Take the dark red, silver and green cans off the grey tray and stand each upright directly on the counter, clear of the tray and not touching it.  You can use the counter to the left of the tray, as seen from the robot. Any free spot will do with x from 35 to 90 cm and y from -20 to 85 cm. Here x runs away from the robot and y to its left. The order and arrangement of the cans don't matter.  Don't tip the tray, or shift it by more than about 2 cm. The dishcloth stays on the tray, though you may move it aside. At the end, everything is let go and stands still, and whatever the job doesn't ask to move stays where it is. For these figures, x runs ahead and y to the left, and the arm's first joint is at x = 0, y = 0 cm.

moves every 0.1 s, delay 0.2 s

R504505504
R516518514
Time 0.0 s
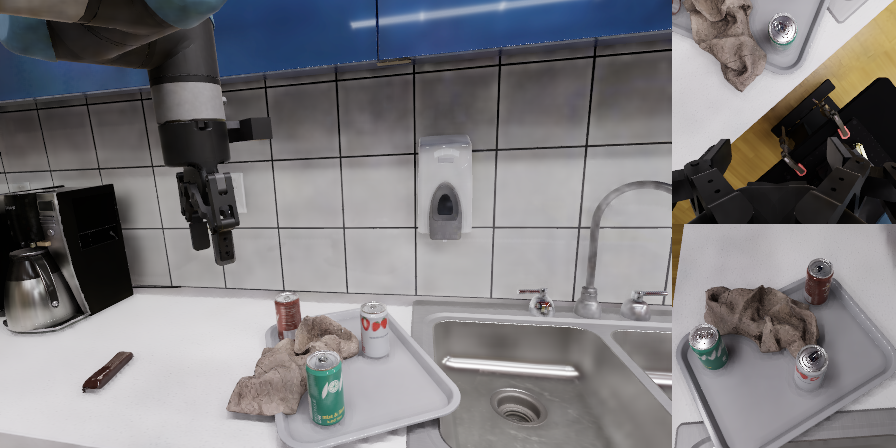C512 R459531359502600500560499420085

R531538527
R543558535499500501500
R548571535
R548577529499500502500
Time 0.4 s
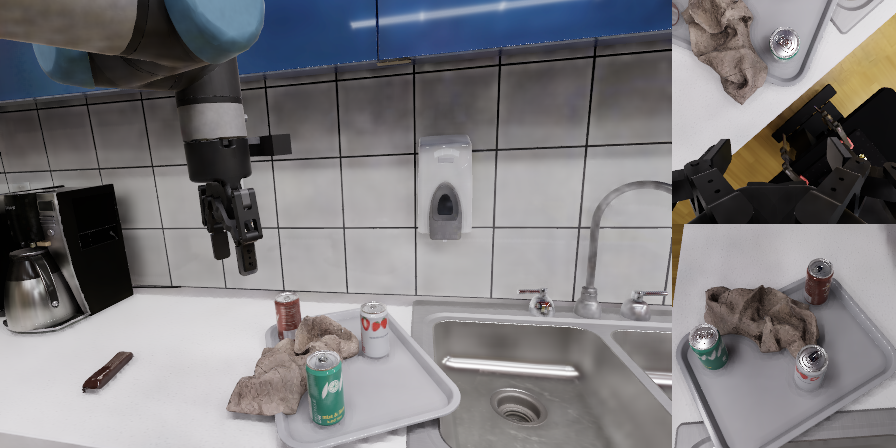C512 R466539365503600501560499420085

R542574521
R532563514499500503500
R519543507
R507522502
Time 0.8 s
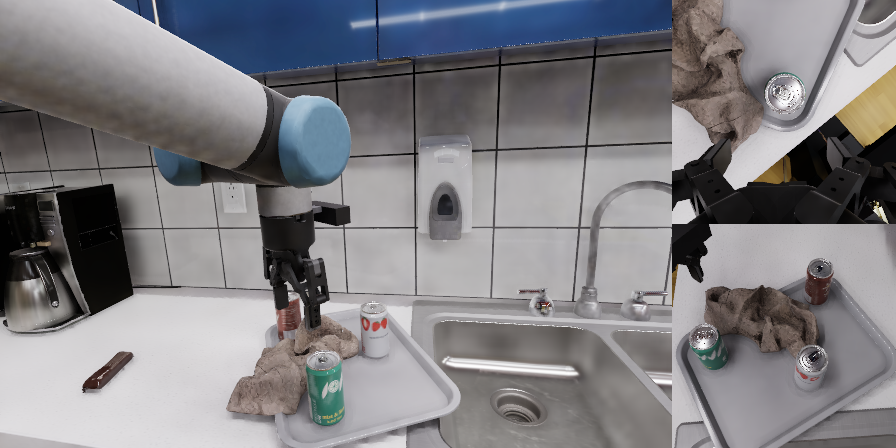C512 R483564376501600500560499420085

R500508499
R498503498
R498502498
R498502498
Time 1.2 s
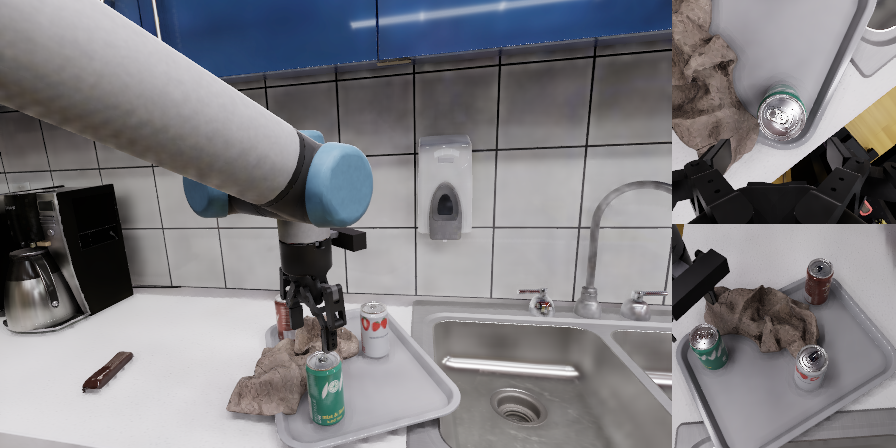C512 R486572377500600500560500420085

R499501499
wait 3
R503512502
R510539506
R514562507
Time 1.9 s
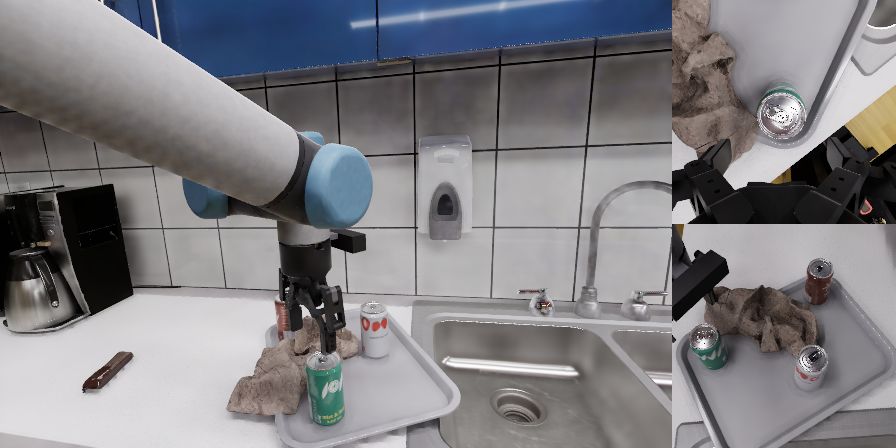C512 R486573377500600500560500420085

R511559505
R505532502
R501509501
hold
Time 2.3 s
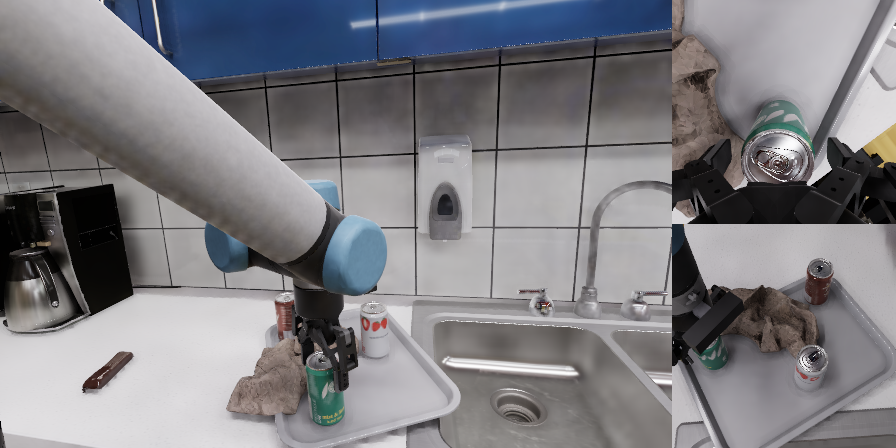C512 R490590379500600500560500420085

hold
hold
R501500500501500499460
R501500500501500500460
R501500500500500500460
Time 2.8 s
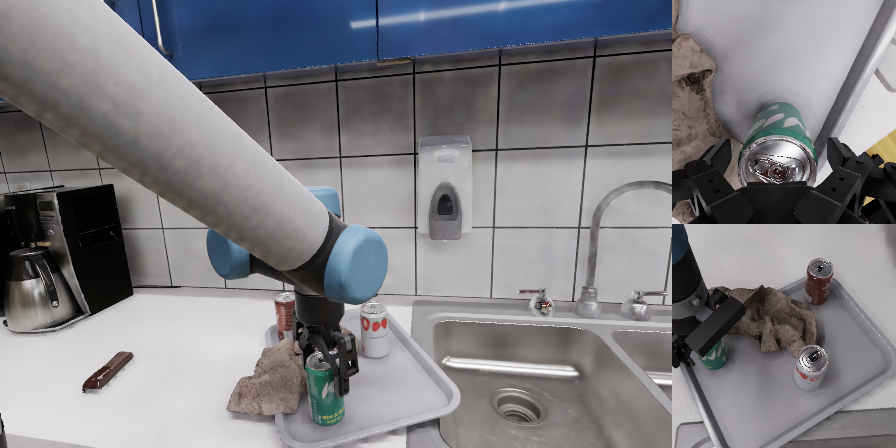C512 R490591379500600499560500420084

R500500501500500500460
R500500500500500499460
R500500500500500500460
R500500500500500500460
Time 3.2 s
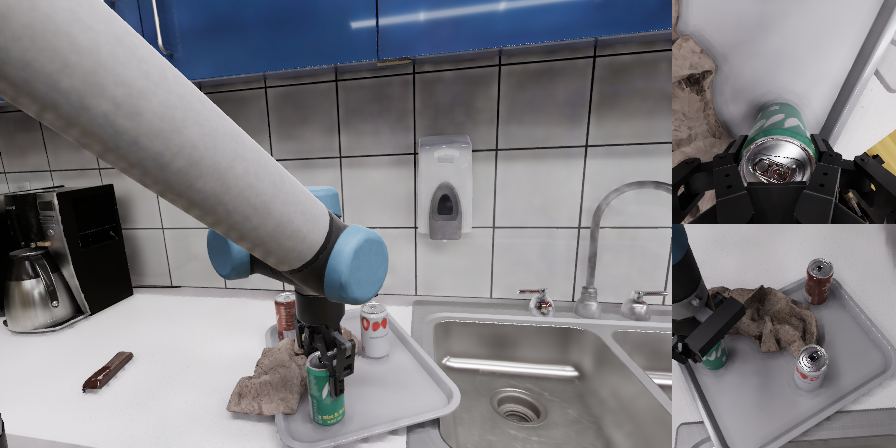C512 R490591379500600500560500420054

hold
hold
hold
hold
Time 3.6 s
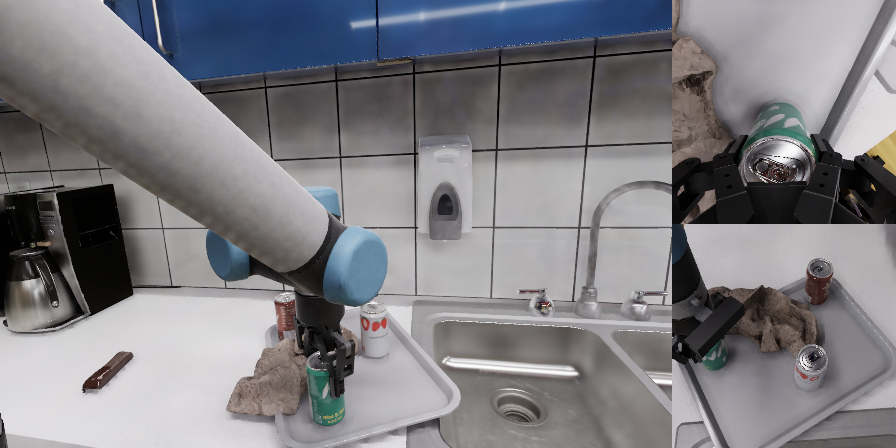C512 R490592379500600500560500420054

R501492501
R502474502
R503450503
R502434502
R499433499
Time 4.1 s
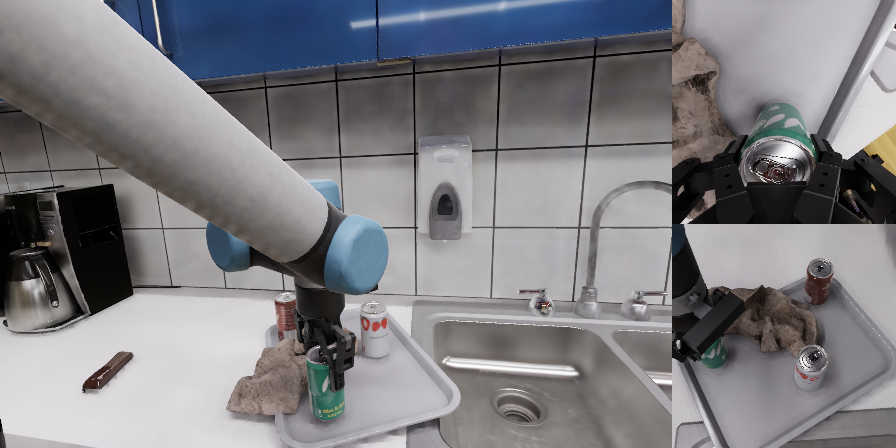C512 R490587379500600500560500420054

R498451498
R499475498
R500492500
R500498501
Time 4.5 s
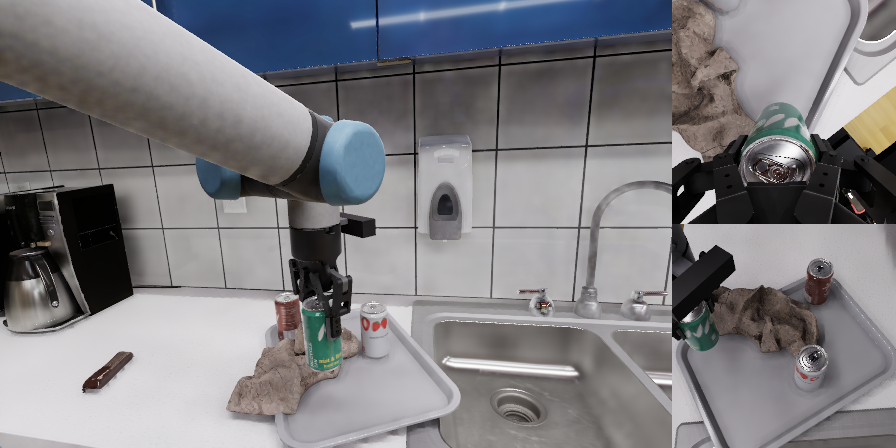C512 R490567379500600500560500420054

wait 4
R490499507
R462499521
R426500536
R401500540
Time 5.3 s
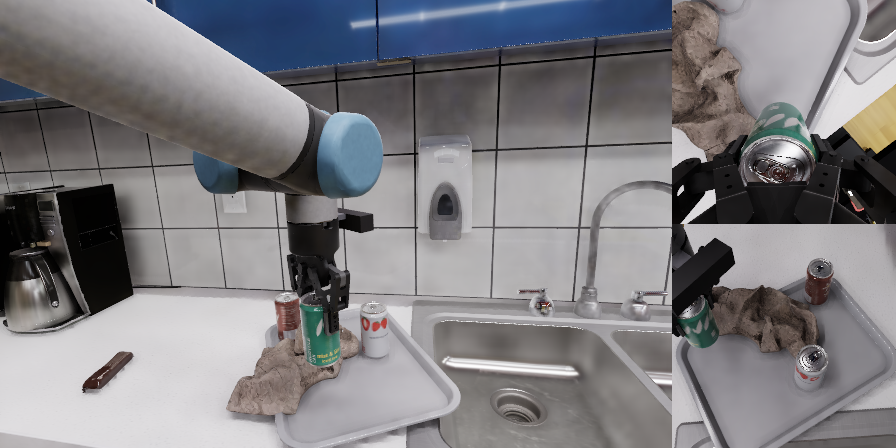C512 R488565380500600500560500420054

R400501532
R426501519
R463501508
R490501502
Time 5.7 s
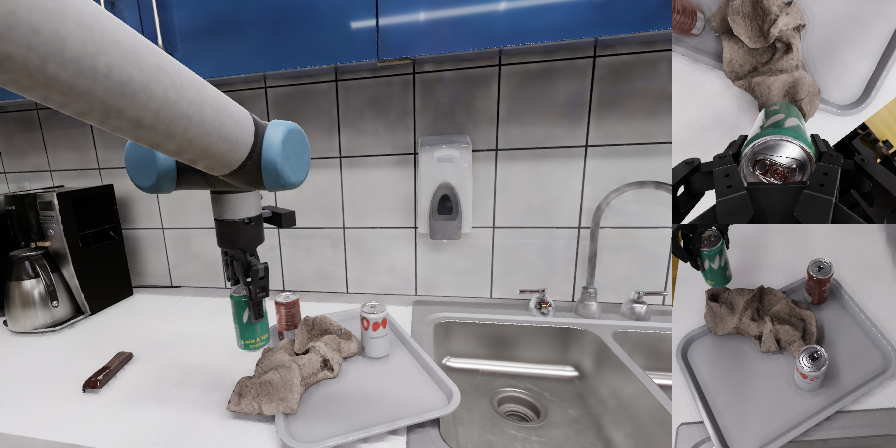C512 R456565392500600500560500420054

hold
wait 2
R495509504
R481529512
R462553520
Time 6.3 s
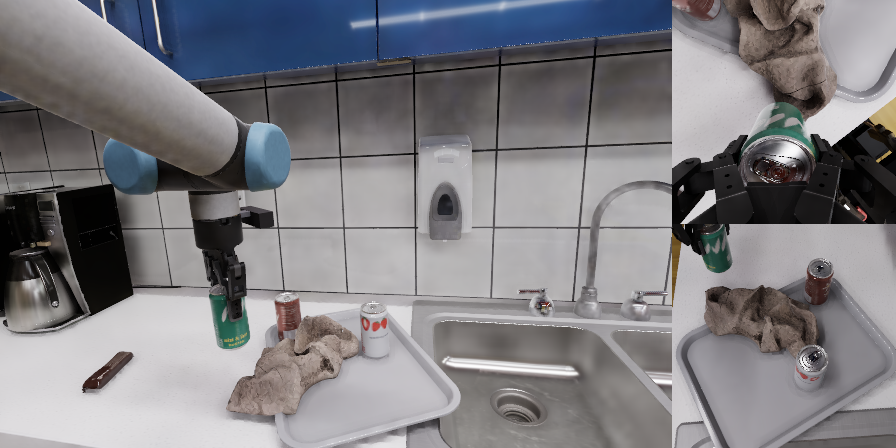C512 R450565394500600500560500420054

R448569520
R447568515
R460550507
R480525501
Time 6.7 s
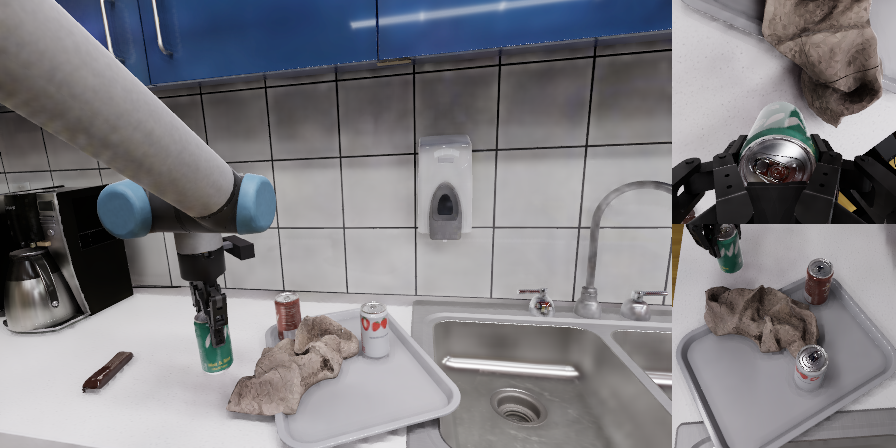C512 R437583400500600501560500420054

R494508498
R500502498
R500501499
hold
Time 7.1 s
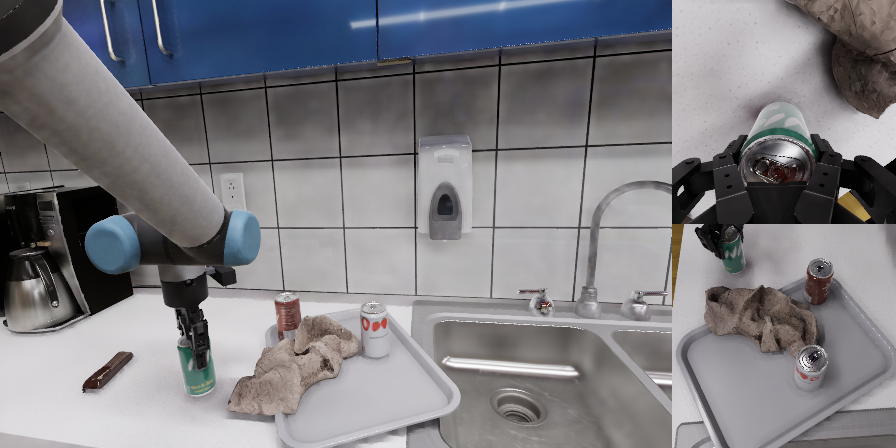C512 R429592401500600500560500420054

hold
R500502499
R500503499
R500503499
R500502500500500500531
R500502500500500500531
R500502500500500500531
R500501500500500500522
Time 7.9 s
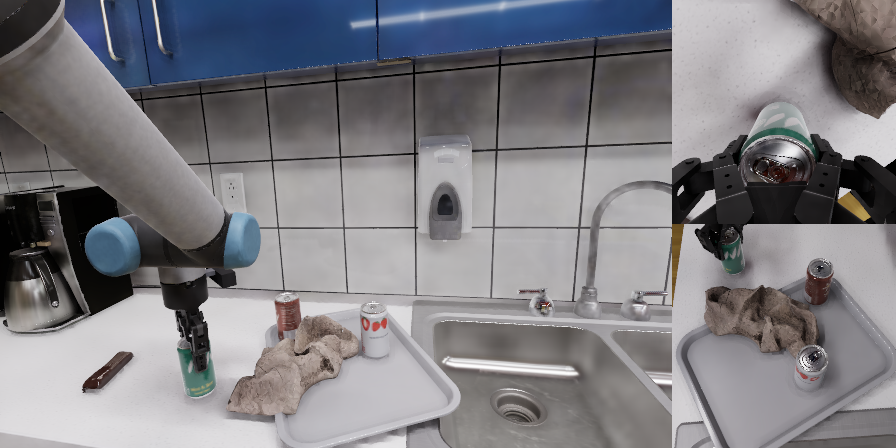C512 R429593401500600500560500420059

R500501499500500500510
hold
hold
hold
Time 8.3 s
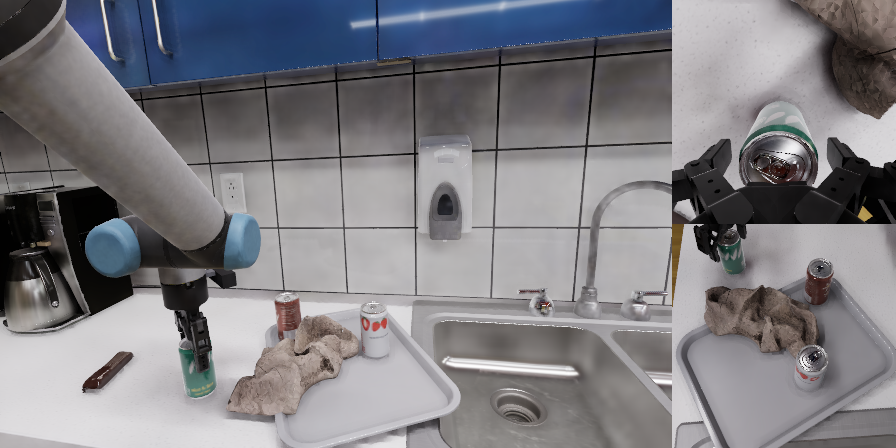C512 R429593401500600500560500420085

hold
R505485505
R515458512
R519446514
R513462509
R504487503
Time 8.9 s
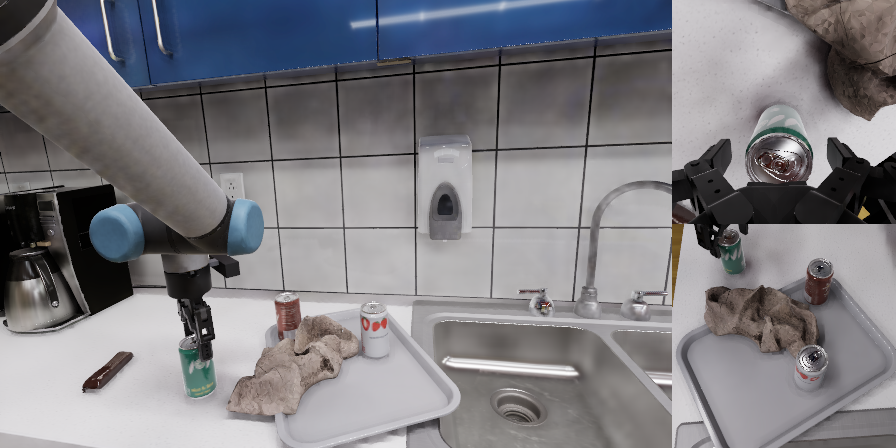C512 R432585403500600500560500420085

R500498501
R500498501
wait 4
R506498509
R520494531
R539492557
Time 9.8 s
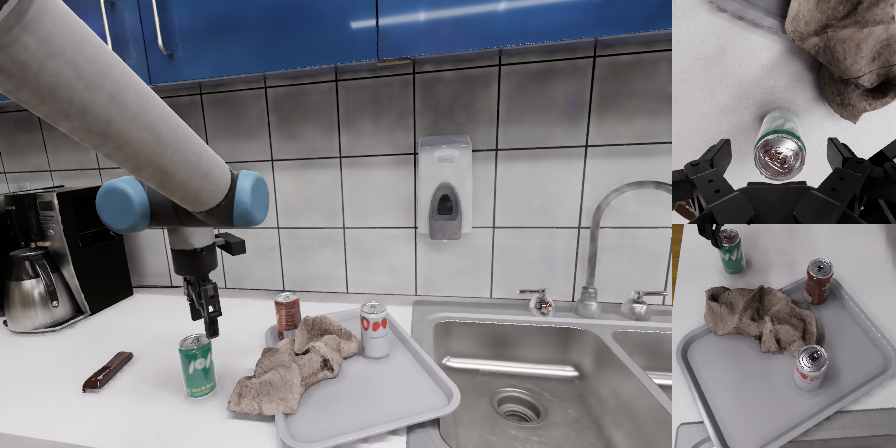C512 R434579405500600500560500420085

R556493575
R564497577
R560500566
R543503544
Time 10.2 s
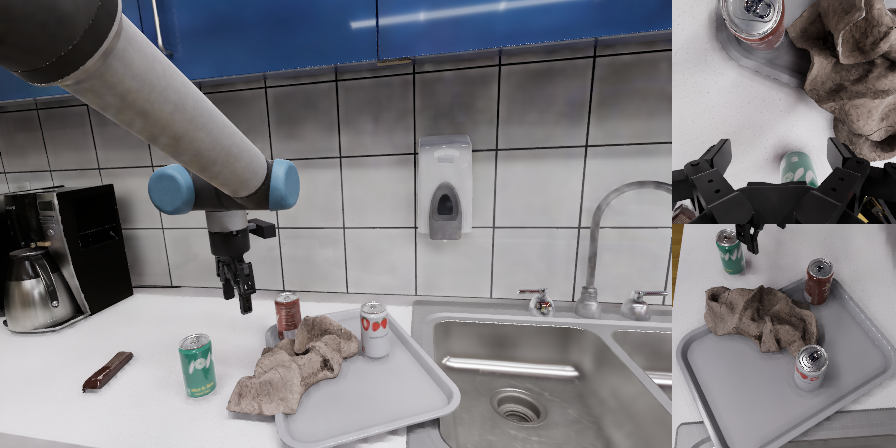C512 R448576425500600501560500420085

R520504520
R505504505
R500503499
R500503499
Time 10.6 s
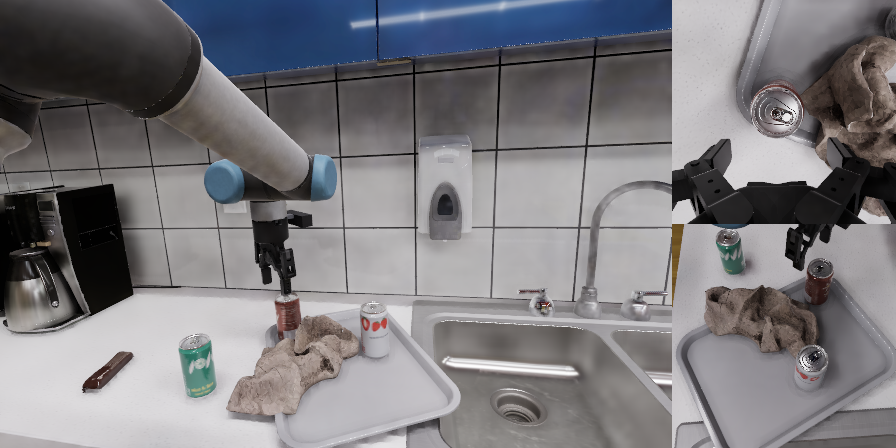C512 R462576440500600501560500420085

R500502499
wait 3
R505517505
R513547514
R517560516
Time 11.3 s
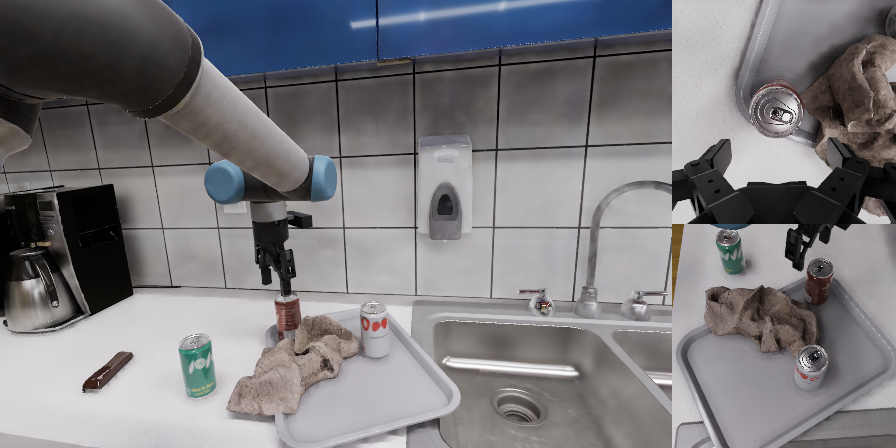C512 R462577440500600500560500420085

R511540510
R504513502
hold
hold
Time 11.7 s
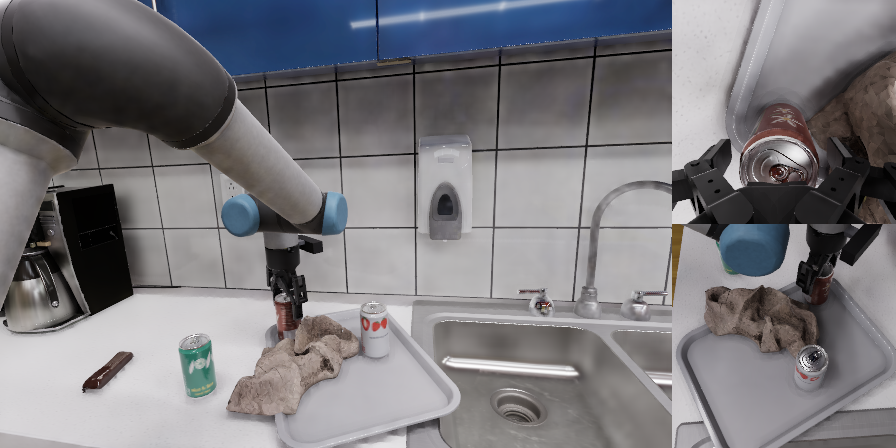C512 R466592444500600500560500420085

hold
R500500500500500500460
R500500500500500500460
R500500500500500500460
R500500500500500500460
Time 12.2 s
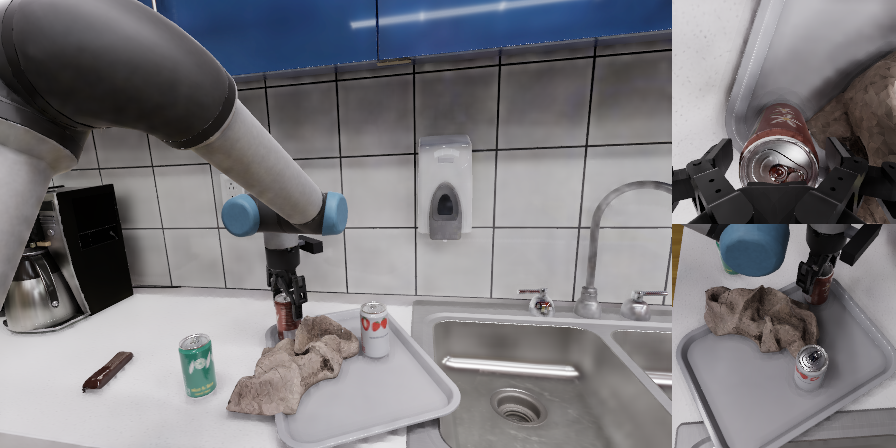C512 R466592444500600500560500420075

R500500500500500500460
R500500500500500500460
R500482502500500500460
R501441503
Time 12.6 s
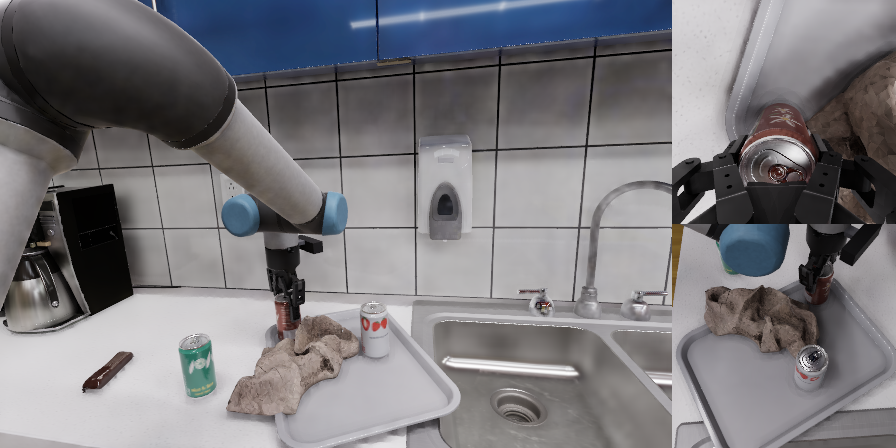C512 R466592444500600500560500420054

R501401502
R500402499
R499443498
R499481499
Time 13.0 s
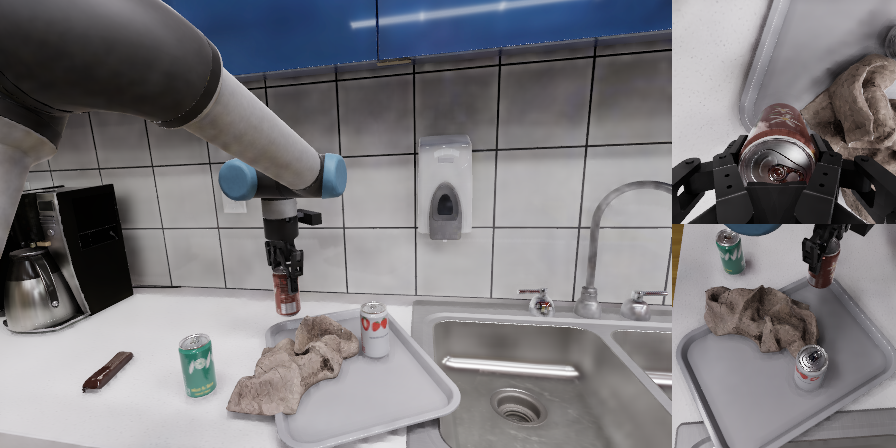C512 R467571444500600499560500420054

R500496501
R500496501
R500496501
R500497500
R500498500
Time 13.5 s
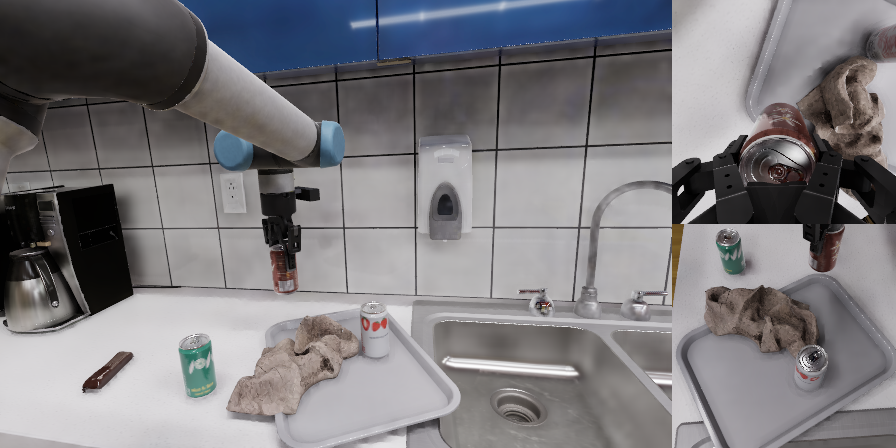C512 R466562444500600500560500420054

R500498501
hold
hold
hold
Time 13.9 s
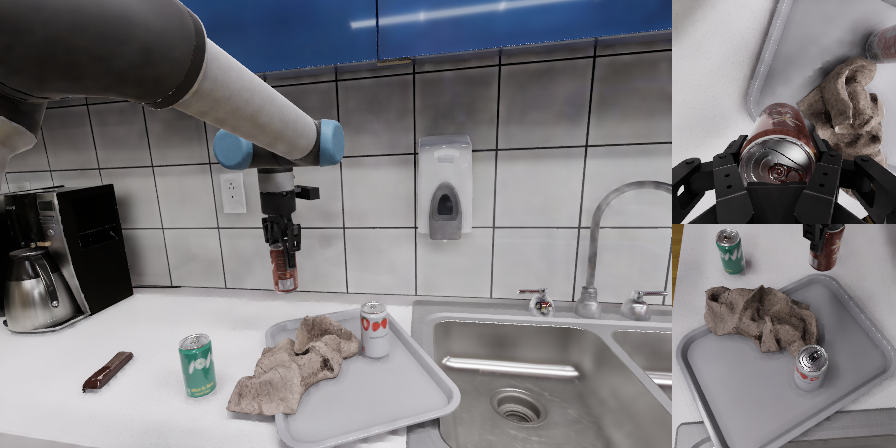C512 R466562444500600500560500420054

hold
R482518514
R440559542
R398599562
R421578544
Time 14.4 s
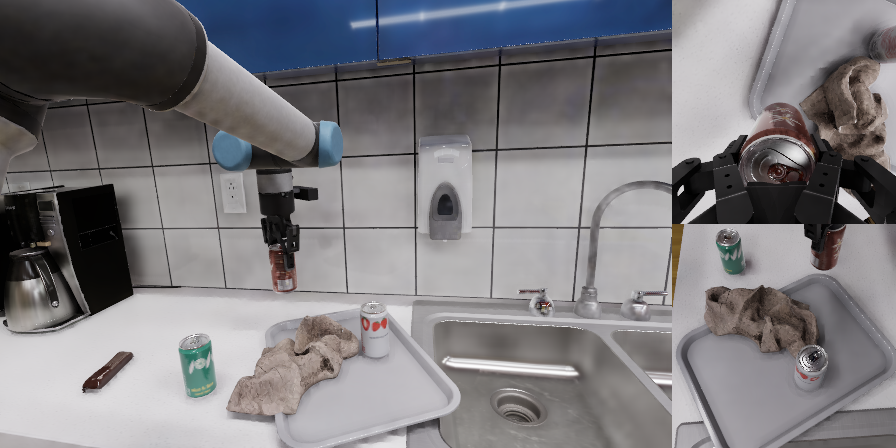C512 R463565447500600500560500420054

R442557525
R479522508
R483517506
R500501500
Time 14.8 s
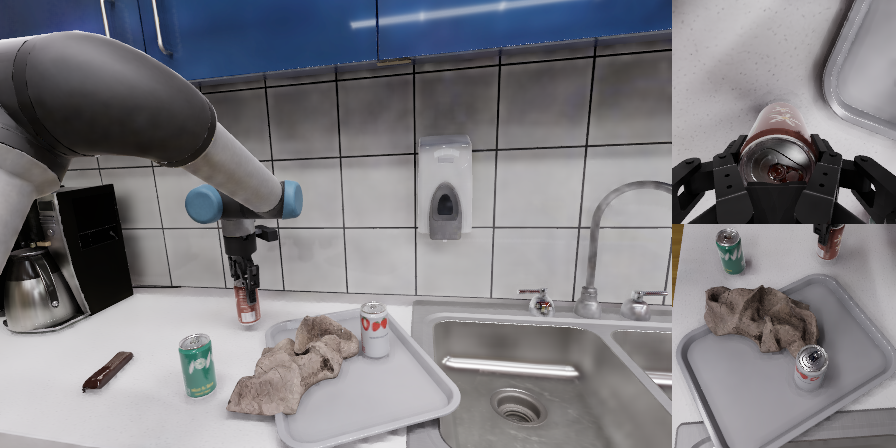C512 R437590461500600500560500420054

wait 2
R501502500
R500503500
R500503500
R500504500499500500531
R501504499499500500531
R501503499499500500531
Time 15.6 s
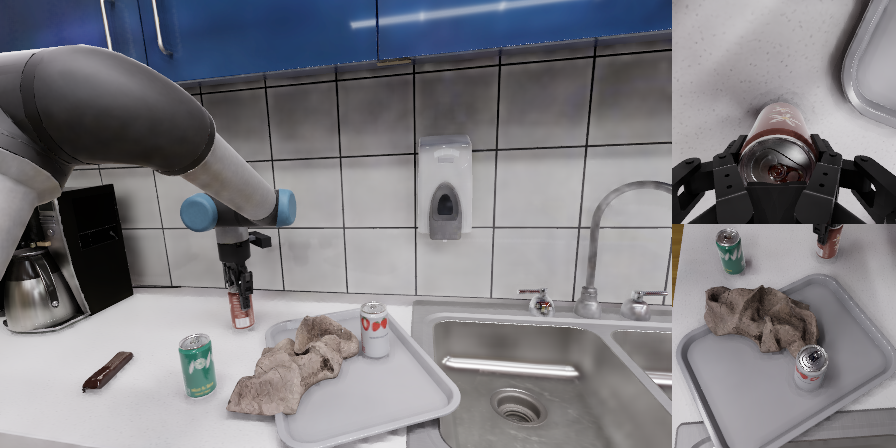C512 R434592462500600500560500420054

R500502499500500500522
R500502500500500500510
hold
hold
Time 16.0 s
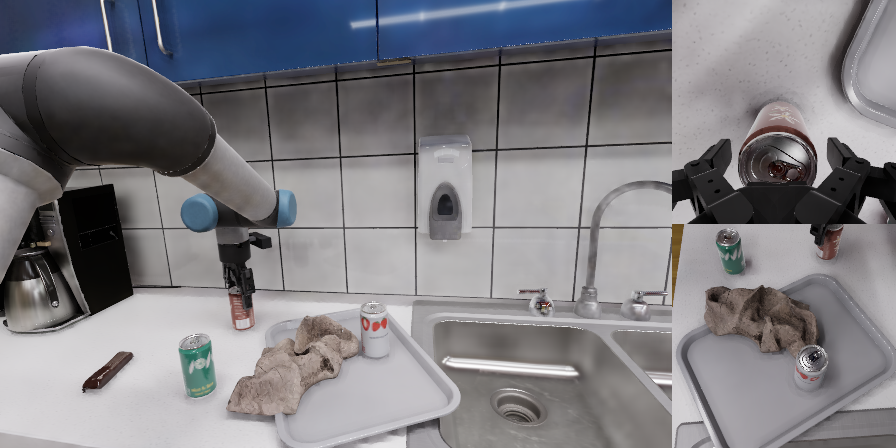C512 R434593462500600500560500420085

hold
R503486502
R507459505
R509446506
R506462504
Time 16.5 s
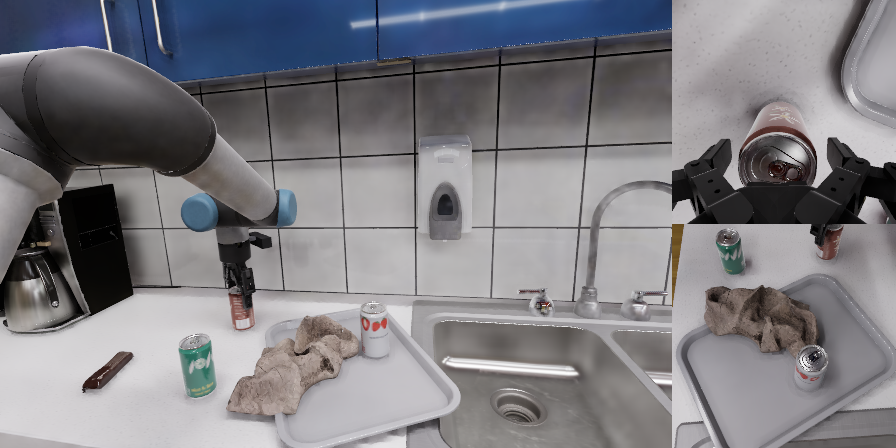C512 R435591462500600500560500420085

R503486502
R501497501
R501497501
hold
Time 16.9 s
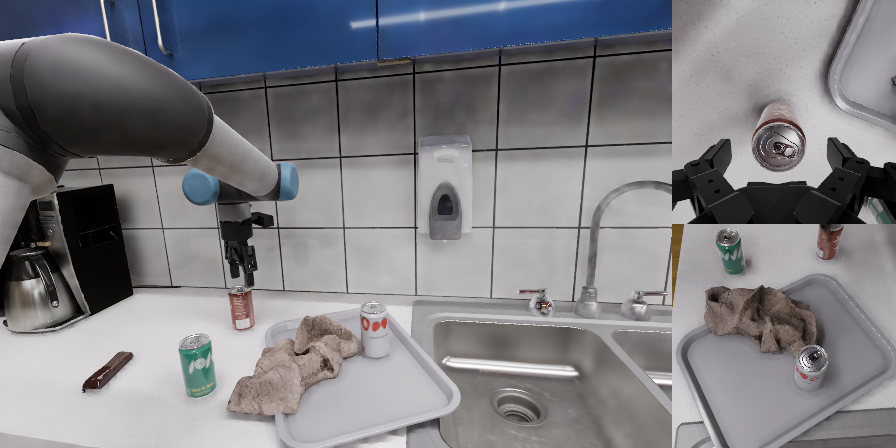C512 R437580464500600500560500420085

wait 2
R513498497
R546496487
R590494471
R625492451
R639493432
R591495450
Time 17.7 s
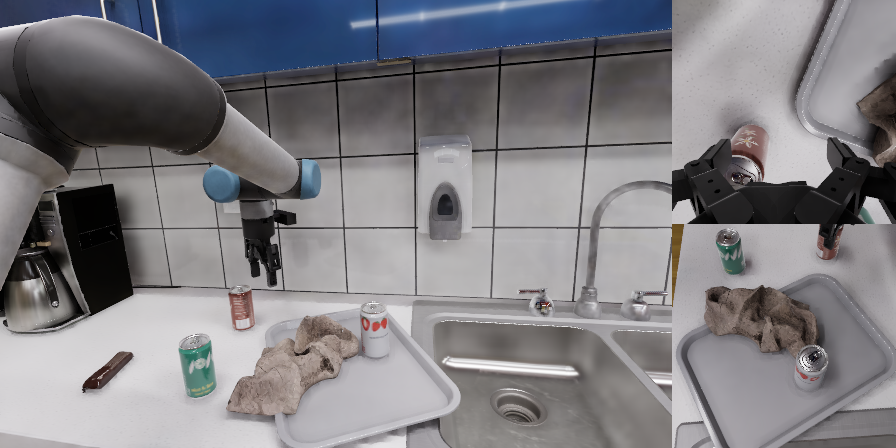C512 R457578458500600500560500420085

R583497444
R578497439
R590498424
R556498448
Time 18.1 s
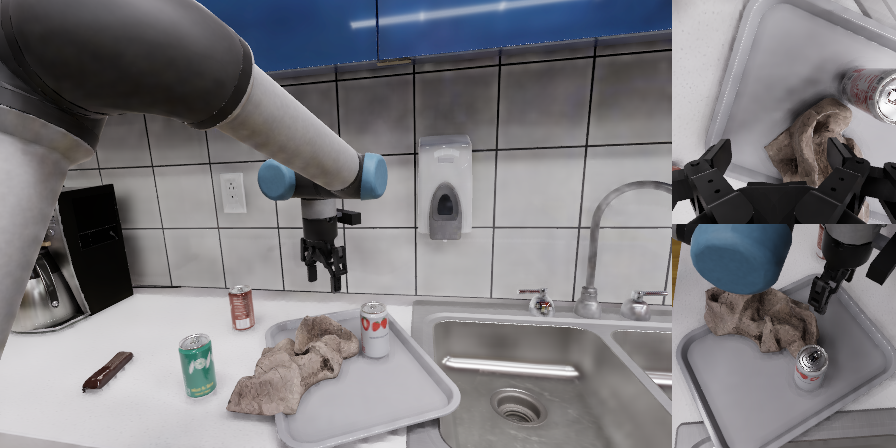C512 R494576438500600500560500420085

R524500475
R505500493
hold
hold
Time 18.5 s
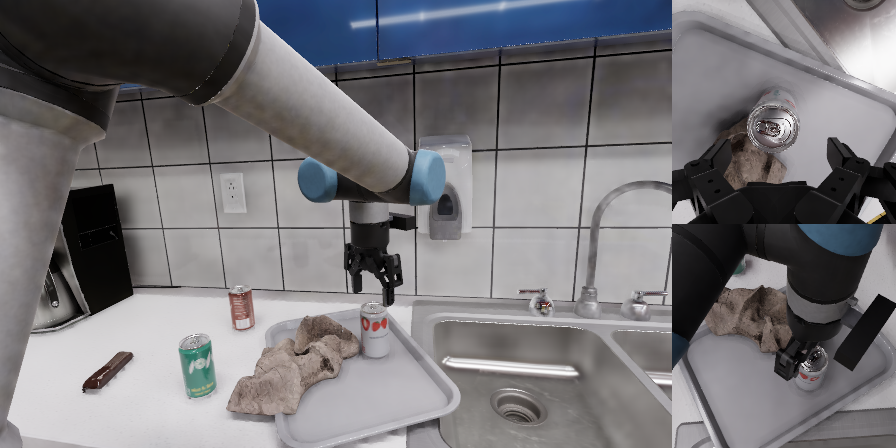C512 R513576421500600500560500420085

hold
R501517503
R503546509
R503560510
R501541506
R499515501
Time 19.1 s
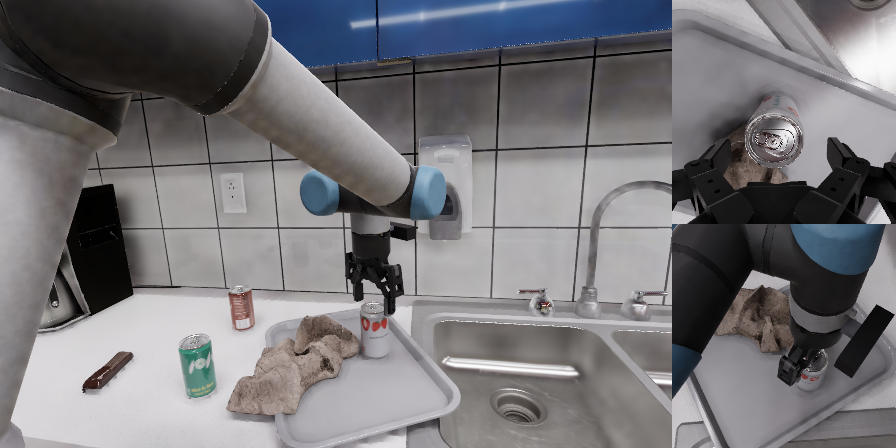C512 R514584422500600500560500420085

R499503500
R499502500
R499502500
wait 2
R500502500500500500460
R500501500500500500460
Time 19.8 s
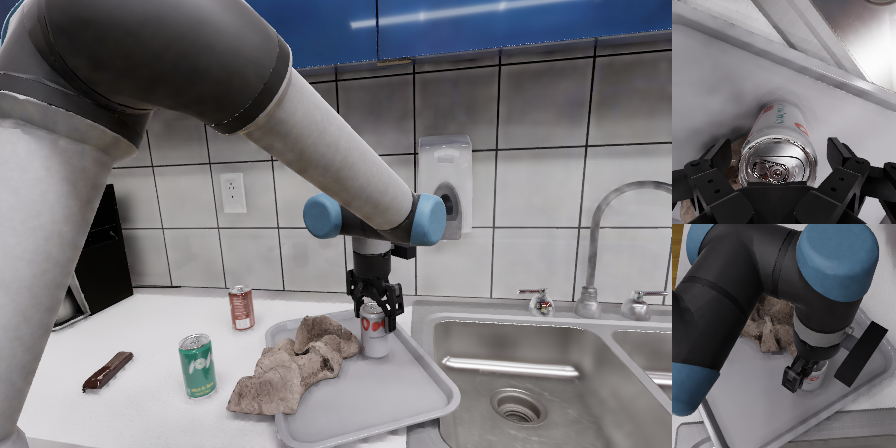C512 R514591423500600500560500420085

R500501500500500500460
R500501500500500500460
R500501500500500500460
R500501500500500500460
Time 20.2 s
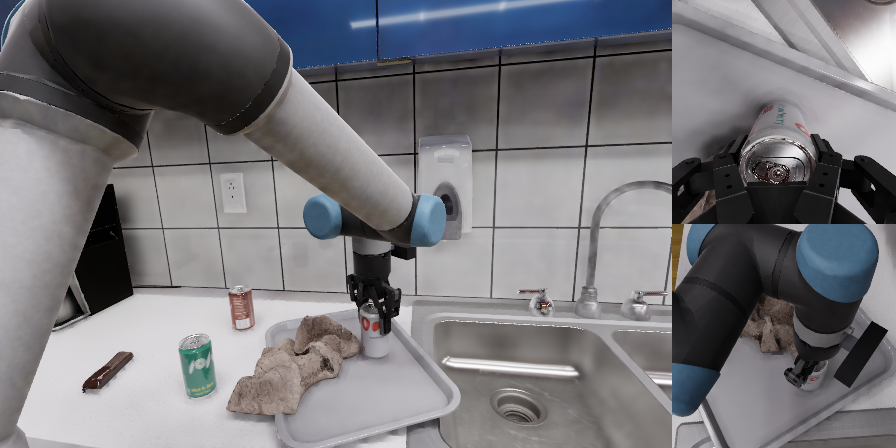C512 R514591423500600500560500420054

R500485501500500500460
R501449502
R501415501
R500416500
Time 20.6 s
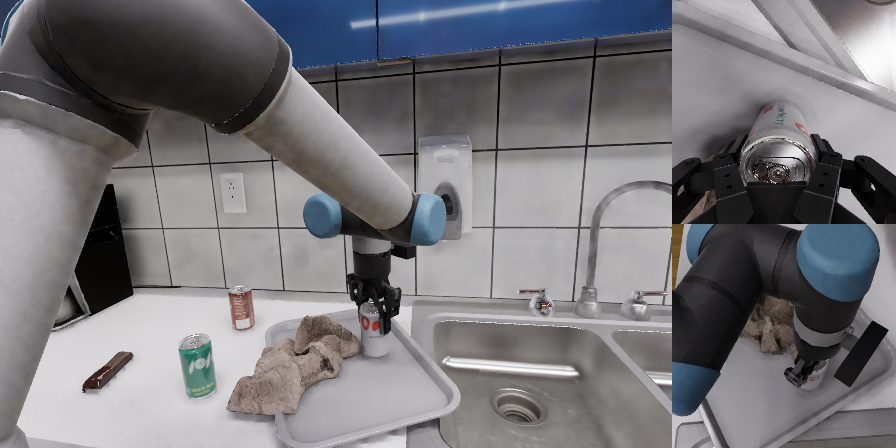C512 R514589423500600500560500420055

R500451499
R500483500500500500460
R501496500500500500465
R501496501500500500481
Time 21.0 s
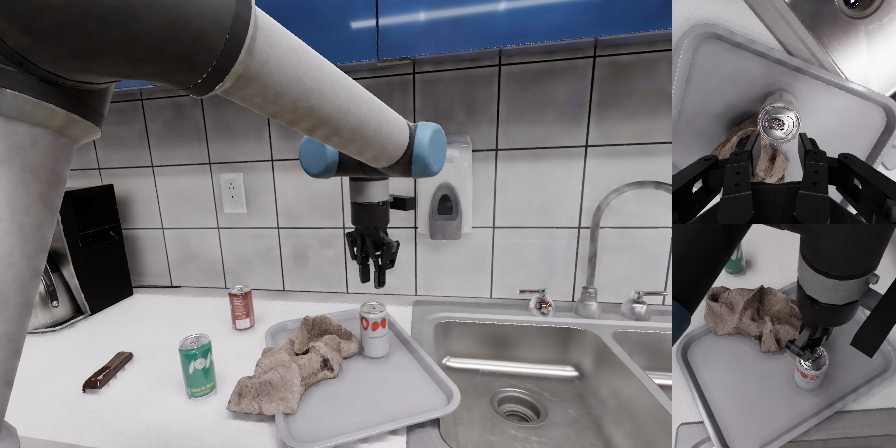C512 R514566423500600499560500420027

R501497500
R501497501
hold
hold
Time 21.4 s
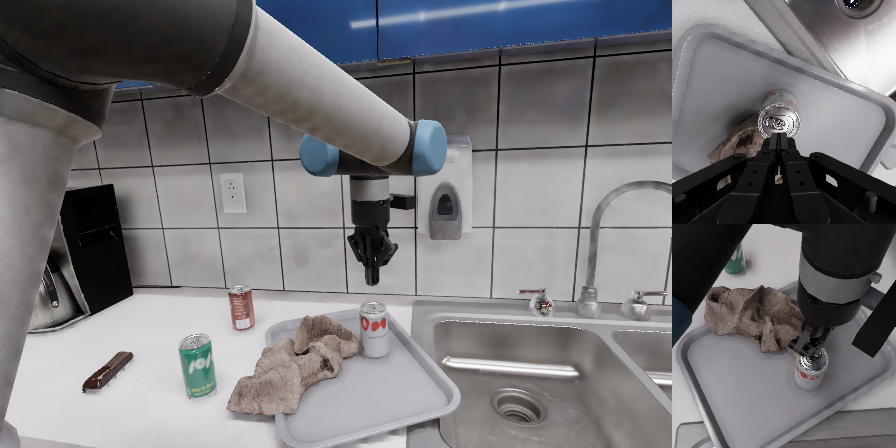C512 R514566423499600499560500420001

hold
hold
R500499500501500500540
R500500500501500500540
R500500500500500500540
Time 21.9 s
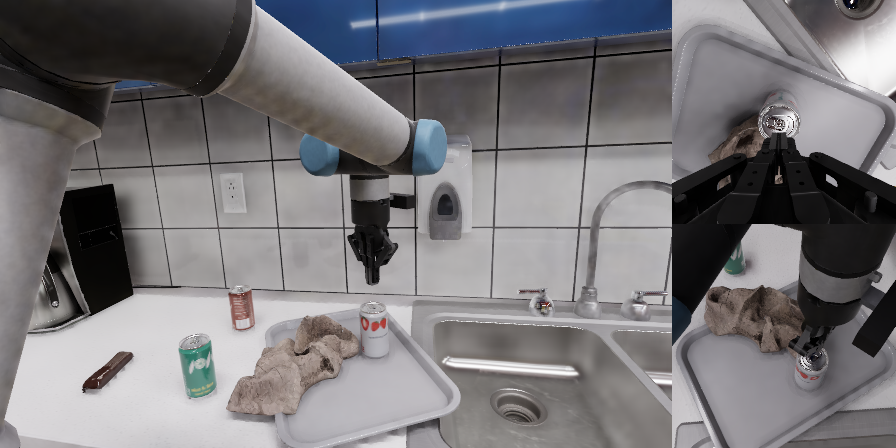C512 R514566423500600499560500420002

R500500499500500500540
R500500499500500500540
R500501500500500500540
R500501500500500500531
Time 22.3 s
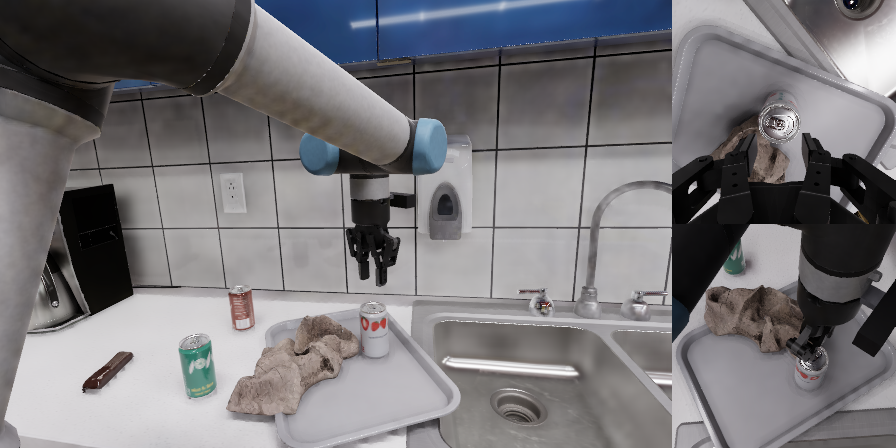C512 R514565423500600500560500420047

R500501500500500500519
R500501500500500500506
hold
hold
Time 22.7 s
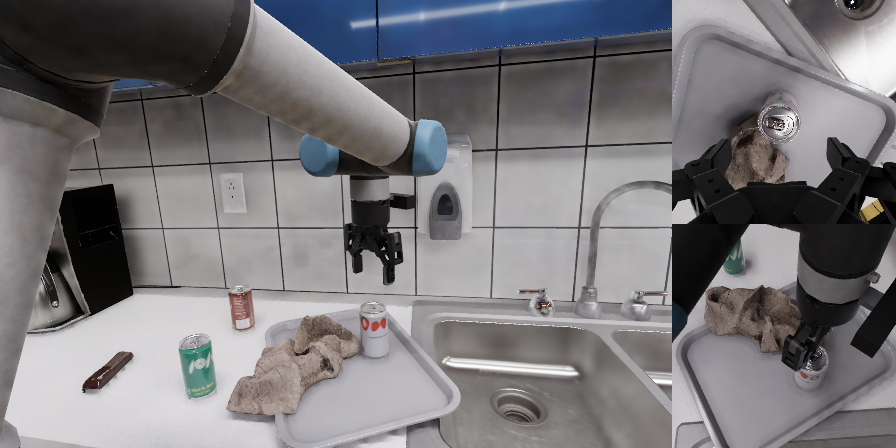C512 R514566423500600500560500420085

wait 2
R501517501
R502552502
R500584501
R498580498
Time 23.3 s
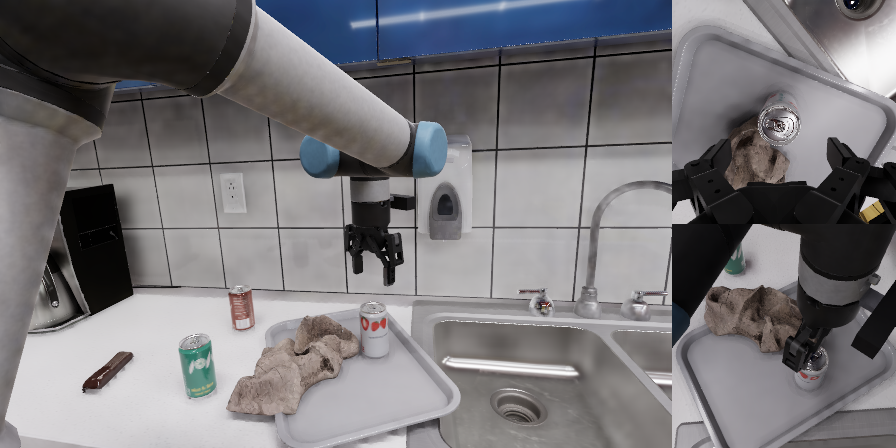C512 R514569424500600500560500420085

R498544498
R499513499
hold
hold
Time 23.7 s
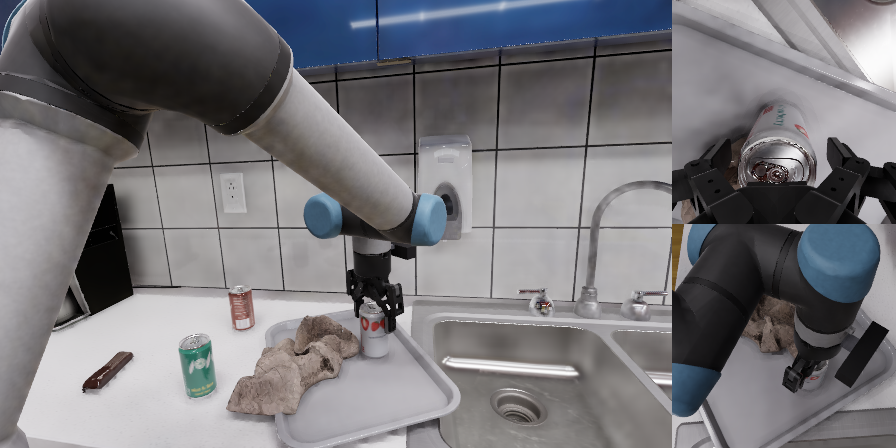C512 R514591424500600500560500420085

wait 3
R500501499500500500460
R500501499500500500460
R500501499500500500460
R500500500500500500460
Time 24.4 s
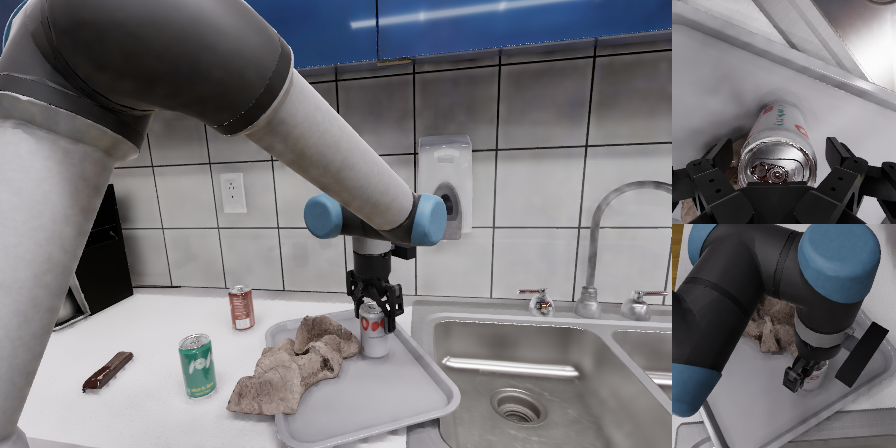C512 R514591423500600500560500420075

R500500500500500500460
R500500500500500500460
R501484501500500500460
R502449502
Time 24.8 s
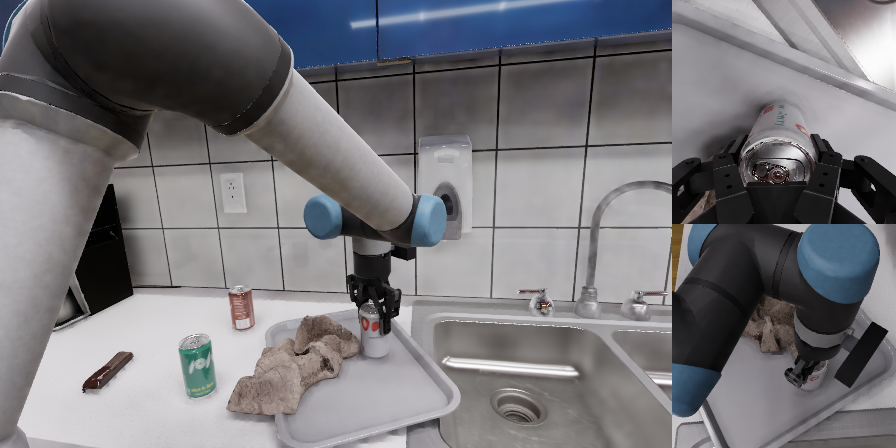C512 R514591423500600500560500420054

R501415501
R500416500
R500451499
R500483500
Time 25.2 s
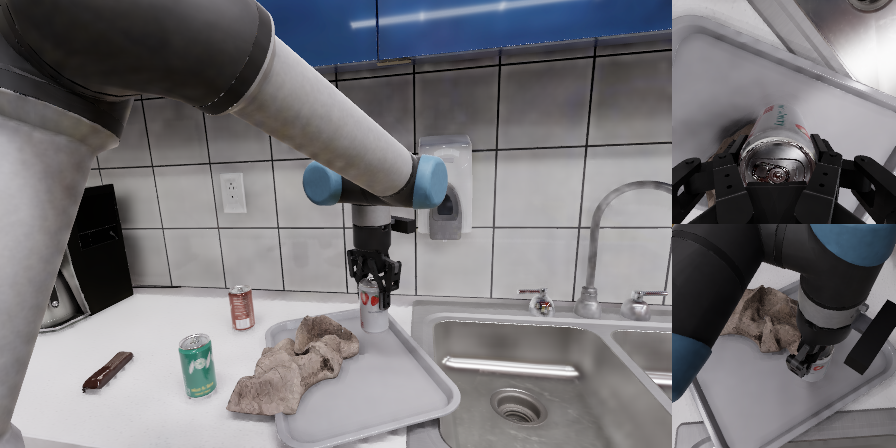C512 R514574423499600499560500420054

R501495501
R501495501
R501495501
R500497500
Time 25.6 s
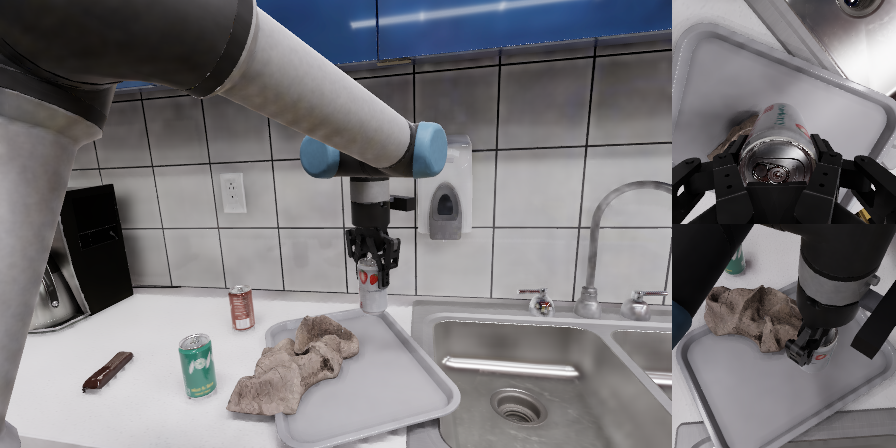C512 R514566423499600499560500420054

R500498500
hold
hold
hold
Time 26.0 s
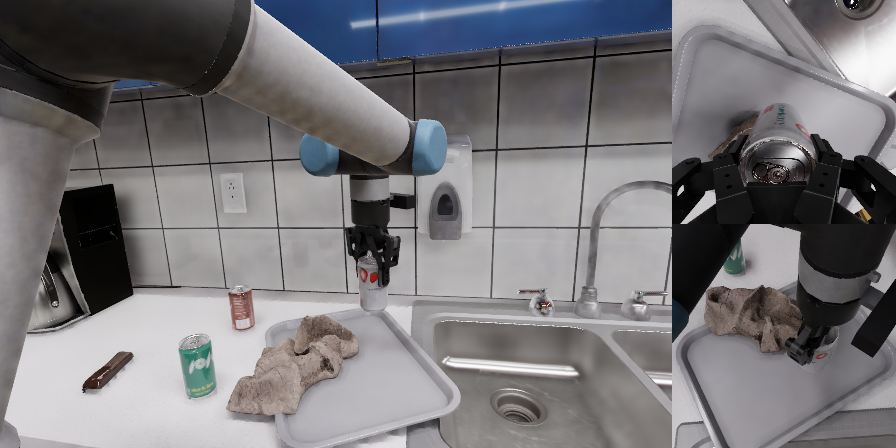C512 R514566423500600500560500420054

R484499504
R442499512
R391499516
R359500511
R364501501
R402501495
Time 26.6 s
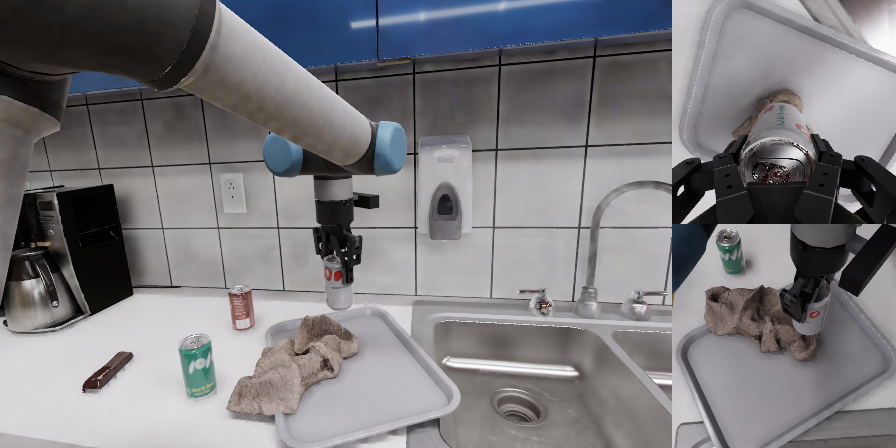C512 R490565427500600500560500420054

R452501495
R487501498
hold
hold
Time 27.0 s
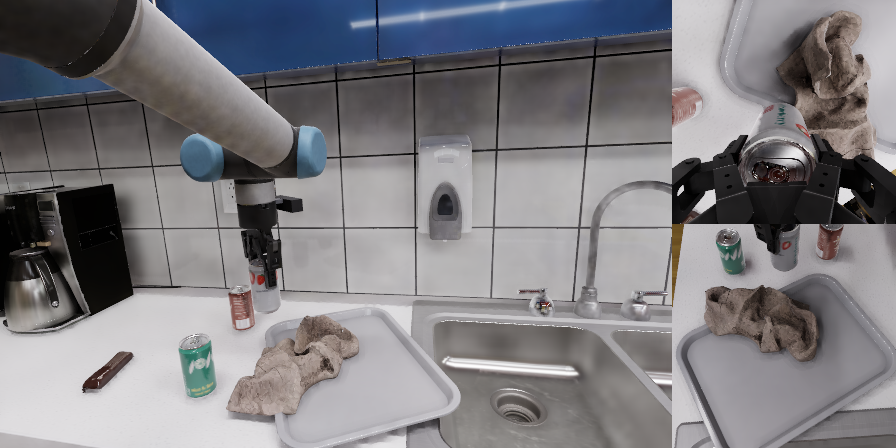C512 R459565426500600500560500420054

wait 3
R486519503
R457556507
R428589505
R431583500
R461546497
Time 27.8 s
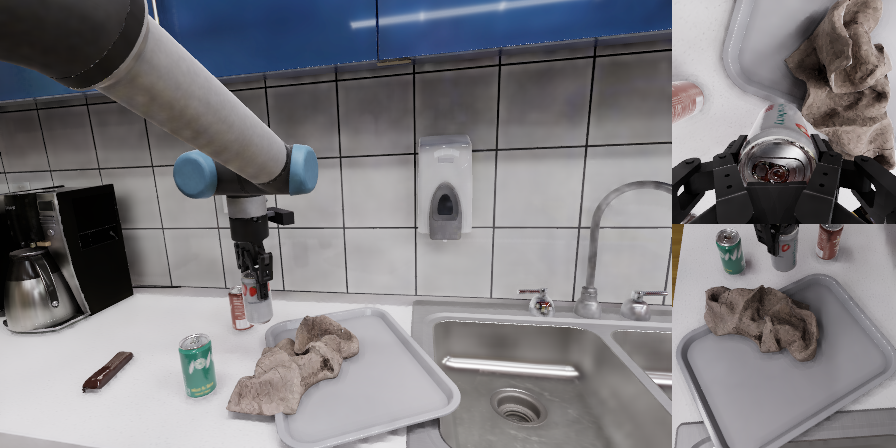C512 R450576428500600500560500420054

R489514498
R499502499
hold
hold
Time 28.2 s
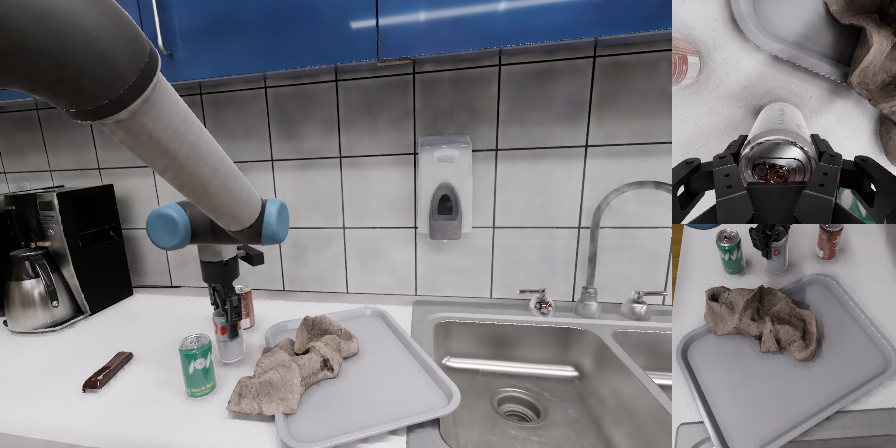C512 R437592427500600500560500420054

hold
R500502500
R500503500
R500503500
R500502500500500500531
R500502500500500500531
R500502500500500500531
R500501499500500500522
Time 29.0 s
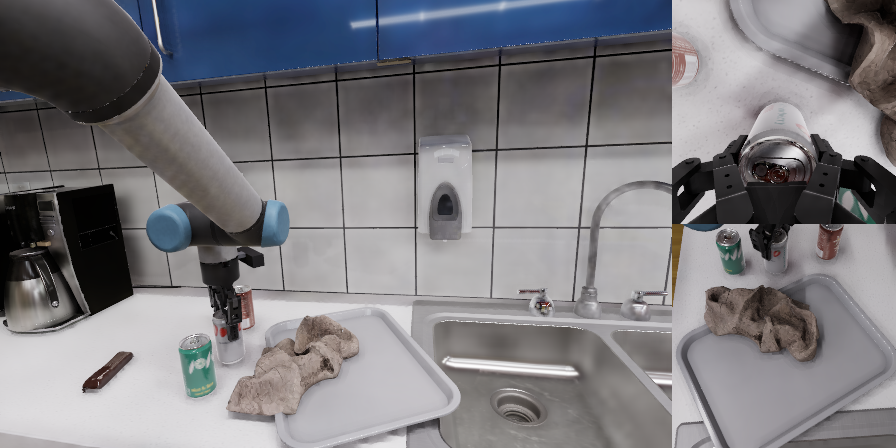C512 R437593427500600500560500420059

R500501499500500500510
hold
hold
hold
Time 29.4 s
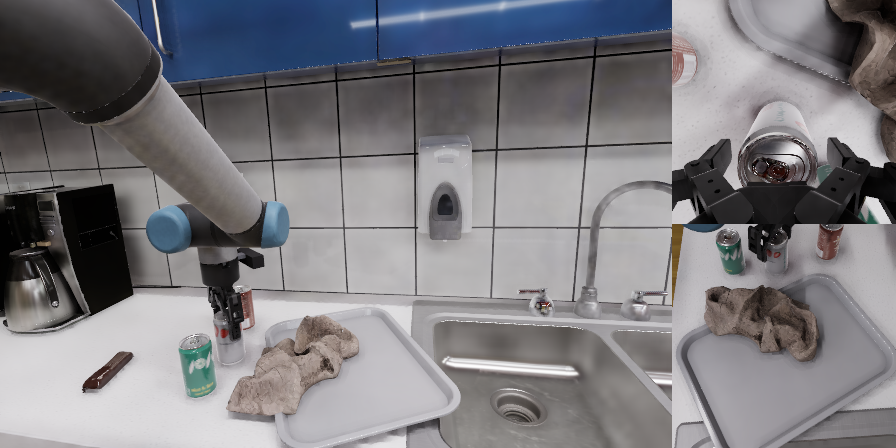C512 R437593427500600500560500420085

R500482501
R500448501
R500432500
R500452500
R500483500
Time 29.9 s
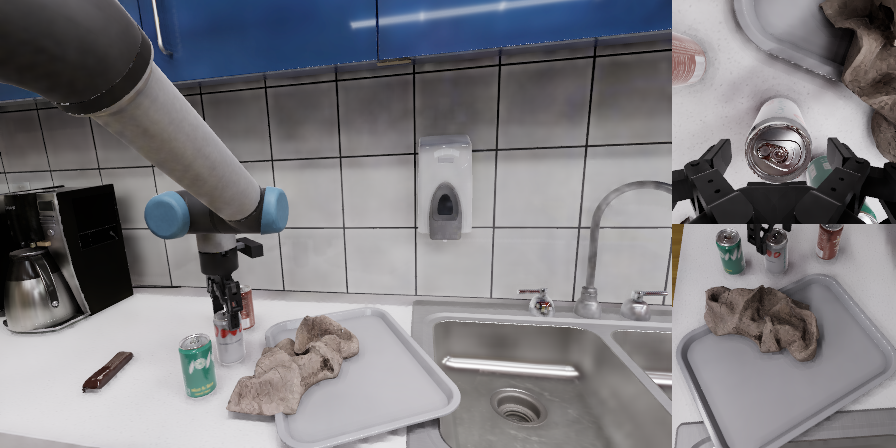C512 R437584427500600499560500420085

R500498501
R500498501
R500498501
hold
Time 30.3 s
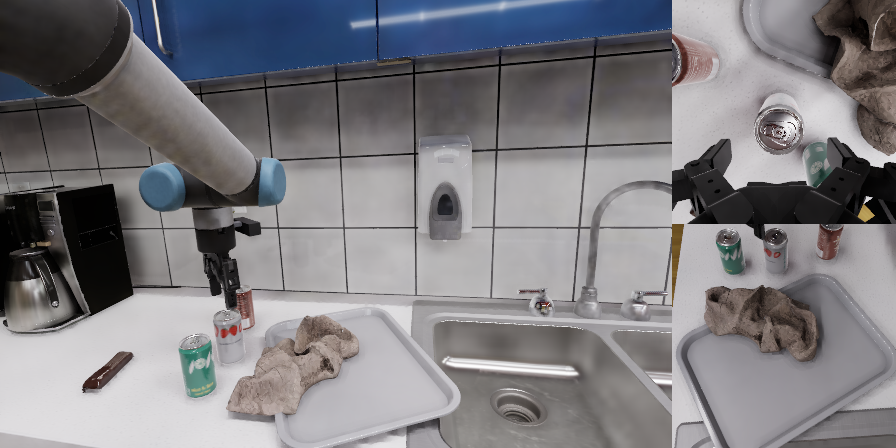C512 R437576427500600500560500420085

hold
hold
hold
hold
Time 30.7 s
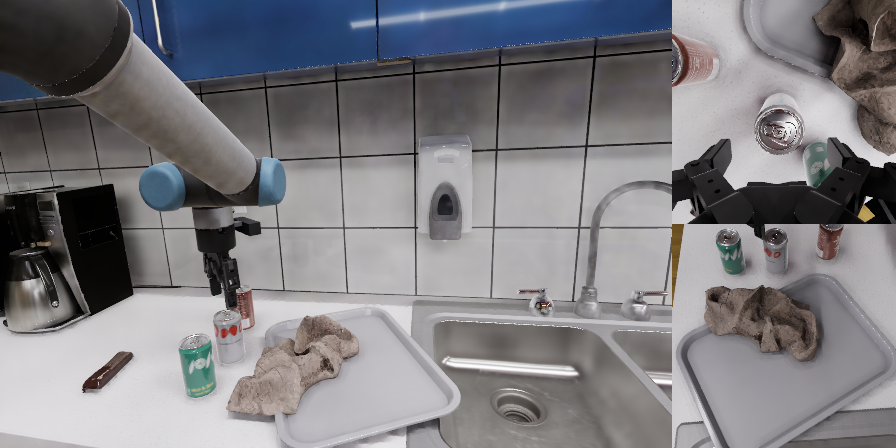C512 R437576427500600500560500420085

hold
hold
hold
hold
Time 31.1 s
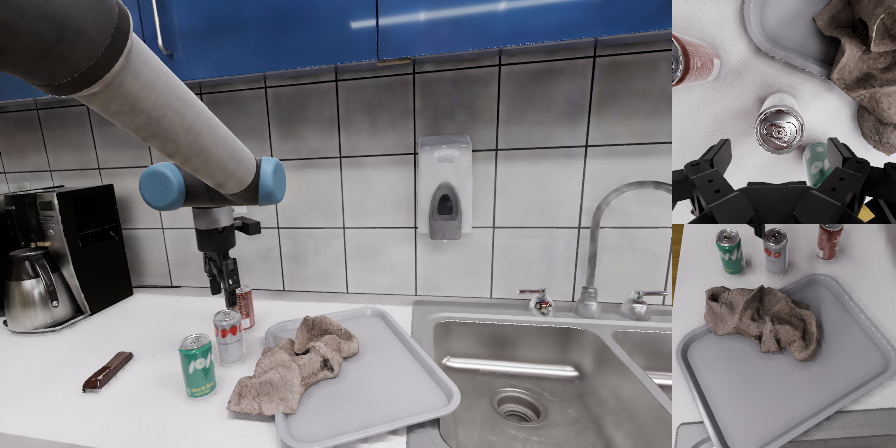C512 R437576427500600500560500420085

hold
hold
hold
hold
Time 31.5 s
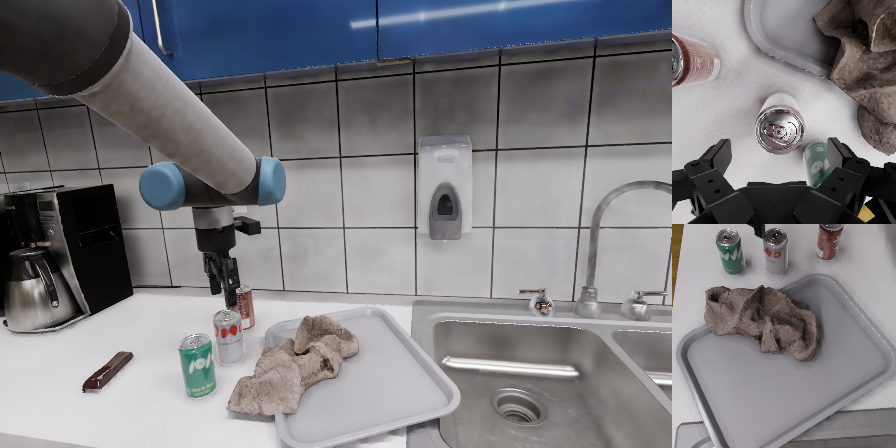C512 R437576427500600500560500420085

done
